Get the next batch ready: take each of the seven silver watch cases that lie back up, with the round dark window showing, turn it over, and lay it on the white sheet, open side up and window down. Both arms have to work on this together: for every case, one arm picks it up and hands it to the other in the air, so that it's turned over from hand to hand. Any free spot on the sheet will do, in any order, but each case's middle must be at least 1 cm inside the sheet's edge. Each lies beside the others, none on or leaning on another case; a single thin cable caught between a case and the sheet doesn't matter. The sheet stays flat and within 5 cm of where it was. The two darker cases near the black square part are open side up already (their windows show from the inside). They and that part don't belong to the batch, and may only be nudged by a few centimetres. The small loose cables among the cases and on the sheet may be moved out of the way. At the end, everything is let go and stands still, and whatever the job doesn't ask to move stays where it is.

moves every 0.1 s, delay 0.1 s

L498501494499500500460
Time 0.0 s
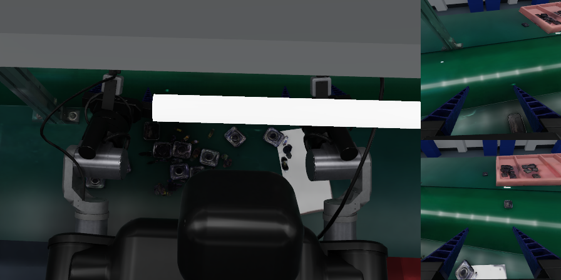C578 R560823355489558581599503512104e568788235 L451826356512559580599502484103e438789236

L495502488497500500460
L489503475490499501468e476494494
L485502465484498502486e467492498
L483500454480499504500
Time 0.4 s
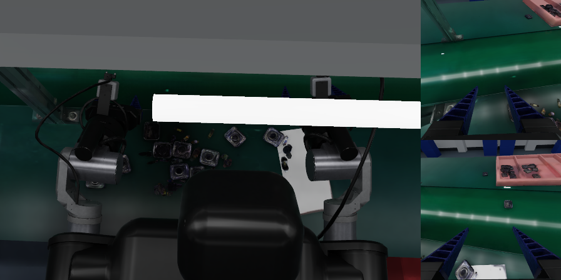C578 R560823355489558581599503512104e568788235 L446827346510570571599501485059e432787235

L481499446478499503500
L476498445478498503500e472490501
L475500444478498503500e470488503
L476504446477499503500
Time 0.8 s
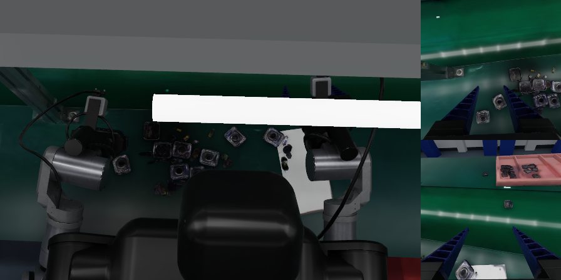C578 R560823355489558581599503512104e568788235 L438828322506590543599500487058e421784236

L477508446475498503500
L480513457477498503500
L484519466478498503500e464479520
L490524478484498503500e466480516
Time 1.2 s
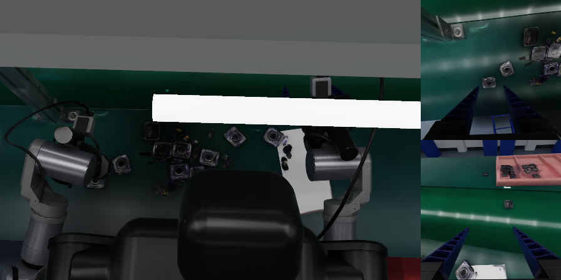C578 R560823355489558581599503512104e568788235 L430834302502600509600499491058e413780239

L492527488491500503500
L499521494496500500500
L499513499e489492503
L500506500e488491504
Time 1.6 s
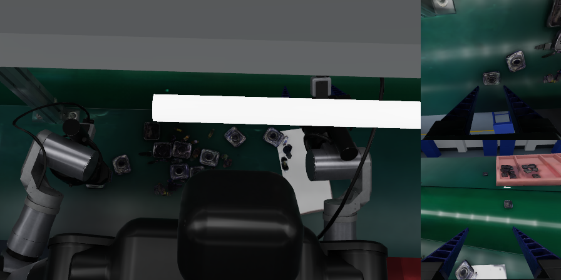C578 R560823355489558581599503512104e568788235 L429842299500600501600500491058e407776242

L499502499
hold
hold
hold
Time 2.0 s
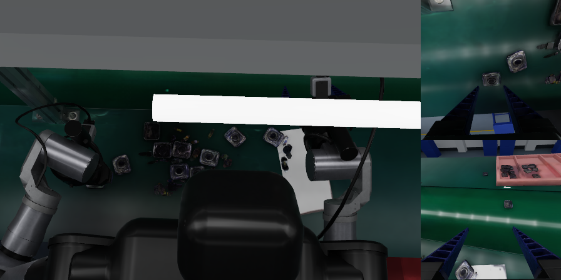C578 R560823355489558581599503512104e568788235 L428842299500600501600500491058e404774243

L500503501500499500500
L500506502500497500500
L501505502e491493506
L502505502500498500500e488490507
L499506501
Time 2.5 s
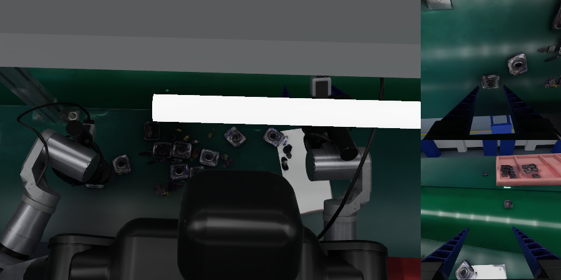C578 R560823355489558581599503512104e568788235 L429844300500600501600500494058e403773244

L500505500500499500500
L500505501
L500507500e493493506
L501505499e490491507
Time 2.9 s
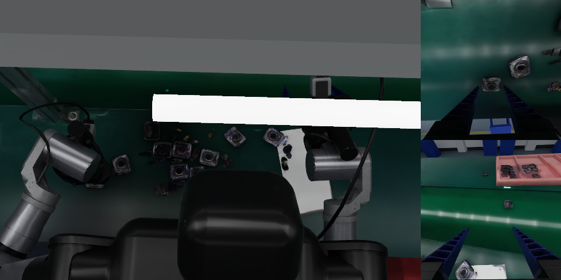C578 R560823355489558581599503512104e568788235 L429846300500600501600500495058e402772245

L499503499
L500504500
L499504500
L500504500
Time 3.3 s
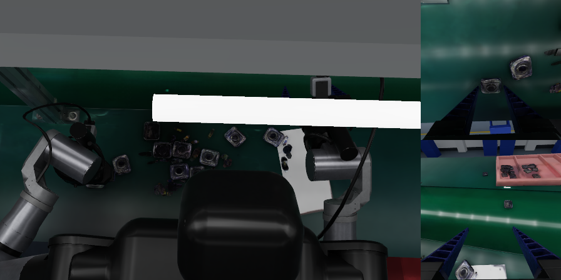C578 R560823355489558581599503512104e568788235 L429848300500600501600500496058e400770246

L501505500e496495505
L501505500e495495506
L500500500
L500500500
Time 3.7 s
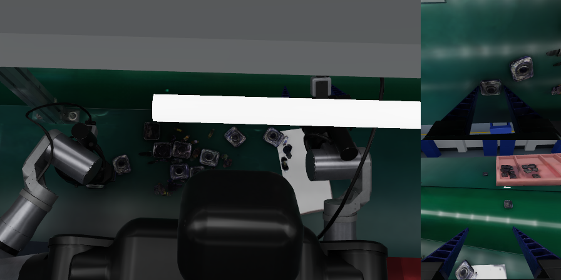C578 R560823355489558581599503512104e568788235 L429849300500600501600500495058e399769247

hold
hold
R500495500500500500460 L500500500500500500481
R500489499499500501460 L500500500500500500481
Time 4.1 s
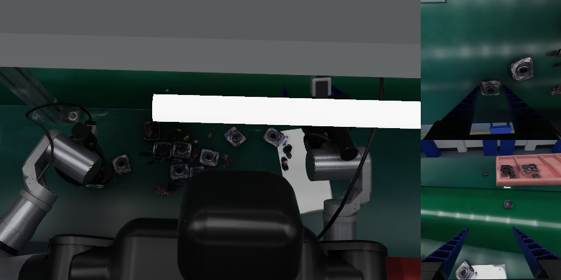C578 R560822355489558580599503512096e569788236 L429849300500600501600500495054e399769247

R498482496494500507470e527496512 L500500500500500500490
R497478494490500512489e538493520 L500500500500500500492
R495477491487498516500 L500493500500500500492
R494479487483498521500 L500485500500500500492
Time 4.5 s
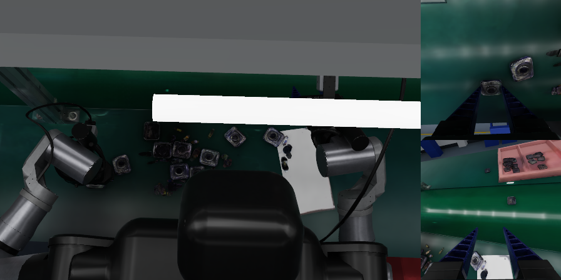C578 R558816352479566572598519511060e578786241 L429849300500600501600500495047e398768247

R496480484481500522500 L506468503503503494490e484481499
R494482482481500522500e521489524 L513456504505505489490e478474494
R492484479481499522500e521489518 L522453506508508482490
R492486476481499522500 L534455507511510474490
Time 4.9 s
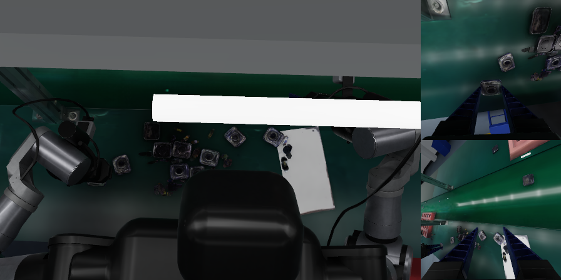C578 R553808343453572551585553503059e586783252 L434835301513599505599487489047e393762246

R489487475480500523500 L539459509511509474490
R488489475480500523500e515491504 L543463509510509475490
R487490474481499522500e517491499 L550466510511510475490
R487494472480499522500 L552470510510509476490
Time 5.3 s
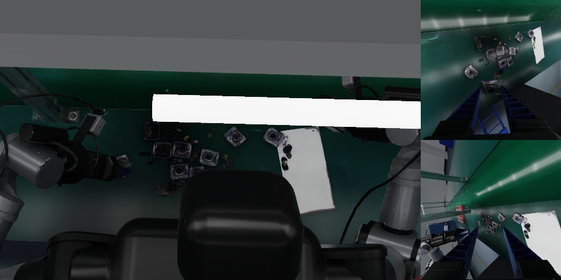C578 R547802332428563531562577485059e591779255 L453818304552584513583453470047e392760239

R484494472479499523500 L555473509509509476490
R483494474479500523500e504499494 L557475510509509476490
R482494476479499523500e506498493 L559478509509509475490
R483498475479498522500 L560480509509510475490
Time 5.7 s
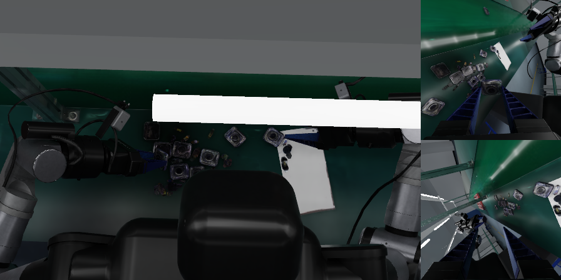C578 R540798321410540513533586461059e592779254 L477806307581557514556433451047e400769240

R482498479479499523500 L559483507509510475490
R481498482479499523500 L559484507509510474490
R479499485482499520500e496503497 L554488506508509475490
R476499488485499516500e498502495 L550491504507509477490
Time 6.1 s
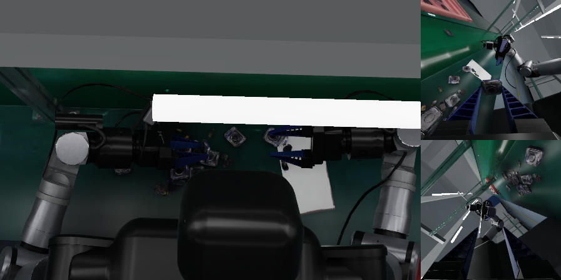C578 R531796313400506504502576436059e588782253 L505798310599516504515427433047e417782248

R476503492491499507500 L542495502505507485490
R474501498497500503500 L536497502503504491490
R481500499 L524498500501502495490
R488501498e506497499 L515500499
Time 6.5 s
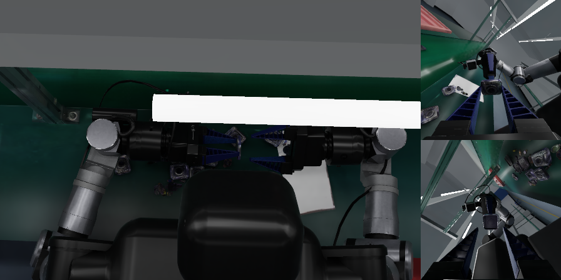C578 R521796311400499503497571430059e586783251 L520796311600499498498429429047e429787253

R495501500e510496500 L507501501
R499502498 L503500500
hold
hold
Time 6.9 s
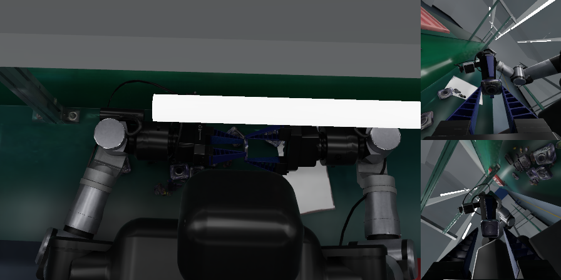C578 R520796311400499503498571430059e587782251 L522796311600499498498429429047e431787254

hold
R499500500500500500472
R499500500500500500472
R500500499500500500485
R500500499500500500492
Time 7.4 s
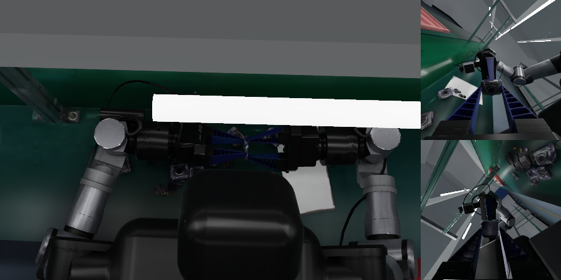C578 R520796311400499503498571430040e587782251 L522796311600499498498429429047e431787254

R500500500500500500492
R500500500500500500492
L500499500500500500514
L500499500500500500512
L500500500500500500508
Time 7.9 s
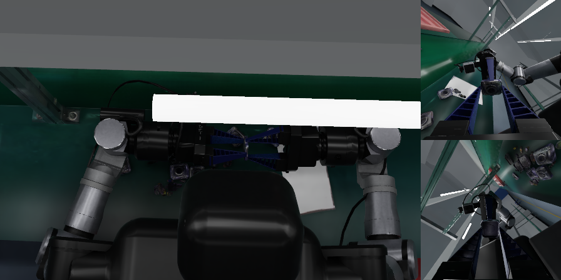C578 R520796311400499503498571430040e587782251 L522796311600499498498429429054e431787254

hold
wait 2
R505500500 L492500501501499501500
R511500499 L485501501
R524503498498502493490 L481506503500497513500
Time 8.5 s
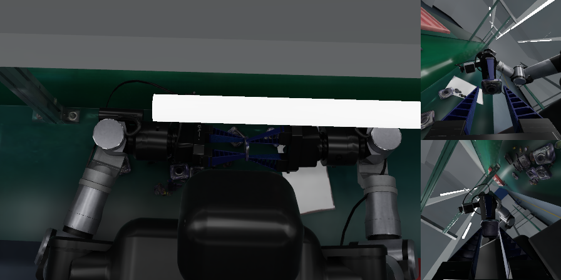C578 R521796310400499502498571430040e589781250 L520796311600500498499430429058e429786254

R533506497496504486490e532484483 L482511504499494525500
R537510492494507478490e539477471 L481508502499496531500
R536514487491508473490 L480509500496498535500
R537516484492508472490 L481509502496499536500
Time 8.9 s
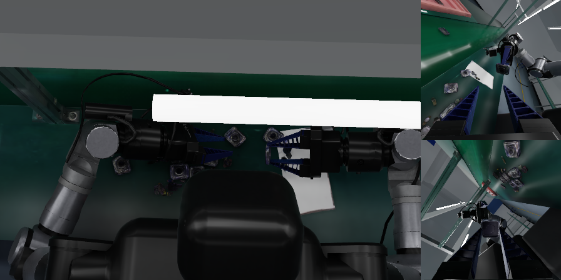C578 R535800308403524509509563423040e600774242 L511802313592539505532432434058e418781257

R537518483492508473490 L483510501495500536500
R536522481492508473490 L485513503496499536500
R536523481492508472490 L487514506497499536500
R534525480492508472490 L501522509500497534500
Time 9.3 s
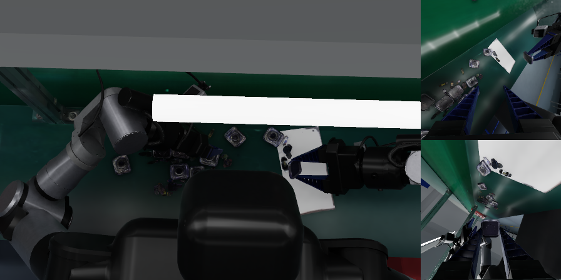C578 R550810301423563514521545413040e612762230 L503808315558581502567454442058e417772278

R533527480492508473490 L515530514505495532500e552479553
R530529480491508473490 L536532512512496515500e541492527
R527530481491507473490 L550531516520498500500
R521531482491507473490 L555531510522498492500
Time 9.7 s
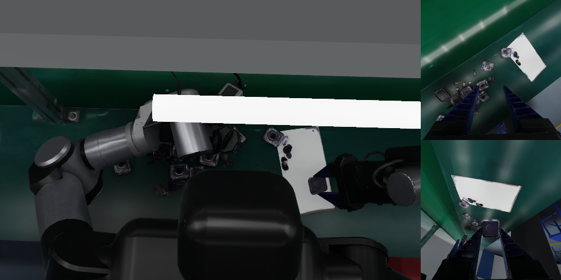C578 R565822293458590511523522405040e617753226 L514819322530593519582485444058e434768293

R518532485491507473490 L555530507522498488500
R511533489493505479490 L549531504520498491500
R507535492494504483490 L544533504519496495500
R503533495496502491490 L529535502512496501500
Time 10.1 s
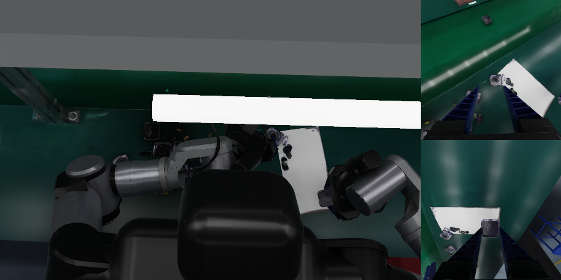C578 R574839286498600501516501401040e616758233 L539831329542573554583493445058e446778284

R499529499 L513538499505496506500
R501520500 L503527502503497505500
R500512500 L499520498
R500506501 L497510500e500497506
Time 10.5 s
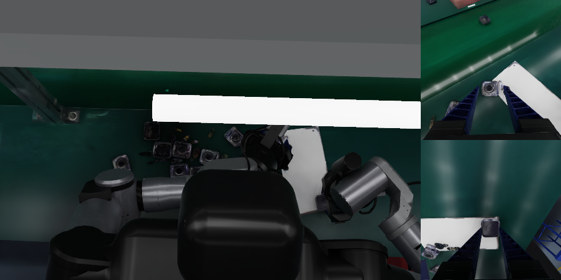C578 R573847286499600499516499401040e612763234 L543842329536572559585501448058e455781280

R501502502 L499504499e499496507
L499500502
L498502501
L498502500
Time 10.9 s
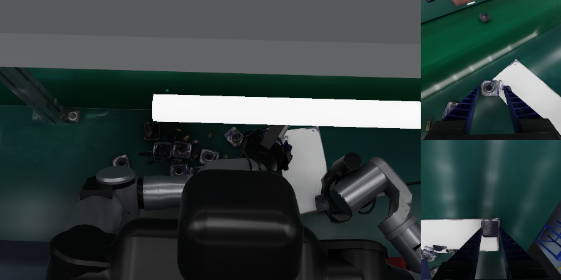C578 R573848286499600499516499401040e612763234 L543843328536572559585500448058e455780281

L498502500
hold
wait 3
R500500500500500500514 L498502500
R500500500500500500507 L497505499500502500500
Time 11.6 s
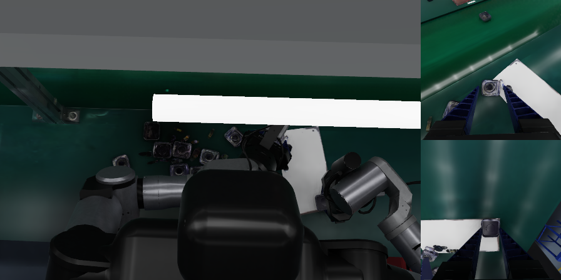C578 R574848286499600499516500401043e612763234 L542844328535573559585501448058e454780281

L497506499
L498504499
R500497500 L500505498e499496506
R500494500 L500507499e500496507
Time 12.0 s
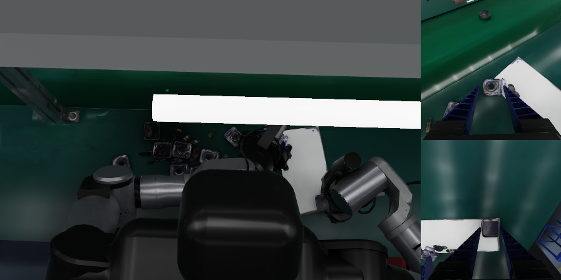C578 R573848286499600499516500401047e612763234 L542846328536573558585500447058e453780281

R500493500 L501505501
R501493500 L501504500
R501493500 L501503499
R501493500 L502502499
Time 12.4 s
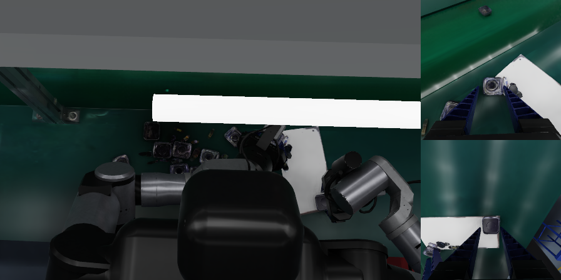C578 R573845286499600500517500401047e613762234 L541848328536573558584501446058e454779283

R501496499 L502501499
L502500499e500497504
L502500498e500497504
hold
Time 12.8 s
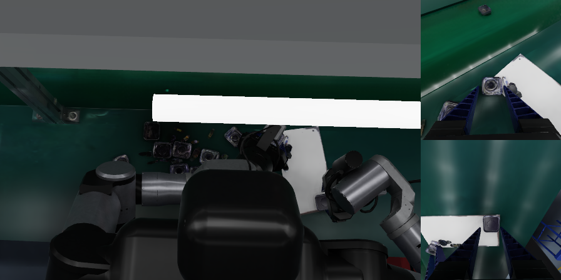C578 R573844287499600500517500401047e613762235 L542848328536573558584500447058e454779283

hold
hold
hold
hold
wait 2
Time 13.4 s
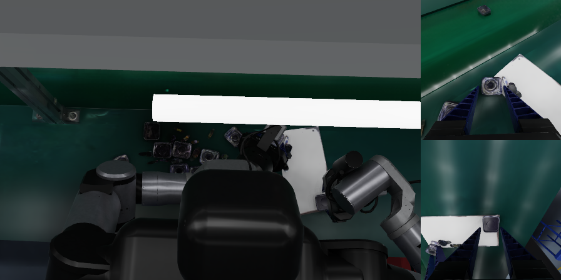C578 R573844286499600500516500401047e613762234 L542848328537573558584501446058e454778283

R499493500500500500512 L500500500500500500481
R499487500501500501512 L500500500500500500481
R496477504504500509506 L500500500500500500489
R492470505506500516500 L500500500500500500492
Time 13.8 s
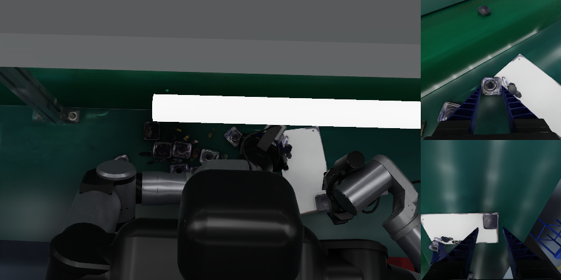C578 R572838286492600501516502401058e615758231 L542848328537573558584501446047e454778284

R490466509510499522500 L500493500500500500492e498495508
R486465510512499527500 L500486500500500500492e497493510
R485467512512501528500 L498471499499503492490
R482468514512501528500 L494461497498504485490
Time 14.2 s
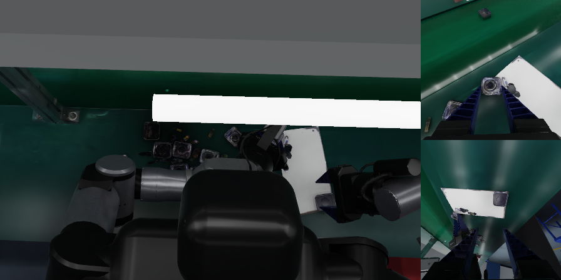C578 R565825289459590514515522404058e617750221 L541844328538572558584499446047e450776286

R479470516512501528500 L486454495497505477490
R477471517512501528500 L484451488495507471490
R473472517511500529500 L475451488495506471490
R471472519511500529500 L475450486495506471490e434485468
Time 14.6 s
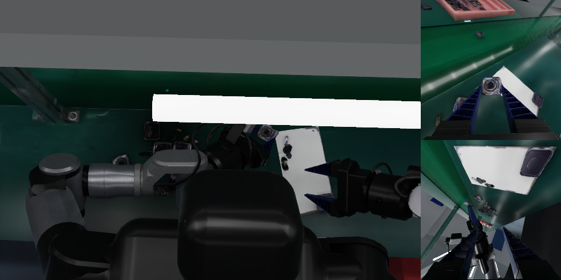C578 R553809296422556529499545411058e609758215 L534823324570553548570463439047e422771282

R469475518511500529500 L472453486496506471490e443485461
R467477517511499530500 L471454486496506470490
R467479516511499530500 L472458486495506470490
R467481516511499530500 L473462487495506470490
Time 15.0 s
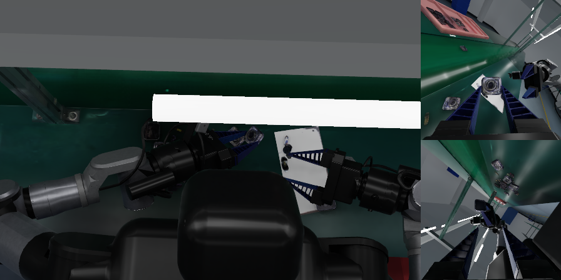C578 R541799302407517534481555419058e599771220 L525804318590524538544436437047e403766271

R467484515510499526500 L479472489495505472490
R467487515508499522500 L485481492496505474490
R469490512504499512500 L497488492497504479490
R470494511501499504500 L504496493497502485490
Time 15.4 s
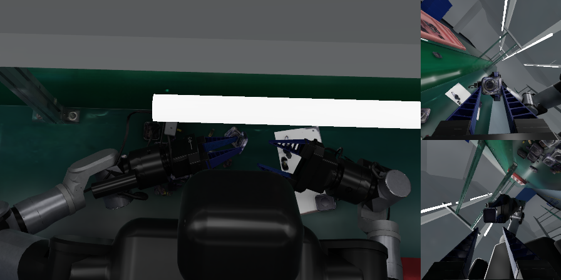C578 R528793308408480533462556426058e586782230 L518792313595487528507421439047e401768262

R479495507 L509499494498501492490
R486496504 L509505496
R493499502 L505503498
R496499500 L502502499
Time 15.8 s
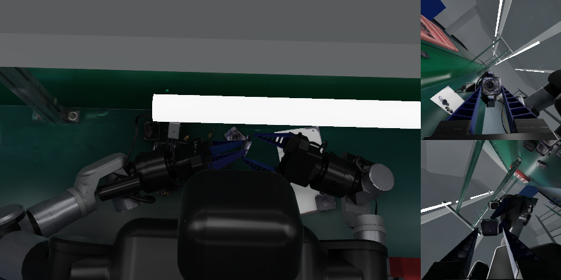C578 R521791311408478532461555426058e582784232 L521791311594477527498419441047e406773261

R498500500
hold
hold
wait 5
R499500500500500500473
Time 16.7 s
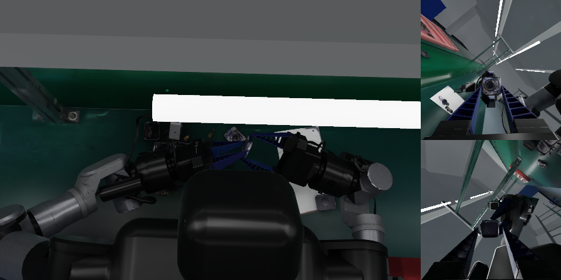C578 R520791311408478532461556426058e582784233 L521791310594478527498420441047e406773261

R499500500500500500473
R500500500500500500486
R500500500500500500492
R500500500500500500492
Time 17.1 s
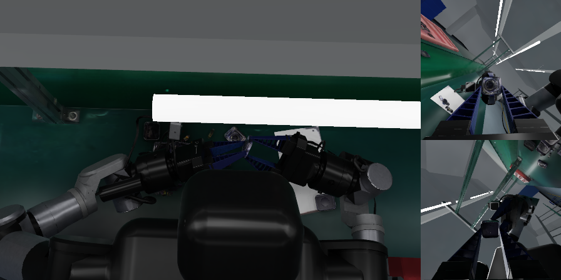C578 R520791311408478532461555426041e582784233 L521791310594478527498420441047e406773260

R500500500500500500492
L500500500500500500514
L500500500500500500512
L500500500500500500507
hold
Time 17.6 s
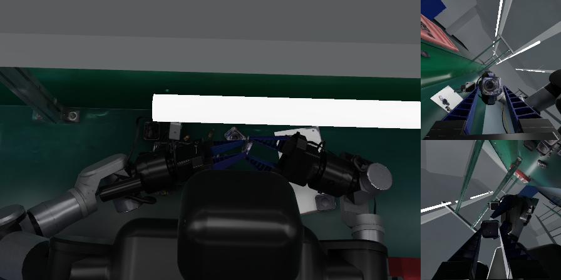C578 R520791311408478532461555426041e582784233 L521791310594478527498420441057e406773260

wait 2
R507501497 L494498503
R514503495 L487497505500500501500
R527510494496501489490 L486502508500502512500
R535516492491502479490 L488506509500505522500
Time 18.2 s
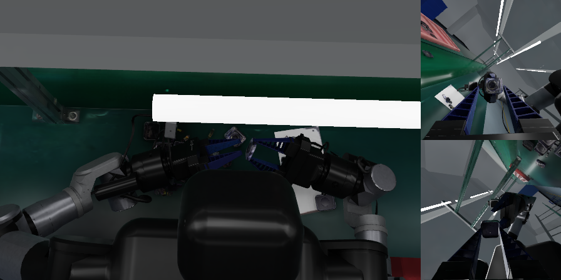C578 R525793309407484532465555424041e587781230 L517793313595486527505419442057e402767265

R539519491489502471490 L493510509500507529500
R537522490488501468490 L497516509500508533500
R538523491489501467490 L500520509500508534500
R538525491488501467490 L503522508500508531500
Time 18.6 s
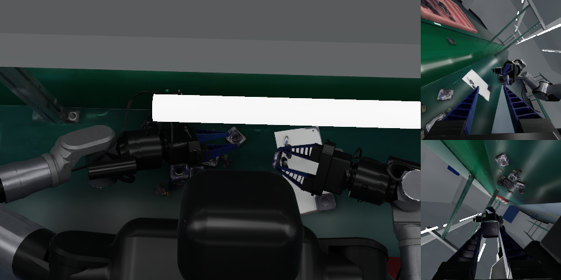C578 R542803306411533532488551415040e603769223 L515801317593532518536427442057e398745283

R522513494493501481490 L501515505501506520500
R521515495494501481490 L500521509501506523500
R532529493489501471490 L501533510499507532500
R534532493488500468490 L503535514504506534500e583441545
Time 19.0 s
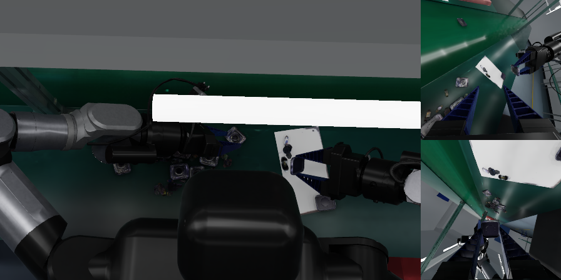C578 R555813303432568527503539408040e614757223 L517811319578562508554441439057e411724302

R516518496493500482490 L496524516503505525500e554467521
R515518497493500482490 L496533513499506531500e565480518
R525532495488501471490 L498543514497509541500e582493519
R524535495487499468490 L500554511495511551500e602510517
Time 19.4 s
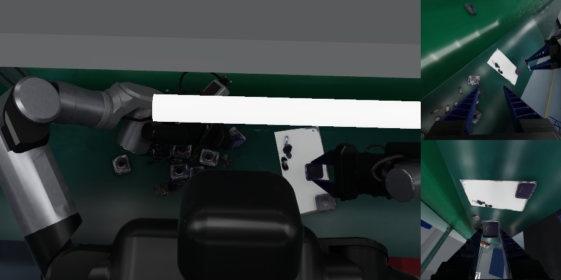C578 R564823302457589517510524403040e620750231 L516817324565576511563456436057e429715311

R517535496488499471490 L502556502493514556500e613526512
R513536498490499473490 L508552490489515556500e620541501
R505536499494499484490 L512543480487513544500e602550491
R500535499497499495490 L514535480489508528500e573552483
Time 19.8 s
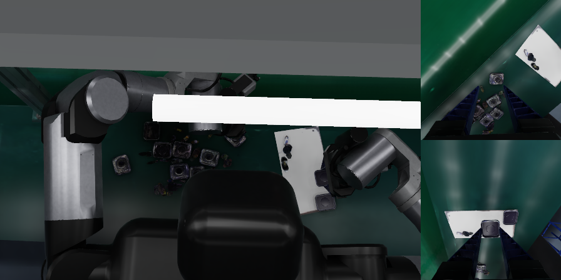C578 R571838300496600502516502401040e617756249 L514835331517598508570494429057e454721314

R502527498 L508523494496501510500e530536488
R501516499 L500513504
R500507500 L500506502
R500503499 L501502500
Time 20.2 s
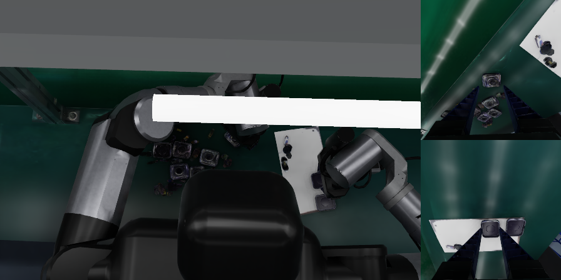C578 R572847300499600500516500401040e613762250 L517844327500600501568500427057e470735310

hold
hold
R500500500500500500514 L501502501
R500500500500500500507 L501505501
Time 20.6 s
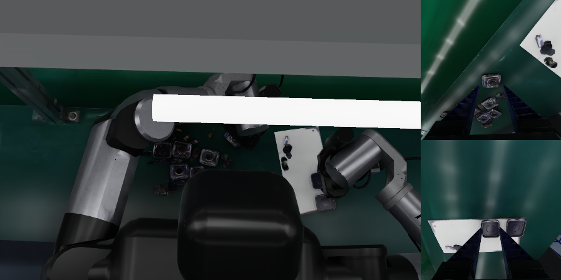C578 R572848300499600500516500401044e613762250 L517844328500600501568500427057e470736310

L501507500
R500498500 L500507500e496516497
R500495500 L499507500e494518497
R500493500 L501506498
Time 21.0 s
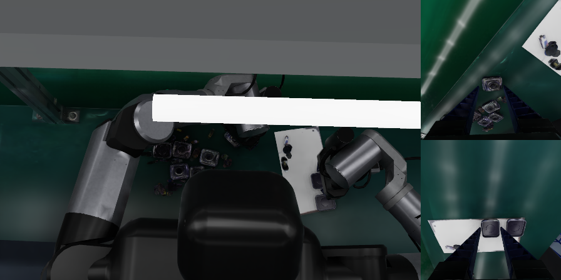C578 R571848300499600499516500401047e613762250 L517847328500600501567501426057e470739309

R501492501 L501504500
R501492501 L501503500
R501492501 L500502500
R500495501
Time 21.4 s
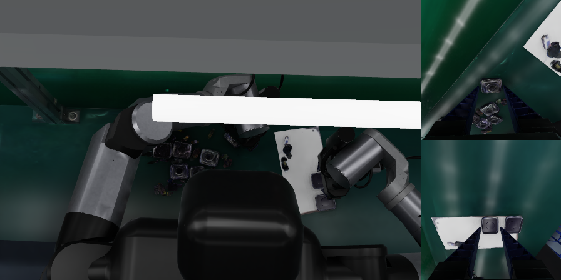C578 R571845300499600499516500401047e614761250 L517848328500600501568500427057e469742308

R500498501 Le497506499
Le497506499
hold
hold
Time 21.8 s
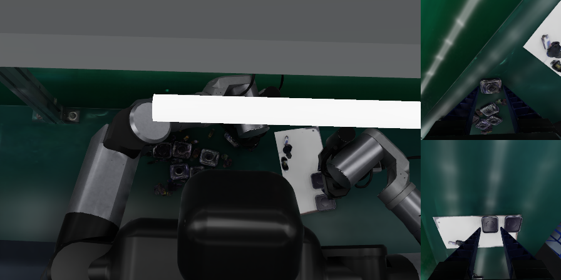C578 R571844300499600499516500401047e614760250 L518849327501600500568500427057e469743308

hold
hold
hold
hold
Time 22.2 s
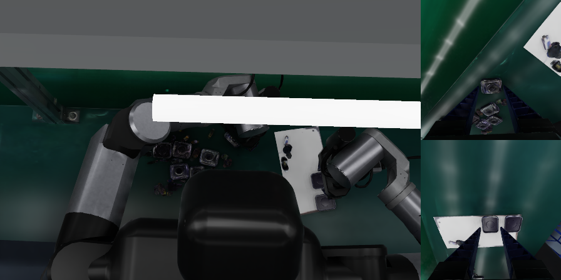C578 R571844300499600500516500401047e614760250 L517848328500600501568500427057e469743308

hold
R500494500500500500511 L500500499500500500481
R500489500500500501511 L500500500500500500481
R497479503503498507507 L500500499500500500490
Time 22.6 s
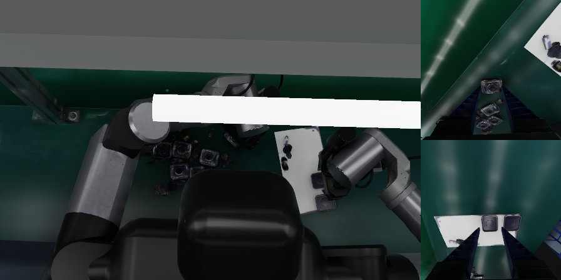C578 R571842300498600499516500401057e616758249 L517848328500600501568500427047e468743308

R494472503505496513500 L501500499500500500492
R490468505508494520500 L500493500500500500492
R486467506509492525500 L500486500500500500492
R485467508509493526500 L501473498500500490490
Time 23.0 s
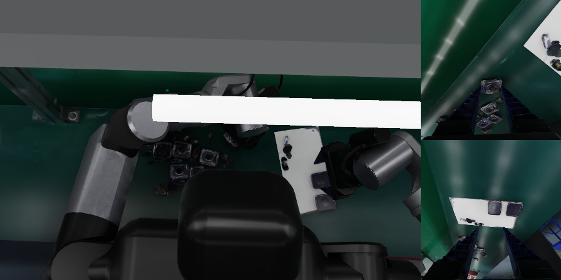C578 R565828301468595508525516404058e620751242 L517846328500600501568501427047e462741309

R483468509509494526500 L501465495499500480490
R479470510509494526500 L498460491499501472490e415488506
R476471510509494527500 L500459484499501467490e407499491
R474472510509493527500 L497459479498500465490
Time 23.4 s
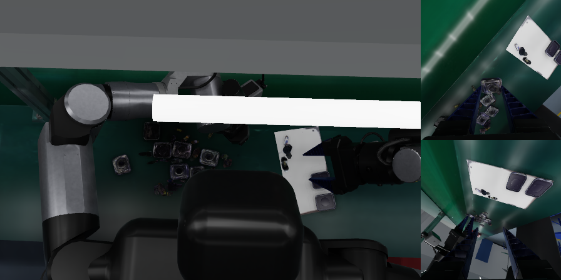C578 R556816304436576513525537410058e620751236 L516832327532595501565479427047e441736311

R473474510508493526500 L498457478498501465490
R471475511509493527500 L497459479498500465490
R469477510509492527500 L498463481498500468490
R482489506504496515500 L497479489499499481490
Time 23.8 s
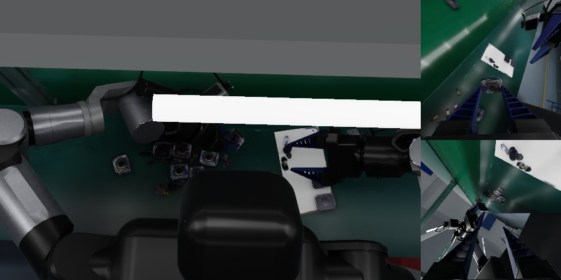C578 R542803308408537511515559421058e612764239 L515813317578563497541445427047e409741297

R482491505504496516500 L500481492499498481490e480530465
R487494503504496512500 L502482493499499483490
R480493504504495515500 L498480491497498478490
R473489504507494519500 L503474491499499470490
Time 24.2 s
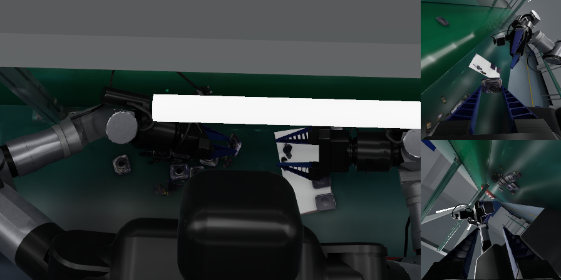C578 R536798310402517507507567426058e604772246 L516804314592538496524436427047e402754283

R467492504505494519500 L502481492497498469490
R471496503502497510500 L506487496498498476490
R472500502500499503500 L510491499498498482490e529540471
R480501500 L511495499499499491490e524529480
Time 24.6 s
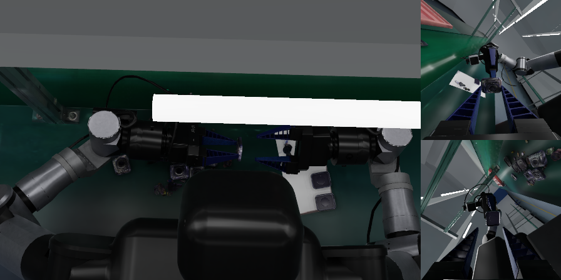C578 R524796311400500503498571430058e595777252 L519797310600502496498430428047e406770269

R487501499 L510499502499498498490
R494501500 L506498502
R497501499 L503499500
hold
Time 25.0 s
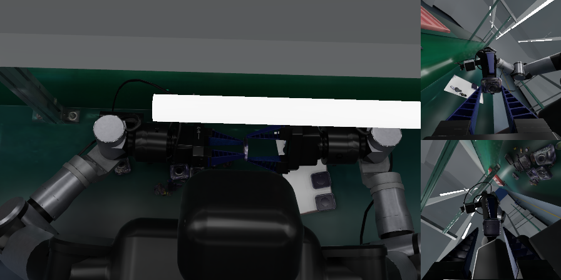C578 R521796311400500502498571430058e594779252 L521797310600500498499430429047e411775265

hold
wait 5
R498501499500500500473
R496501499500500500473
R497501499500500500485
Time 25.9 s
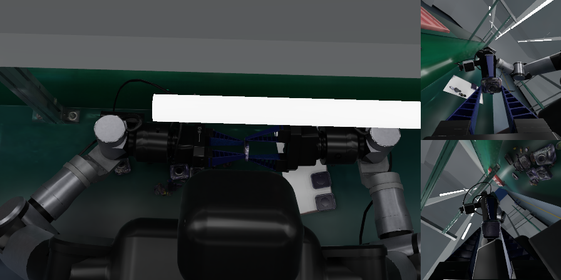C578 R520797311400500502499571430044e594779252 L521797310600500498498430429047e411775266

R498499499500500501492
R498499499500500501492
R499499499500500501492
hold
R499499500
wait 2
R499499499
R499499499 L500499499500500500514
R499499499 L500499499500500500512
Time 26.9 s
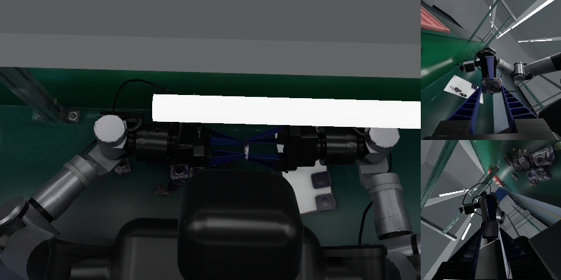C578 R520797311400500503498571430040e593779252 L521797310600500498499430429048e411775266

R499499500 L500499499500500500507
hold
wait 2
R508500500 L494501500
R515500499 L488501501
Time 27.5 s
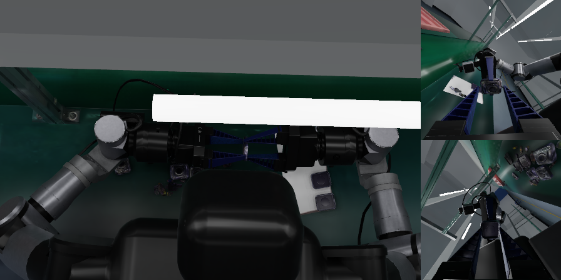C578 R520797310400499502498571430040e595778253 L521797310600500498498429429057e410774265

R527505501505496490490 L484504502497497509500
R534509502509491481490 L482509504495494517500e475482493
R537511505513488475490 L485511500494493523500e470471503
R536516504515485472490 L486514502493491528500
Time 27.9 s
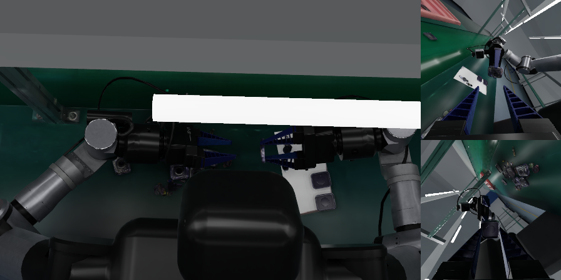C578 R531800310402518494518575436040e601773256 L514801311598519504517426435057e403769265

R537520504515484471490 L492514498495495524500
R521512503509491484490e516477513 L495510498497497517500
R520513502509491484490e515477511 L495511498497497516500
R516513500506493486490 L495511501497496514500
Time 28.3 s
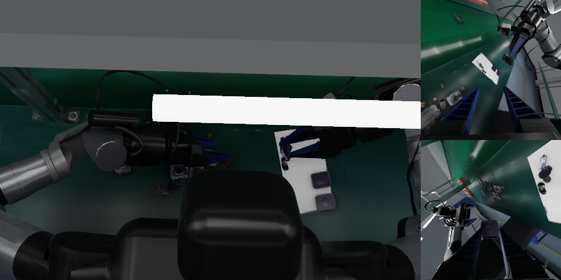C578 R545809311418555482557571458040e609761264 L509809312584553510550432446057e396753276

R520514505509492483490 L495516501496496519500e510500516
R515514501506494487490 L495514500496497515500e510505510
R520515504508491484490 L497513504496495516500
R529529504512487475490 L491527505493492526500
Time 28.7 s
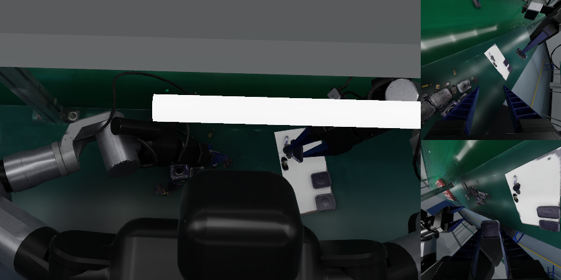C578 R551813312432571481573562470040e612757267 L506815312570571511567442453057e400752283

R531531506515485472490 L494529503493493529500
R527533503514484471490e503489507 L493531504493492530500
R523533504514484471490e499494508 L493531504492492529500
R517534502513485474490 L495528504493492526500
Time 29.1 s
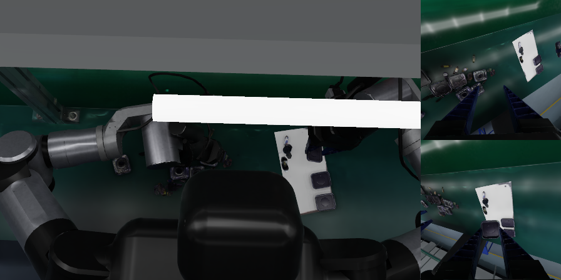C578 R566829314478597489597523502040e612753270 L502830313527596507592476471057e420757296

R512535501512486477490 L495526504494493524500e556509516
R505534500507491487490 L496525503496495517500e542510506
R500533499502496496490 L497525503497496511500
R503525500 L497518502498498506500
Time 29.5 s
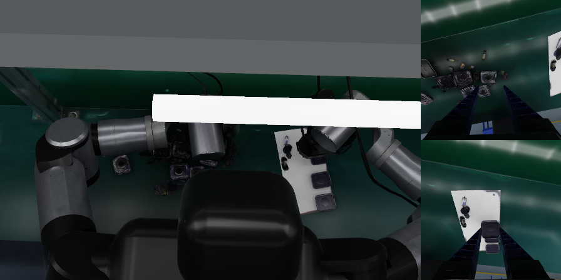C578 R569842315499600499599501516040e609756272 L501840314503600501598497479057e437760301

R501517498 L499511501
R501507501 L500505501
R501503500 L500502499
hold
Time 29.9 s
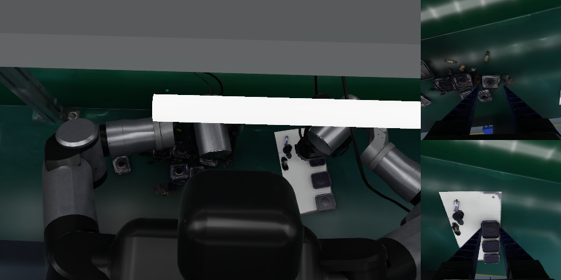C578 R569848315500600499599500516040e607759272 L501844314500600501598500480057e440761301

hold
R501500500500500499514 L500503500500501500500
R501500500500500499507 L500506500500503500500
L500507500
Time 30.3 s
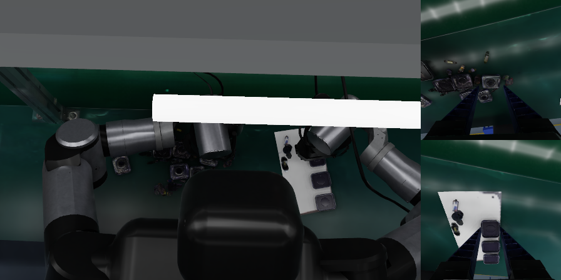C578 R569848314500600499599500516049e607759272 L501845314500600501597500478057e440761301

R500497501 L500507500
R500494501 L500507500
R500493501 L500507499
R501492502 L500505499
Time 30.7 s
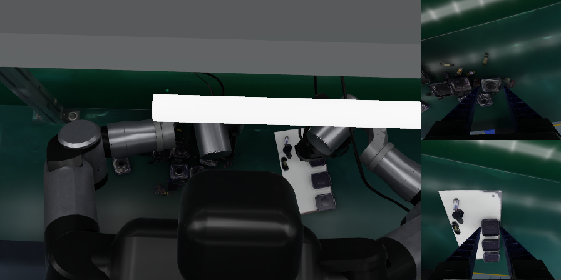C578 R569847314501600499599500516047e608759272 L501847315500600501597500477057e441762301

R500492502 L500504499
R500492502 L500503500
R500494501
R500497502
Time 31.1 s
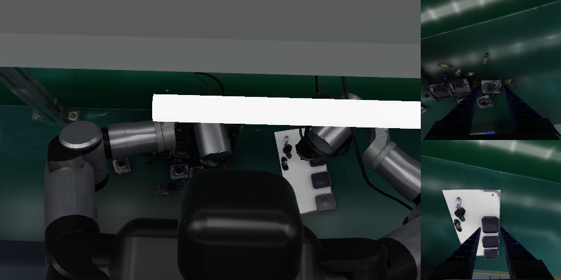C578 R569845314501600499599500516047e608758272 L501848314500600501597500477057e441762300

R500498502
R500498501
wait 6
R500494500500501501511 L500500500500501500481
R500488500500501502511 L500500500500501500481
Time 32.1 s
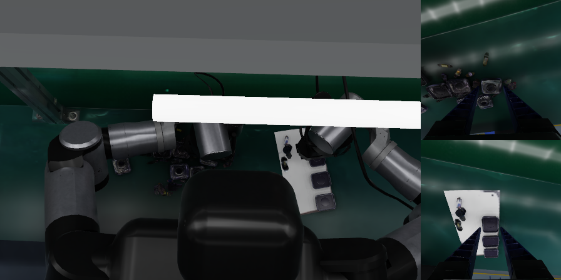C578 R569843314500600499599500516052e609757272 L501849315500600501597501477050e441762300

R496479500497504508507 L501500499500500500489
R493473498493507514500 L501500499500500500492
R492470500491511519500 L500492500500500500492
R488469498488514523500 L500485500500500500492
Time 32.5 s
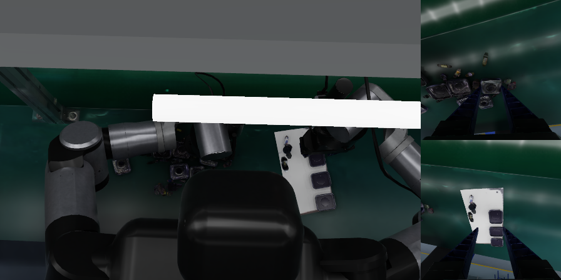C578 R566834314484598492598517508058e612753271 L501848314500600501597500476047e440762300

R485469499487515525500 L502472502503503490490
R483470499487514525500 L504462502506506479490
R480471498487514525500 L505459499508508472490
R477471497487514525500 L509457496509510467490
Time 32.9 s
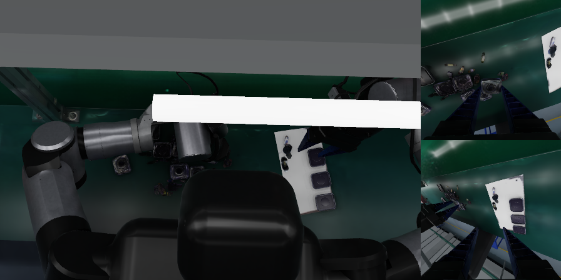C578 R558819313446582482584551483058e613753269 L502837315520598506594483470047e426759298

R475473496487514525500 L509456496509510466490
R473474497487514525500 L509456496509509467490e448493457
R472477496487514525500 L510458497509509467490e460494459
R472479497487515526500 L510463496507508469490
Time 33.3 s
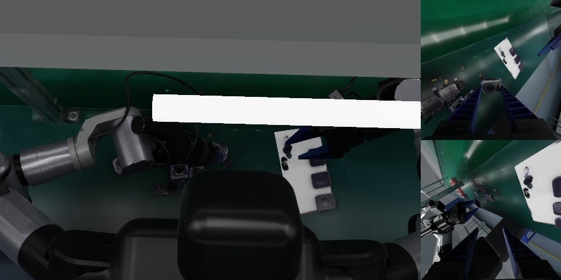C578 R546807312416552483553573457058e611758265 L507819312567574510568445452047e402755283

R485490498492509515500 L504478502505503482490
R485492498492508514500 L503486502504503486490
R488493500494506511500 L506483501505504485490
R483495497491508514500 L505483503504503482490
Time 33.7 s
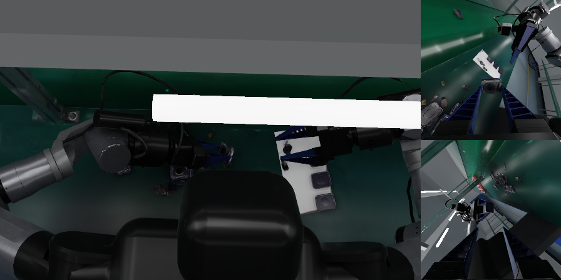C578 R538800311404526490527577442058e607765260 L510808311587549507544432441047e397756274

R488494499494506511500 L506483502504504483490
R483497497493506512500 L507484502505504480490e520537474
R475492500492509516500e486516485 L511480501507506474490
R471498498493506511500e487514488 L512485502505505477490
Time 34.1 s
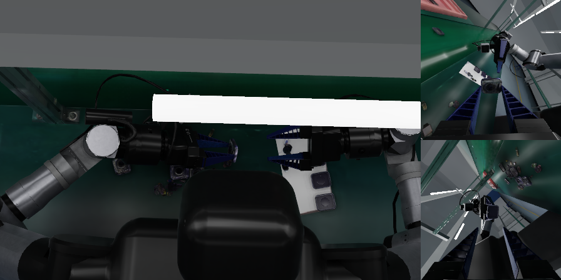C578 R529796311400502501501573431058e602771256 L515799310599515501512428431047e404769265

R472502497497501503500 L513490504503504482490
R479500499 L513494503502502491490e528520496
R486501498 L511498503e518512496
R493502498 L505496502
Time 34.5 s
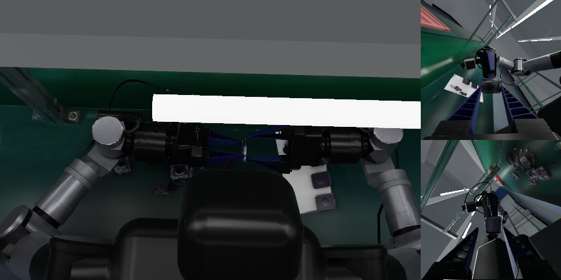C578 R521796311400499502498571430058e599775254 L521797310600500498499429429047e414779262

R497502498 L501497501
R499503499 L500498501
R499502499 L500498501
R499502498 L499498501
R499502498 L499498501
R500502499
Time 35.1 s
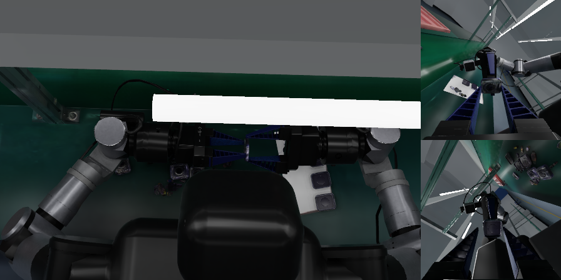C578 R520796311400499502498571430058e599775254 L521797310600500498499429429047e416780261

hold
hold
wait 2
R500500500500500500473
R499500500500500500473
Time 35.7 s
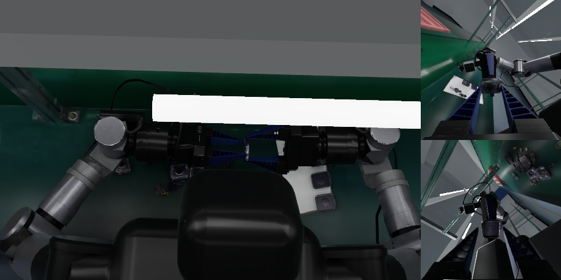C578 R520796311400499502498571430047e599775254 L521797310600500498499430429047e416779261

R499500500500500500485
R500500500500501500492
R500500500500501500492
R500499500500500500492
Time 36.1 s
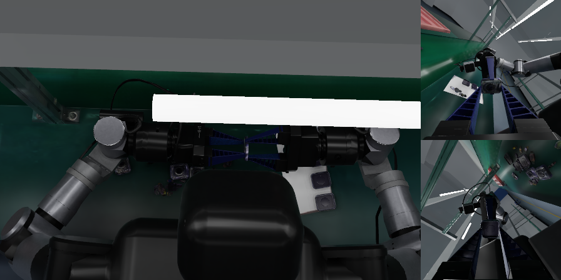C578 R520797311400500502498571429041e599775253 L521797310600500498499430429047e415779261

hold
hold
L501500500500500500514
L501500500500500500512
L500500500500500500508
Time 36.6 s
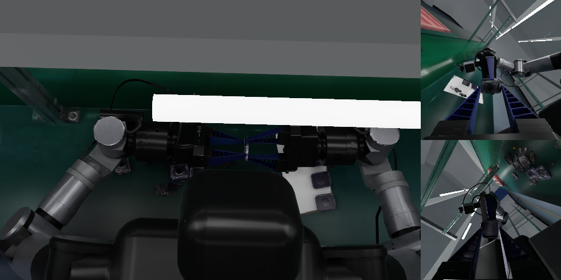C578 R520797311400500502498571429041e599775253 L521797311600500498499430429053e415779261

hold
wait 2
R507500501 L494500500
R514500500 L488500501
R525505504498503490490 L482505500503503509500
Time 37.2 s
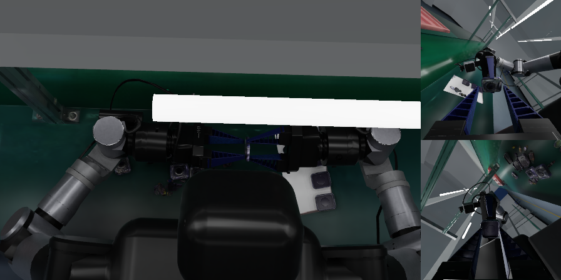C578 R523796310400500502498571429041e602773252 L519796310600500497498430429058e413778262

R533509506494506482490 L479510498506506517500e481484510
R536513508492508475490 L480512497510509523500e479478518
R535518509491509470490 L480516496512511528500
R535520512491509469490 L481520494513512529500
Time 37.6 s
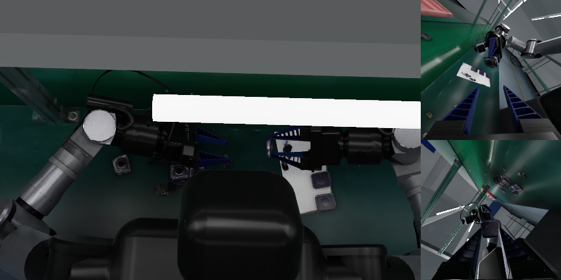C578 R537803315407536511513559420040e613762250 L510804309593535488512441421058e407770269

R534524513491509470490 L482523492512512528500
R532528513491508470490e515469513 L482527490512512529500
R531529514490508470490e509475521 L482529491512512529500
R528530516491508471490 L484530491511512529500
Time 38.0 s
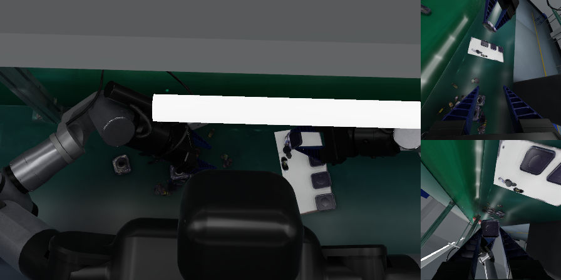C578 R553815321436575514522536409040e620748254 L502816307567573485520463409058e405760281

R527533516491508471490 L484532492511512529500e525500527
R523534513490508470490 L487531491511512528500e533506525
R520535512490508470490 L489532491511511528500
R514536510491507473490 L491529494510511526500
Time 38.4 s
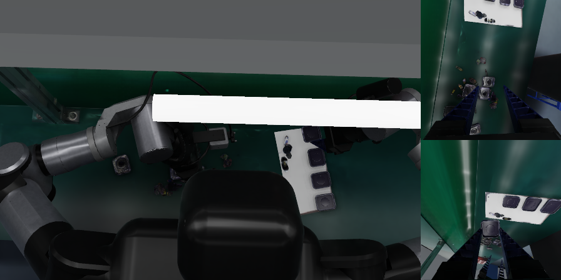C578 R563827326472596508520514403040e618746266 L496828305532594491516485403058e415760291

R511537507491506476490 L492527495508510523500
R506535504495503486490 L493526498506506517500
R503533502498501495490 L495526498503503511500
R504525499 L496520500501501506500
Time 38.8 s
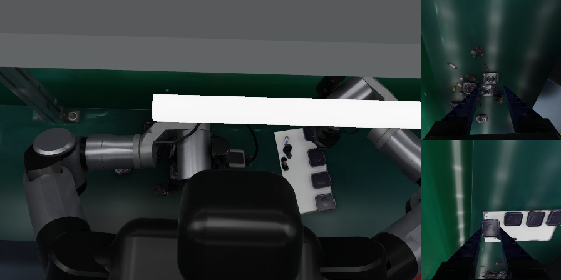C578 R566842329499600500515501401040e607752279 L494839303504600500507499400058e430763297

R501516497 L498514500
R501508498 L499507501e500496503
R500504498 L498503499e499495503
R501502499 L498500501
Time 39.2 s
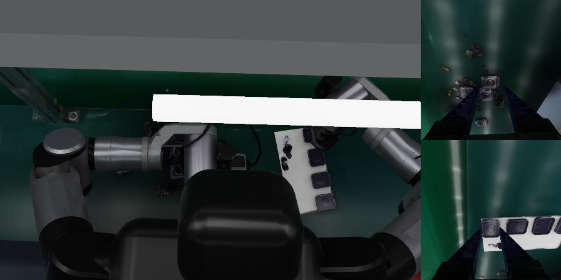C578 R567847329500600500515500401040e605755279 L493844303501600500506500400058e433764297

hold
hold
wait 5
R500500500500500500514 L499503500
R500500500500500500507 L499506500
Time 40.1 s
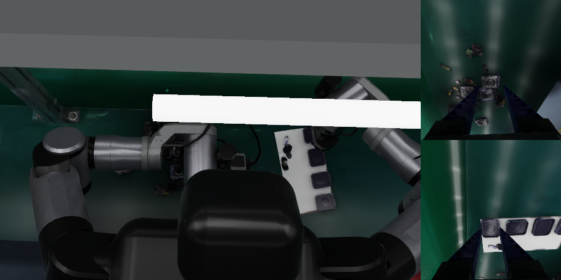C578 R567848329500600499515499401044e605755279 L493844303500600500506500400058e433763297

R500497500 L500506500
R500494500 L500506499
R500493500 L501505498
R500492501 L500505498
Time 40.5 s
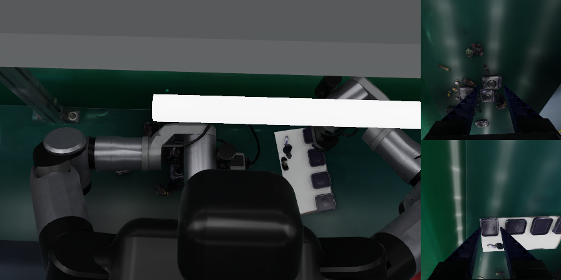C578 R567847328500600499515499401047e605755279 L492846303500600500507500400058e433764297

R500491502 L501505498
R499491503 L501506499
R499494503 L501505499
R499496502 L500505499
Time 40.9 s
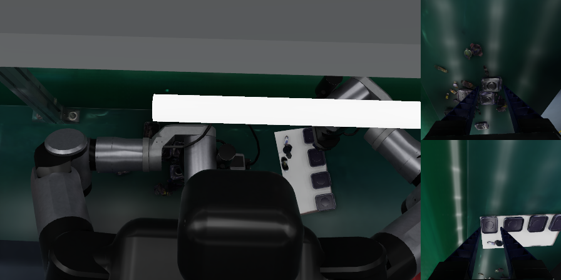C578 R567845328500600499515499401047e606754279 L492848303500600500507500400058e433764297

R500497502 L501503498
R500498502 L501502498
R500498502
R500498502
R500498501
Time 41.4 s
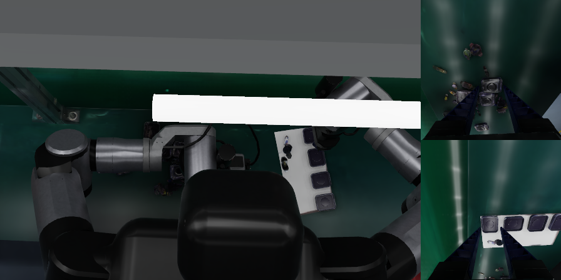C578 R567844329500600499515499401047e606754279 L492848303500600500506500400058e433765297

hold
hold
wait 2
R499494500501500501511 L500500500500501500481
R499489500501500501511 L500500500500501500481
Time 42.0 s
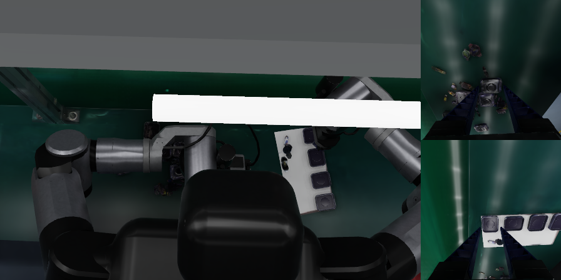C578 R567843329500600500515500401049e607753279 L493849303500600500506500400054e433765296

R497480498502497507507 L500499500501500500489
R494473496504495514500 L500499500501500500492
R492469494508494520500 L500492499500500500492
R487469490509492525500 L499484500500500499492
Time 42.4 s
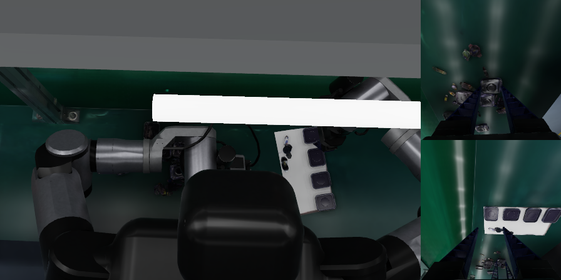C578 R564832328479598506521510403058e614748271 L492848302500600500506500400047e431764296

R485469487509492527500 L504471503497496489490
R483469487509493527500 L507462504493493480490
R481470485509493526500 L510459507490490473490
R480471485509493526500 L513458507489488469490
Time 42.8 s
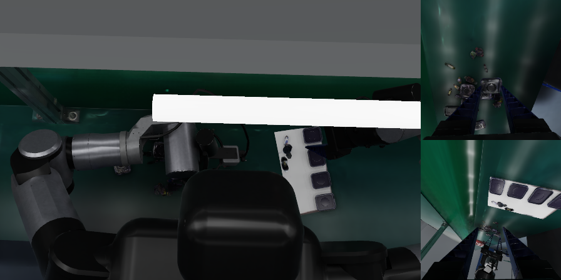C578 R556819323445582513525531408058e621745258 L495836303521598492511490401047e421760294

R478474485508493526500e493526474 L514458510489487468490
R476475485508493527500e487534479 L515458509488487468490
R474476486508493528500 L516460511488486469490
R475479487508493527500 L516463512488486469490
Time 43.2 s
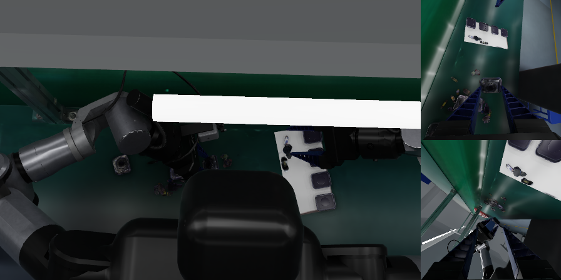C578 R545806316415551513520553417058e618755249 L502818305566573483517464408047e405758283

R474482489508493527500 L518466511487487468490e500526466
R473485490508493527500 L519469511487487469490e511534465
R472488493507494523500 L518475509487487470490
R471492494505494519500 L517480508488488472490
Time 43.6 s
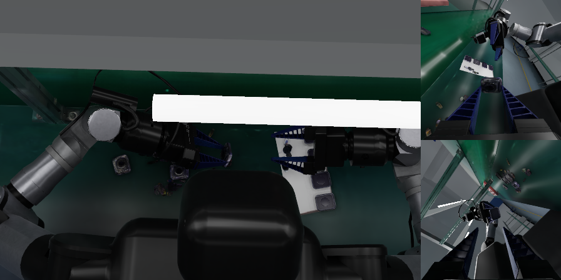C578 R533798311401513506504568427058e607768250 L511803308594531487509441420047e405768270

R472497498502497510500 L517488505490491478490
R472501500 L518491504492493483490
R480501499 L515495502496496491490
R487501497 L512499500e517511493
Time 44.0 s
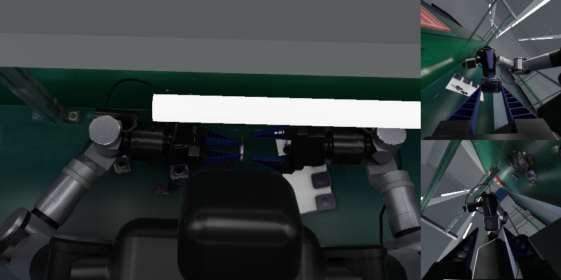C578 R522796311400500503497571430058e600774253 L519797310600500497498430429047e415779261

R495502498 L507500500e512507495
R498502498 L501498501
R499503499
R499502499
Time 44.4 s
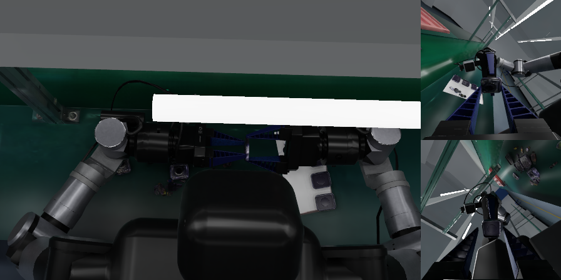C578 R520796311400500503498571430058e599775253 L522797310600499498498430429047e418781259

R499502498
R499502498
R499502499
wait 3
R500500500503500500473
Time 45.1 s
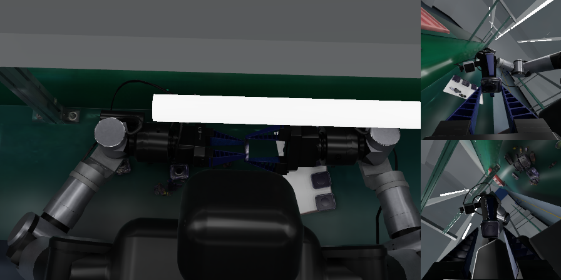C578 R520796311400500503498571429058e599775253 L521797310600499498498430429047e418781259

R500500500505500500473
R500500500503500500485
R501500500501499500492
R501500500501499500492
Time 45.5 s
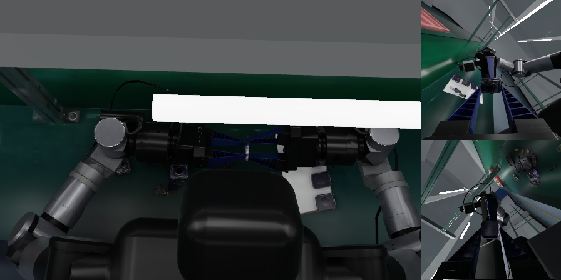C578 R520797311400499503498573432041e598775253 L521797310600500498498430429047e418781259

R501499500501500500492
hold
hold
hold
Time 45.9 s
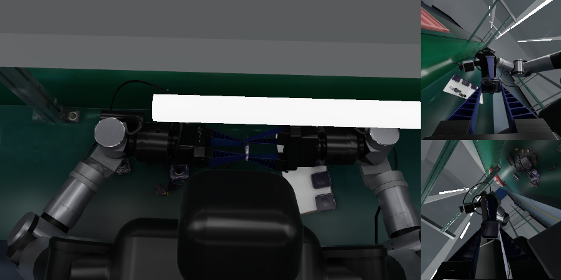C578 R520797311400499503498574432041e598775253 L521797310600500498498430429047e418781259

hold
L500500500499500500514
L500500500500500500512
L500501500500500501507
hold
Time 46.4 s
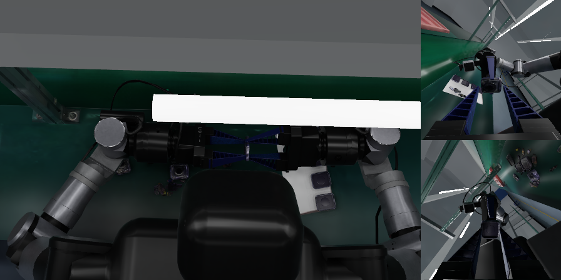C578 R520796311400500502498574433041e599775253 L521797310600500498498429429057e418781259

hold
hold
R506500500 L494500499
R513500500 L487500499
R523505497496504490490 L480504500496496509500
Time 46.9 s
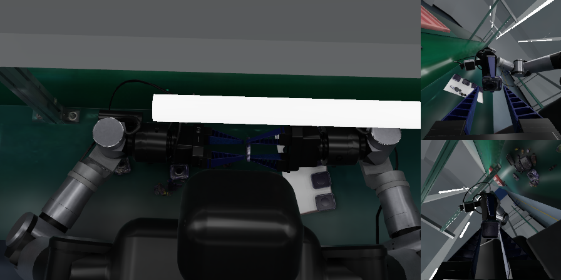C578 R522796310400499502498574433041e600774252 L520797310600500498499429429057e416780259

R529509493493506482490 L476509500493492517500
R531513485492508475490 L474511497491490523500e461474488
R529518482490510470490 L475516494489489527500e461467497
R527521476490509470490 L477515494491489526500
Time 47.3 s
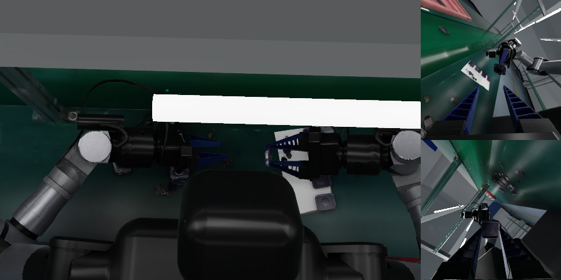C578 R534802307405530512511563423040e612763243 L509803311595530509529425441057e404772256

R513511484495504484490 L487508493495494515500
R513512483494504484490 L486511494494494517500
R522525480491509474490 L476524495489489526500
R522529472490509470490e517451500 L474527494489488529500
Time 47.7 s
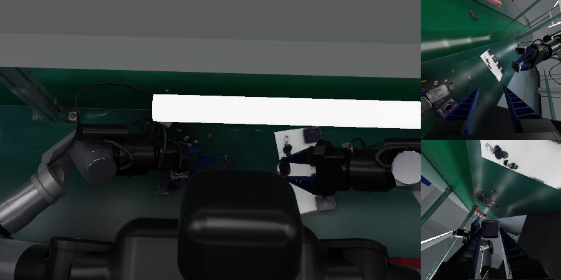C578 R543810300423562516521548415040e622746236 L500810309579559516559432457057e395762260

R518531470489508471490e510466510 L474530494488488530500
R517532471489509471490 L478528494488489528500
R516534474489509470490 L481529495489489528500
R515537476489510467490 L483531496489489528500
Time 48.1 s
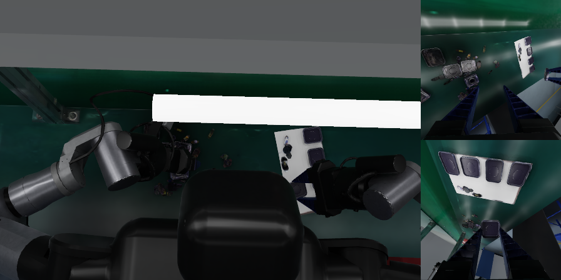C578 R553824289458590511523522405040e625737239 L488824307542590514590460482057e401764271

R509537483490509470490e474565523 L486530497490490525500
R503534487492507476490 L488528498490490523500
R501533493495504487490 L492528498493493517500
R499533497498501496490 L495528500496496511500
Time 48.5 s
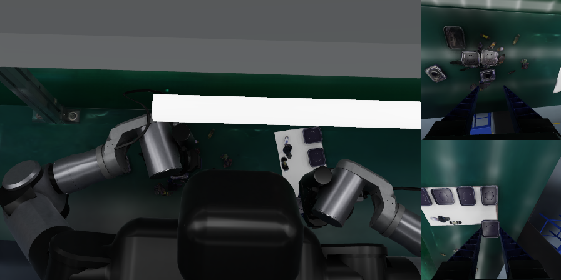C578 R557839283497600501515502401040e616758246 L483836305507600503600493500057e417770283

R502525499 L496522499497498506500e507495511
R500515497 L499514500e499491511
R501507498 L498506502
R500503498 L499502500
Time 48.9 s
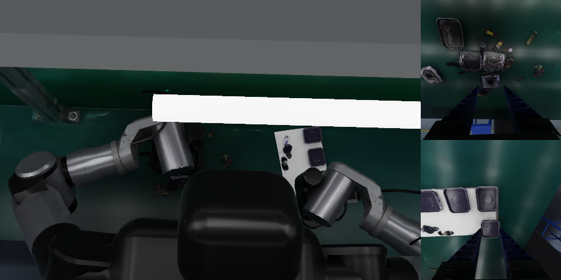C578 R557848283500600500514500401040e613762246 L482844305499600500600501502057e421769287

hold
hold
R499501499499499500514 L499503501500497500500
R499501499499499500507 L499505500500496500500
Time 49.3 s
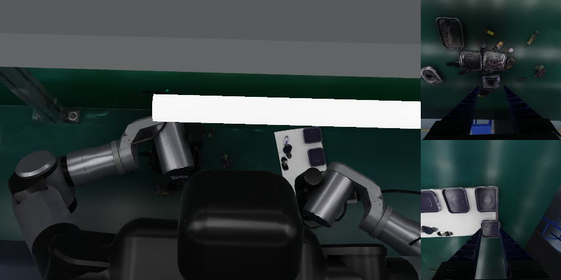C578 R557848282500600500515500401042e613762246 L482844305499600500600501503057e421769287

R500497500 L500506500500497500500
R500494500 L500506499500497500500
R500493501 L500505498e498495504
R500493502 L501505498e498494506
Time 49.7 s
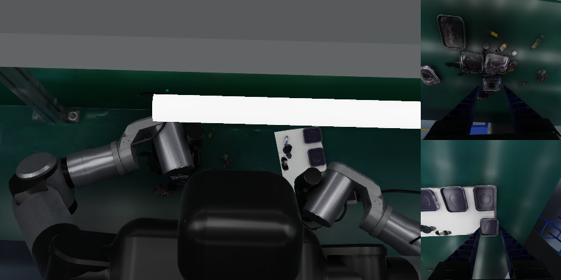C578 R557847282500600499515499401047e613762247 L482846305500600500600500508057e421769286

R500493502 L499504501
R500493502 L500504500
R500495502 L500504500
R500498502 L500504500
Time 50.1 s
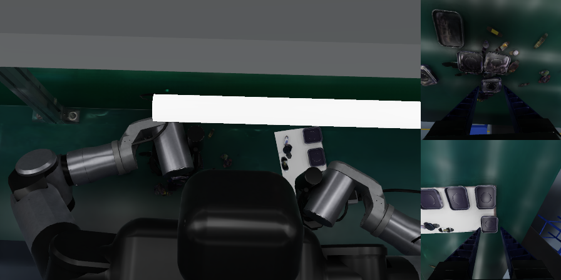C578 R557844282500600499515499401047e614761247 L481848306499600501600501509057e421768287

R500499502 L501503499
R500499502 L501502499
R500499502
hold
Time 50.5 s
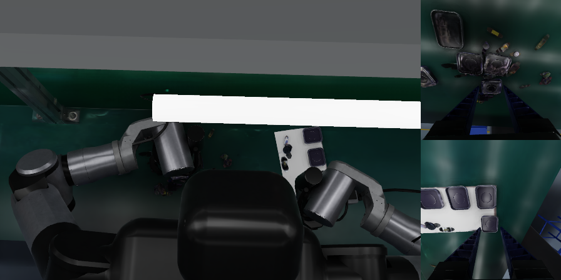C578 R557844282500600499515499401047e614761247 L481848306499600501600501509057e421768287

hold
hold
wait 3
R500495500500500500511 L500500499500500500481
R500491500500500501511 L500500500500500500481
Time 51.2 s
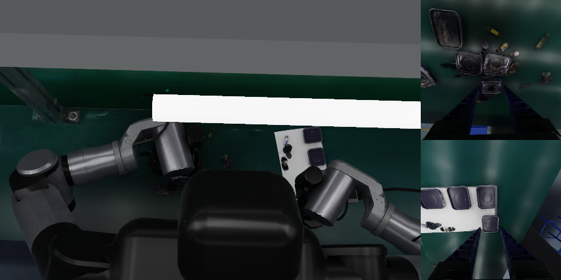C578 R557844282500600499515499401049e614760247 L482849306499600500600501508054e421769287

R498482503503498506507 L500500500500500500489
R497475505504497511500 L500500500500500500492
R495472508506495517500 L500493500500500500492
R493471512508493522500 L500486500500500499492
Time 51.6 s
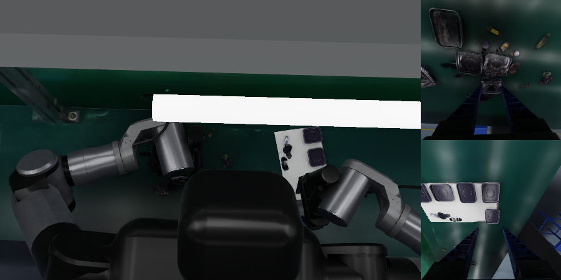C578 R556835284487599503519506402058e619752245 L481848305499600500600501508047e420768287

R493470514509493523500 L503473503504503492490
R493471517509494523500e511460486 L506464505507506485490e467481494
R492472519508494523500e505478490 L512461503510511478490e455478482
R492473521508494523500 L516461504513513473490
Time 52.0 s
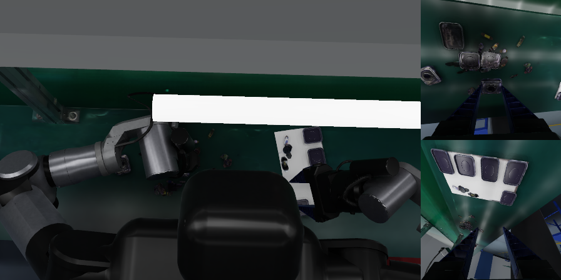C578 R550822290451586511525526407058e626735238 L484837306515599507599485500047e411763285

R490474523508494524500 L519461503513513471490
R487475523508494525500 L520462504513513472490
R486476524508494524500 L522463505513512472490
R484476524509494524500 L523464505512512472490
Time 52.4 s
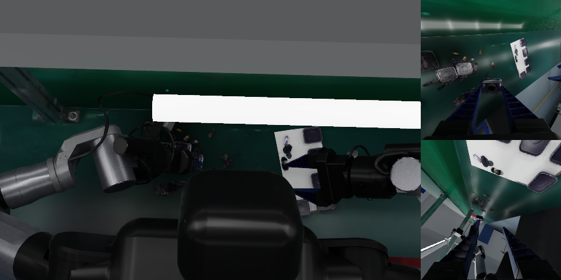C578 R544810298422561513522546414058e623743236 L493821308558580516581447474047e395754273

R482478522509494525500 L523467506512512473490
R481481520508493525500 L518476507510510478490
R489491512504496514500 L512484506507506484490e503512490
R488494510504496513500 L513486506507506484490e510528483
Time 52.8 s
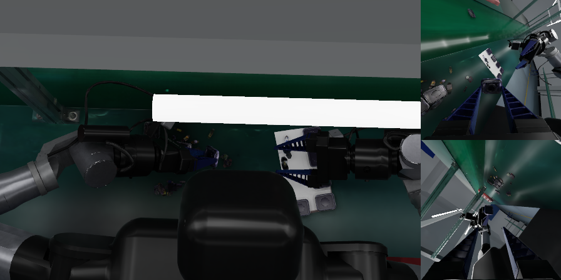C578 R536801307404528510510563423058e613762243 L503807309586549514549428450047e391753267

R491495505503497510500 L512488505506505486490
R487494507503496514500 L516484507507507481490
R480492507505495516500 L521481506510510476490
R472495508504496514500 L520484507510509475490
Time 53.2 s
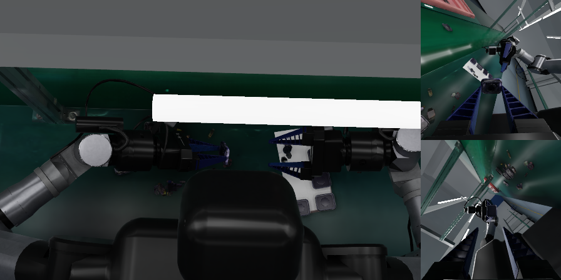C578 R530797310400506504501570429058e606769249 L512799309598520505518426435047e400766262

R475498504502498507500 L519491506507507482490
R477500501 L520494506504505488490
R484501499 L516495504503503494490e527517501
R489501498 L511498503e519512496
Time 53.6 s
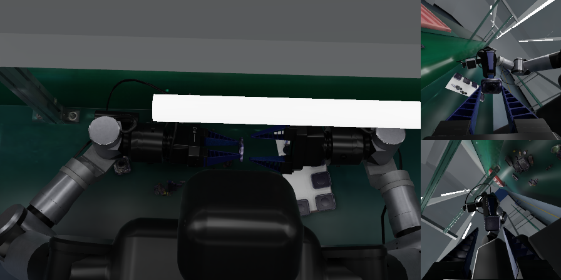C578 R522796311400500503498571430058e600774253 L519797310600501497499429429047e412777262

R495501499 L504498503
R497501499
R498502499
R499501499
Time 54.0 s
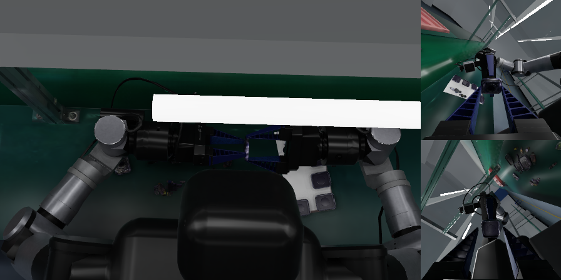C578 R520796311400500503498571430058e600774253 L521796311600500497498430429047e416780261

R499501499
R499501499
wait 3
R500501499503500500473
R500501499506500500473
R500500500504500500485
R500500500501500500491
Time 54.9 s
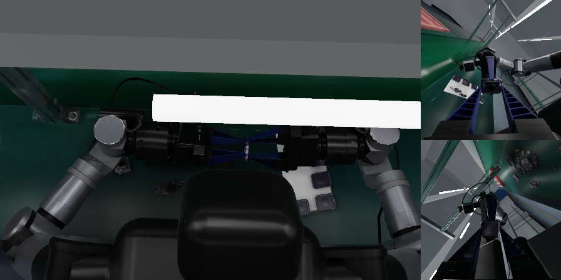C578 R520797311400500503498574433041e599775253 L521796311600500497498430429047e416780261

R500500500501500500491
R500500500501500500492
L500499501500499499514
L500499500500499499512
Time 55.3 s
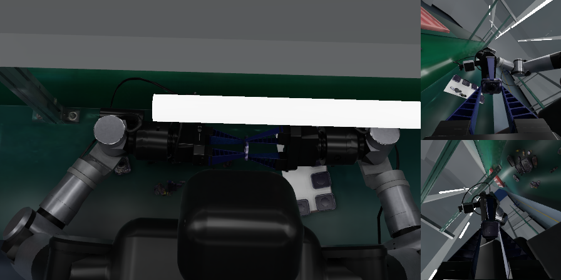C578 R520797311400500503498575434040e599775254 L521796311600500498498430429050e416780261

L501500500500500500507
hold
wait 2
R507499500 L493501499
R514500499 L485501499
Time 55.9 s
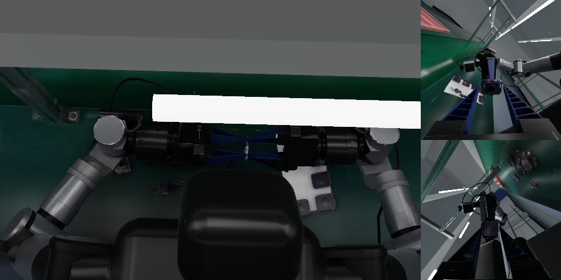C578 R520796311400500502498575434040e600774253 L521796311600500498498430429058e415779261

R523506499496503491490 L470504501502502510500
R528510497493506482490 L459508501504504519500
R528514493491509474490 L452508501508506525500e465470507
R527518490490510470490 L449512499509507529500e467466508
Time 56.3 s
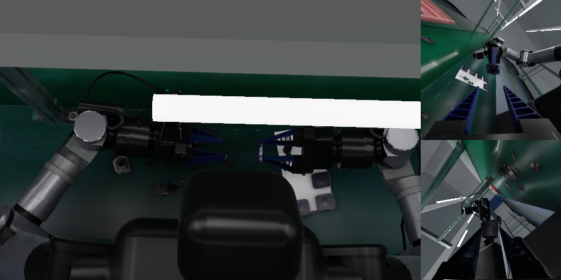C578 R532801310404525510509567426040e610764247 L504801311597525493511434426058e404770263

R526521486490509470490 L447513499509507529500
R525524485489509471490 L445517498508507529500
R523528484489509471490 L445520498508507529500
R521531483489509470490 L446523497507508529500
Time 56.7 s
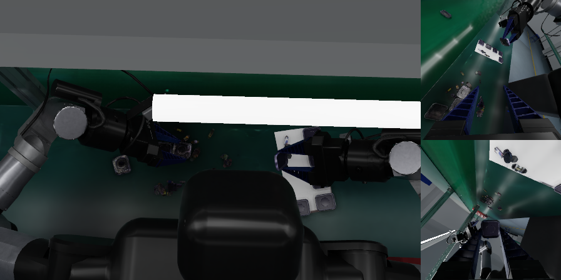C578 R542810306423562516521548415040e622748241 L483807311579560490528451418058e393757266

R519532482489509471490e508473517 L448526496507508529500
R517532484490508471490e500497520 L449529497507507529500
R515534486489509469490 L454532496507507529500e500495507
R514535489489510468490 L457534496507508530500e506505509
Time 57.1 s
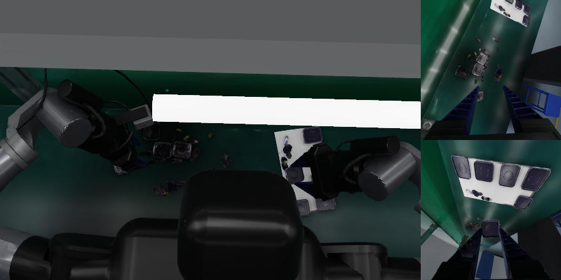C578 R553827299465593510523518404040e623742249 L457822311539592494536478409058e390747270

R509534492491509472490 L468535495506508528500
R504532493492506477490 L475536496506507525500
R503533496494503487490 L486535496503505516500
R500532499498501496490 L493533496501503509500
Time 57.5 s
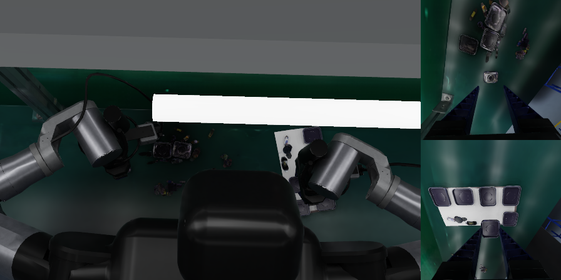C578 R555841296498600500516501401040e614757260 L446837310505600500531499405058e394752274

R503524499 L495524498500500505500
R501515497 L499516497
R501507499 L499508500
R500503498e498504497 L499503498
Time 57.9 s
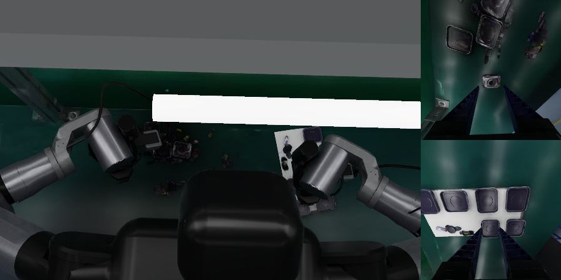C578 R556847296499600500515500401040e611761260 L445843310500600501532501405058e397757275

Re498504497
hold
hold
hold
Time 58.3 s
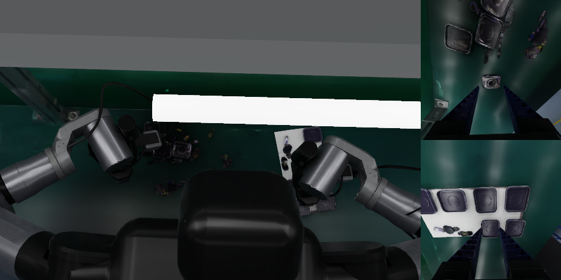C578 R556848296499600500515500401040e611762259 L445844310500600500532500405058e397757275

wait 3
R501500500500500500514 L499503500
R501500500500500500507 L499505500500498500500
R500497500 L499506499
R500495500 L500505499
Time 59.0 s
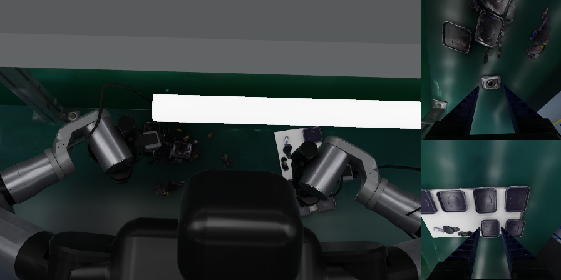C578 R556848296499600500515500401048e611762259 L445845310500600500533500405058e397757274

R500493500 L500505500
R500493501 L500505500
R499492501 L500505500
R499492501 L500504500
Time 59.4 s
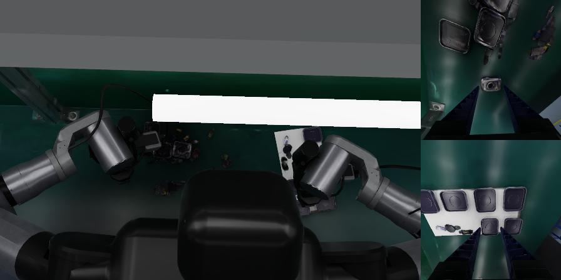C578 R556846295500600500515500401047e612761259 L445847310500600500533500406058e398758274

R499495501 L500504500
R500498502 L500504500
L500503499
hold
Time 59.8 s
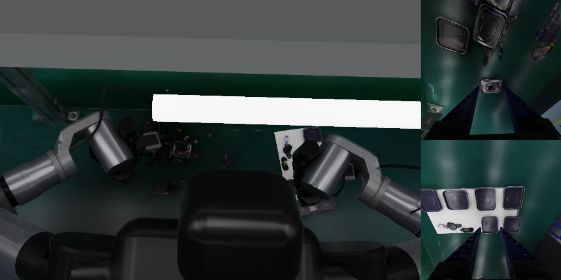C578 R556844296499600500515500401047e612760260 L445848310500600500533500406058e398759274

hold
hold
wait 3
R500495500500500500511 L500500500500499500481
R499491500500500500511 L500500500500499500481
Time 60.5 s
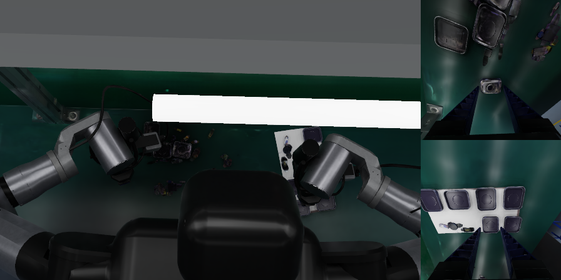C578 R556843296499600500515500401052e613759259 L445849309500600500533500406050e398759274

R497483502502498506507 L500500500500500500490
R496477503504496511500 L500499501501500500492
R496474504506495517500 L500492501501500500492
R492472504507493522500 L500485500500500499492
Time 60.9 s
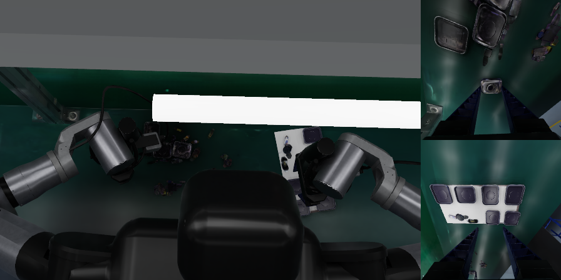C578 R554834297482598504521508403058e618751255 L445848309500600501534501406047e397757273

R493471507508494523500 L507468501498498492490
R491471508509494524500 L514456503497497486490
R492472510509494524500e507483477 L524453506497495477490
R491473511508494524500e501501480 L533455503495494471490
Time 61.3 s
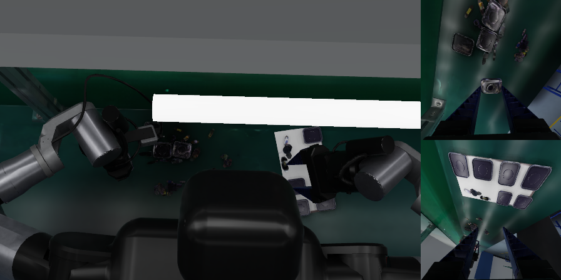C578 R549822300451586512526527407058e625740246 L450835309517598496536490407047e393752272

R489473513507495524500 L538458505494493470490
R488474513507495524500 L543462505494493471490
R486476512508494524500 L546466505494493472490
R484477512508493525500 L551468504494493471490e511527490
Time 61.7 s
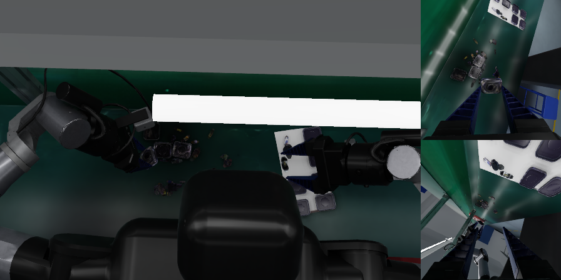C578 R542809305419557513521550416058e621748241 L471816309563577490533462414047e391752267

R482478512508493525500 L553471504493493471490e517535490
R482480512508494525500 L554473503493493471490
R482483510507493524500 L554476503493493471490
R481487508507493523500 L554478502493493471490
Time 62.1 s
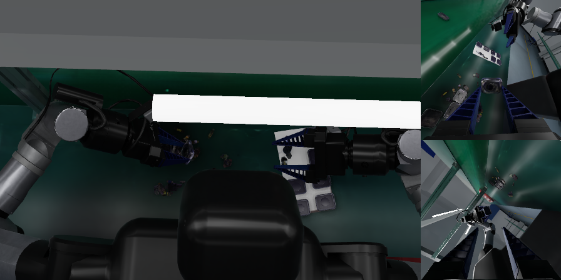C578 R534799309403521508508566425058e611764246 L495804310590542491519441421047e400765263

R478491506505495519500 L550483502493493472490
R475495504503496514500 L545487501493494473490
R476497502502497507500 L538493500494496481490
R477500501 L534496500496498488490e537522493
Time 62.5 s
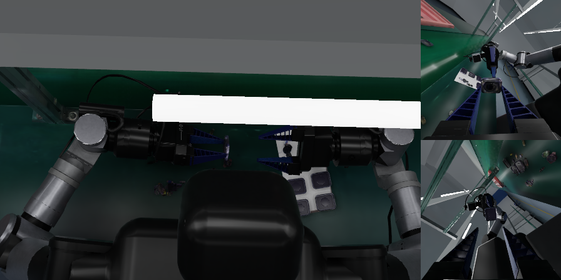C578 R526796311400501503498571430058e602773253 L512798311600508496503431427047e412778259

R484501499 L524497500499499494490e527515495
R489500498 L514499500
R495501498 L505500501
R497501498e496504498 L502499501
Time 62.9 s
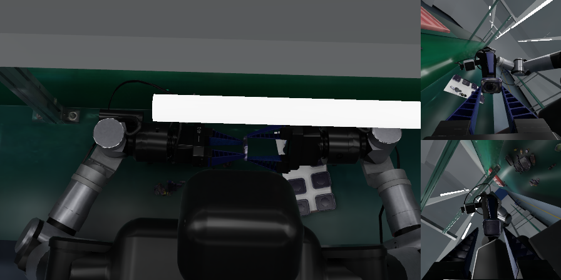C578 R521796311400500503498572430058e600774254 L521797310600500498498430429047e422783257

R498501498
hold
hold
hold
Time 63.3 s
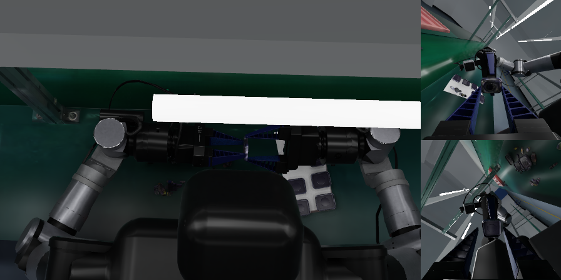C578 R520796311400500502498571430058e599775254 L521797310600500498498430429047e422783257

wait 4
R500500500502500500473
R500500500505500500473
R500500501504500500485
R500500501501500500491
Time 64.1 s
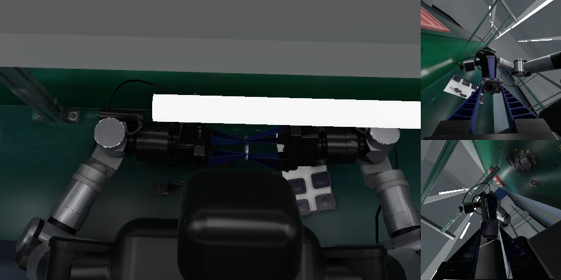C578 R520796311400500502498574432041e599775254 L521797311600500498498430429047e422783257

R500500500500500500492
R500500500501500500492
L500500499500500500514
L500500499500500500513
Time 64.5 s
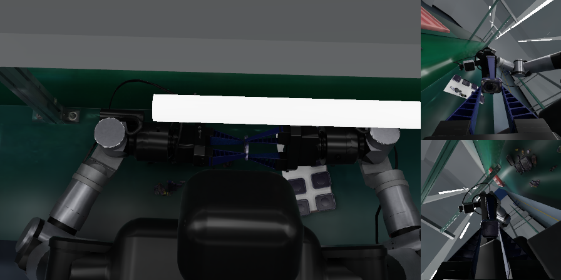C578 R520797311400500502499574433040e598775254 L521797311600500498498430429050e422783257

L500500500500500500509
hold
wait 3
R506500500 L499500500
R513500500 L497500500
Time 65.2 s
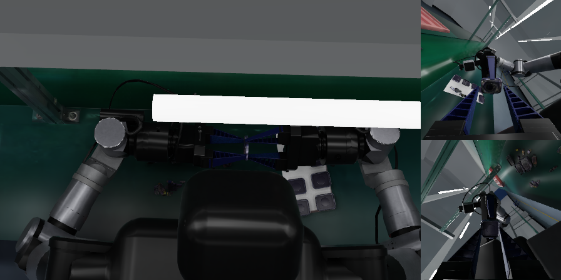C578 R520797311400500502499574433040e599775253 L521797310600500498498430429059e422783257

R522504501496504491490 L494500500
R527509501493507482490 L492500500
R528515498492508475490 L489500501
R527519498490509471490 L487500501e501501494
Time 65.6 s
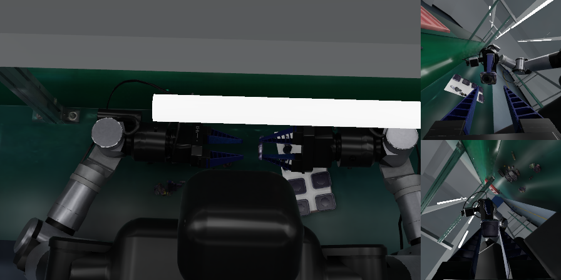C578 R530800311402519508507568427040e607768249 L520797310600500497498430429059e421783257

R526521497490509470490 L483501501e501502493
R525524497490509470490 L482500502
R523529495489509470490 L480501502
R522531495489509470490e514469514 L480501501
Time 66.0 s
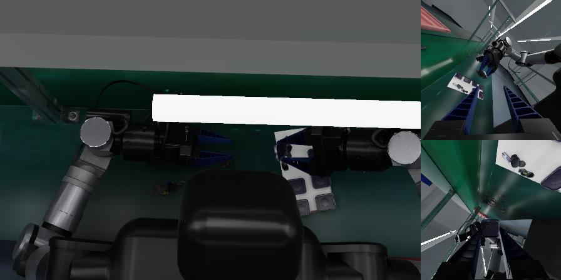C578 R544813311427567516522544413040e620750246 L512796310600500497498430429059e420783255

R519532496490508471490e505481522 L481501501
R517532497490508471490 L483501501
R515533496489508471490 L485501501e502502495
R511533498490508471490 L486501501e504503495
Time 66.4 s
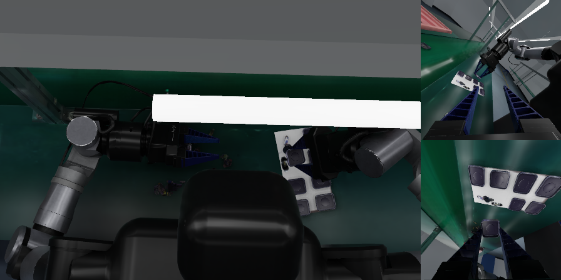C578 R552826311462592511523521405040e621745255 L506797310600500497498430429059e417782254

R508533498491507474490 L488500502
R506533499491506477490 L489501502
R504532499495504487490 L491501501
R500531500498501496490 L492501501
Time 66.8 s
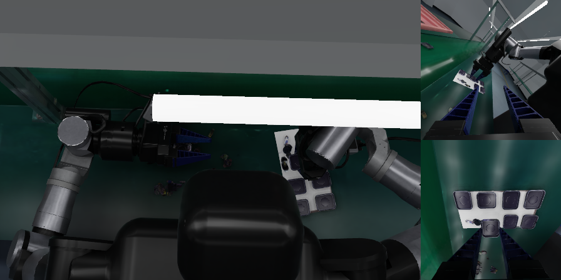C578 R555841311498600501516501401040e611756269 L502797311600500497498430429059e418782253

R502524497 L494501500
R501516497e494511495 L496501500e506503497
R501508498e497507495 L497500500e507504497
R500502498 L499500501
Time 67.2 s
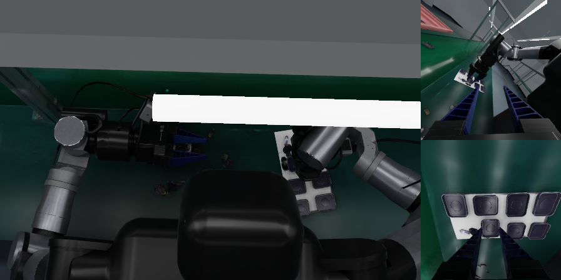C578 R556848310499600500516500401040e607760270 L501797311600500497498430429059e418783253

hold
hold
hold
R501501499500500500514
R501501500500500500507
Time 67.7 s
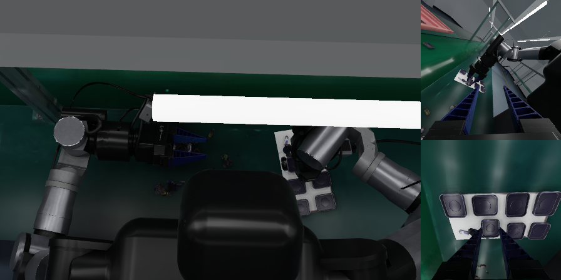C578 R556848310499600499516500401042e607761269 L500797311600500497498430429059e419783253

R500500500
hold
hold
hold
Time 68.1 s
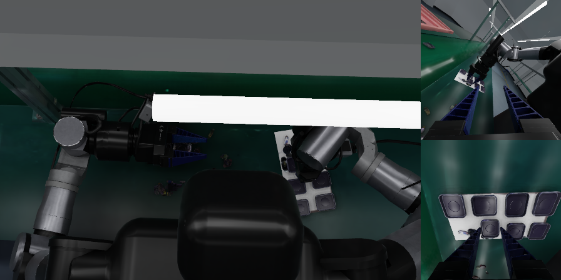C578 R556848310499600499516499401047e608760269 L500797311600500498498430429059e419783253

hold
R500492500
R500485500
R504468503
R509455503
R512456506
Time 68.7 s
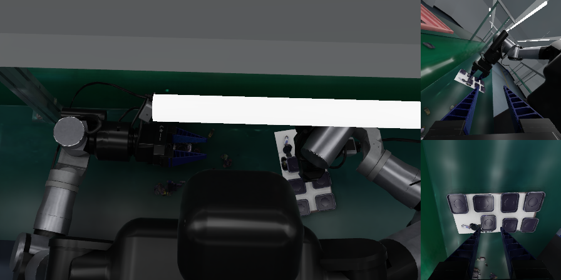C578 R558839309499600498516499401047e610757270 L500797311600500498498430429059e419783253

R513463505
R510474504
R505483503
R501493501
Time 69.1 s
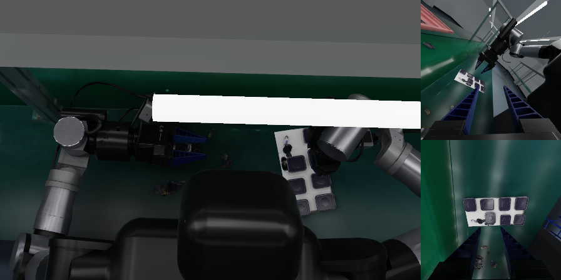C578 R562826311499600499516499401047e615749270 L500797311600500498498430429059e419783253

R500497502
hold
hold
hold
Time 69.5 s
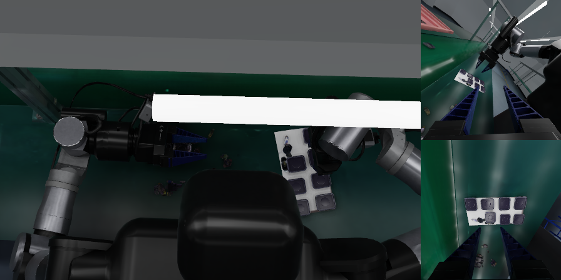C578 R562824311499600499516500401047e615748270 L500797311600500498498430429059e419783253

hold
hold
hold
hold
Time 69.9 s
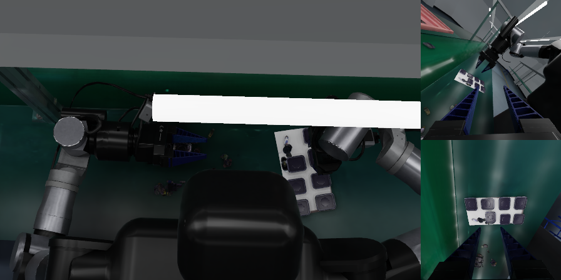C578 R562824311499600500516500401047e615748270 L500797311600500498498430429059e419783253

hold
hold
hold
hold
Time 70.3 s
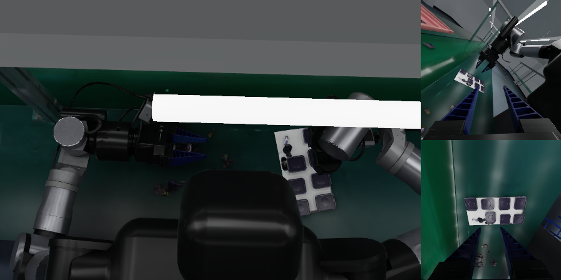C578 R562824311499600500516500401047e615748270 L500797311600500498498430429059e419783253

hold
hold
hold
hold
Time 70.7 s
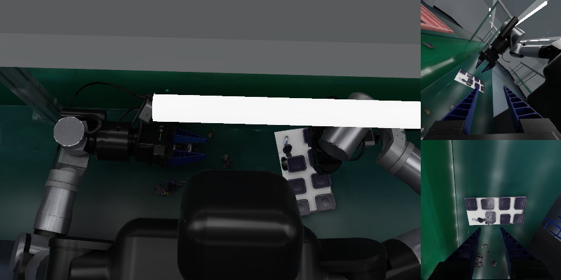C578 R562824311499600500516500401047e615748270 L500797311600500498498430429059e419783253

done
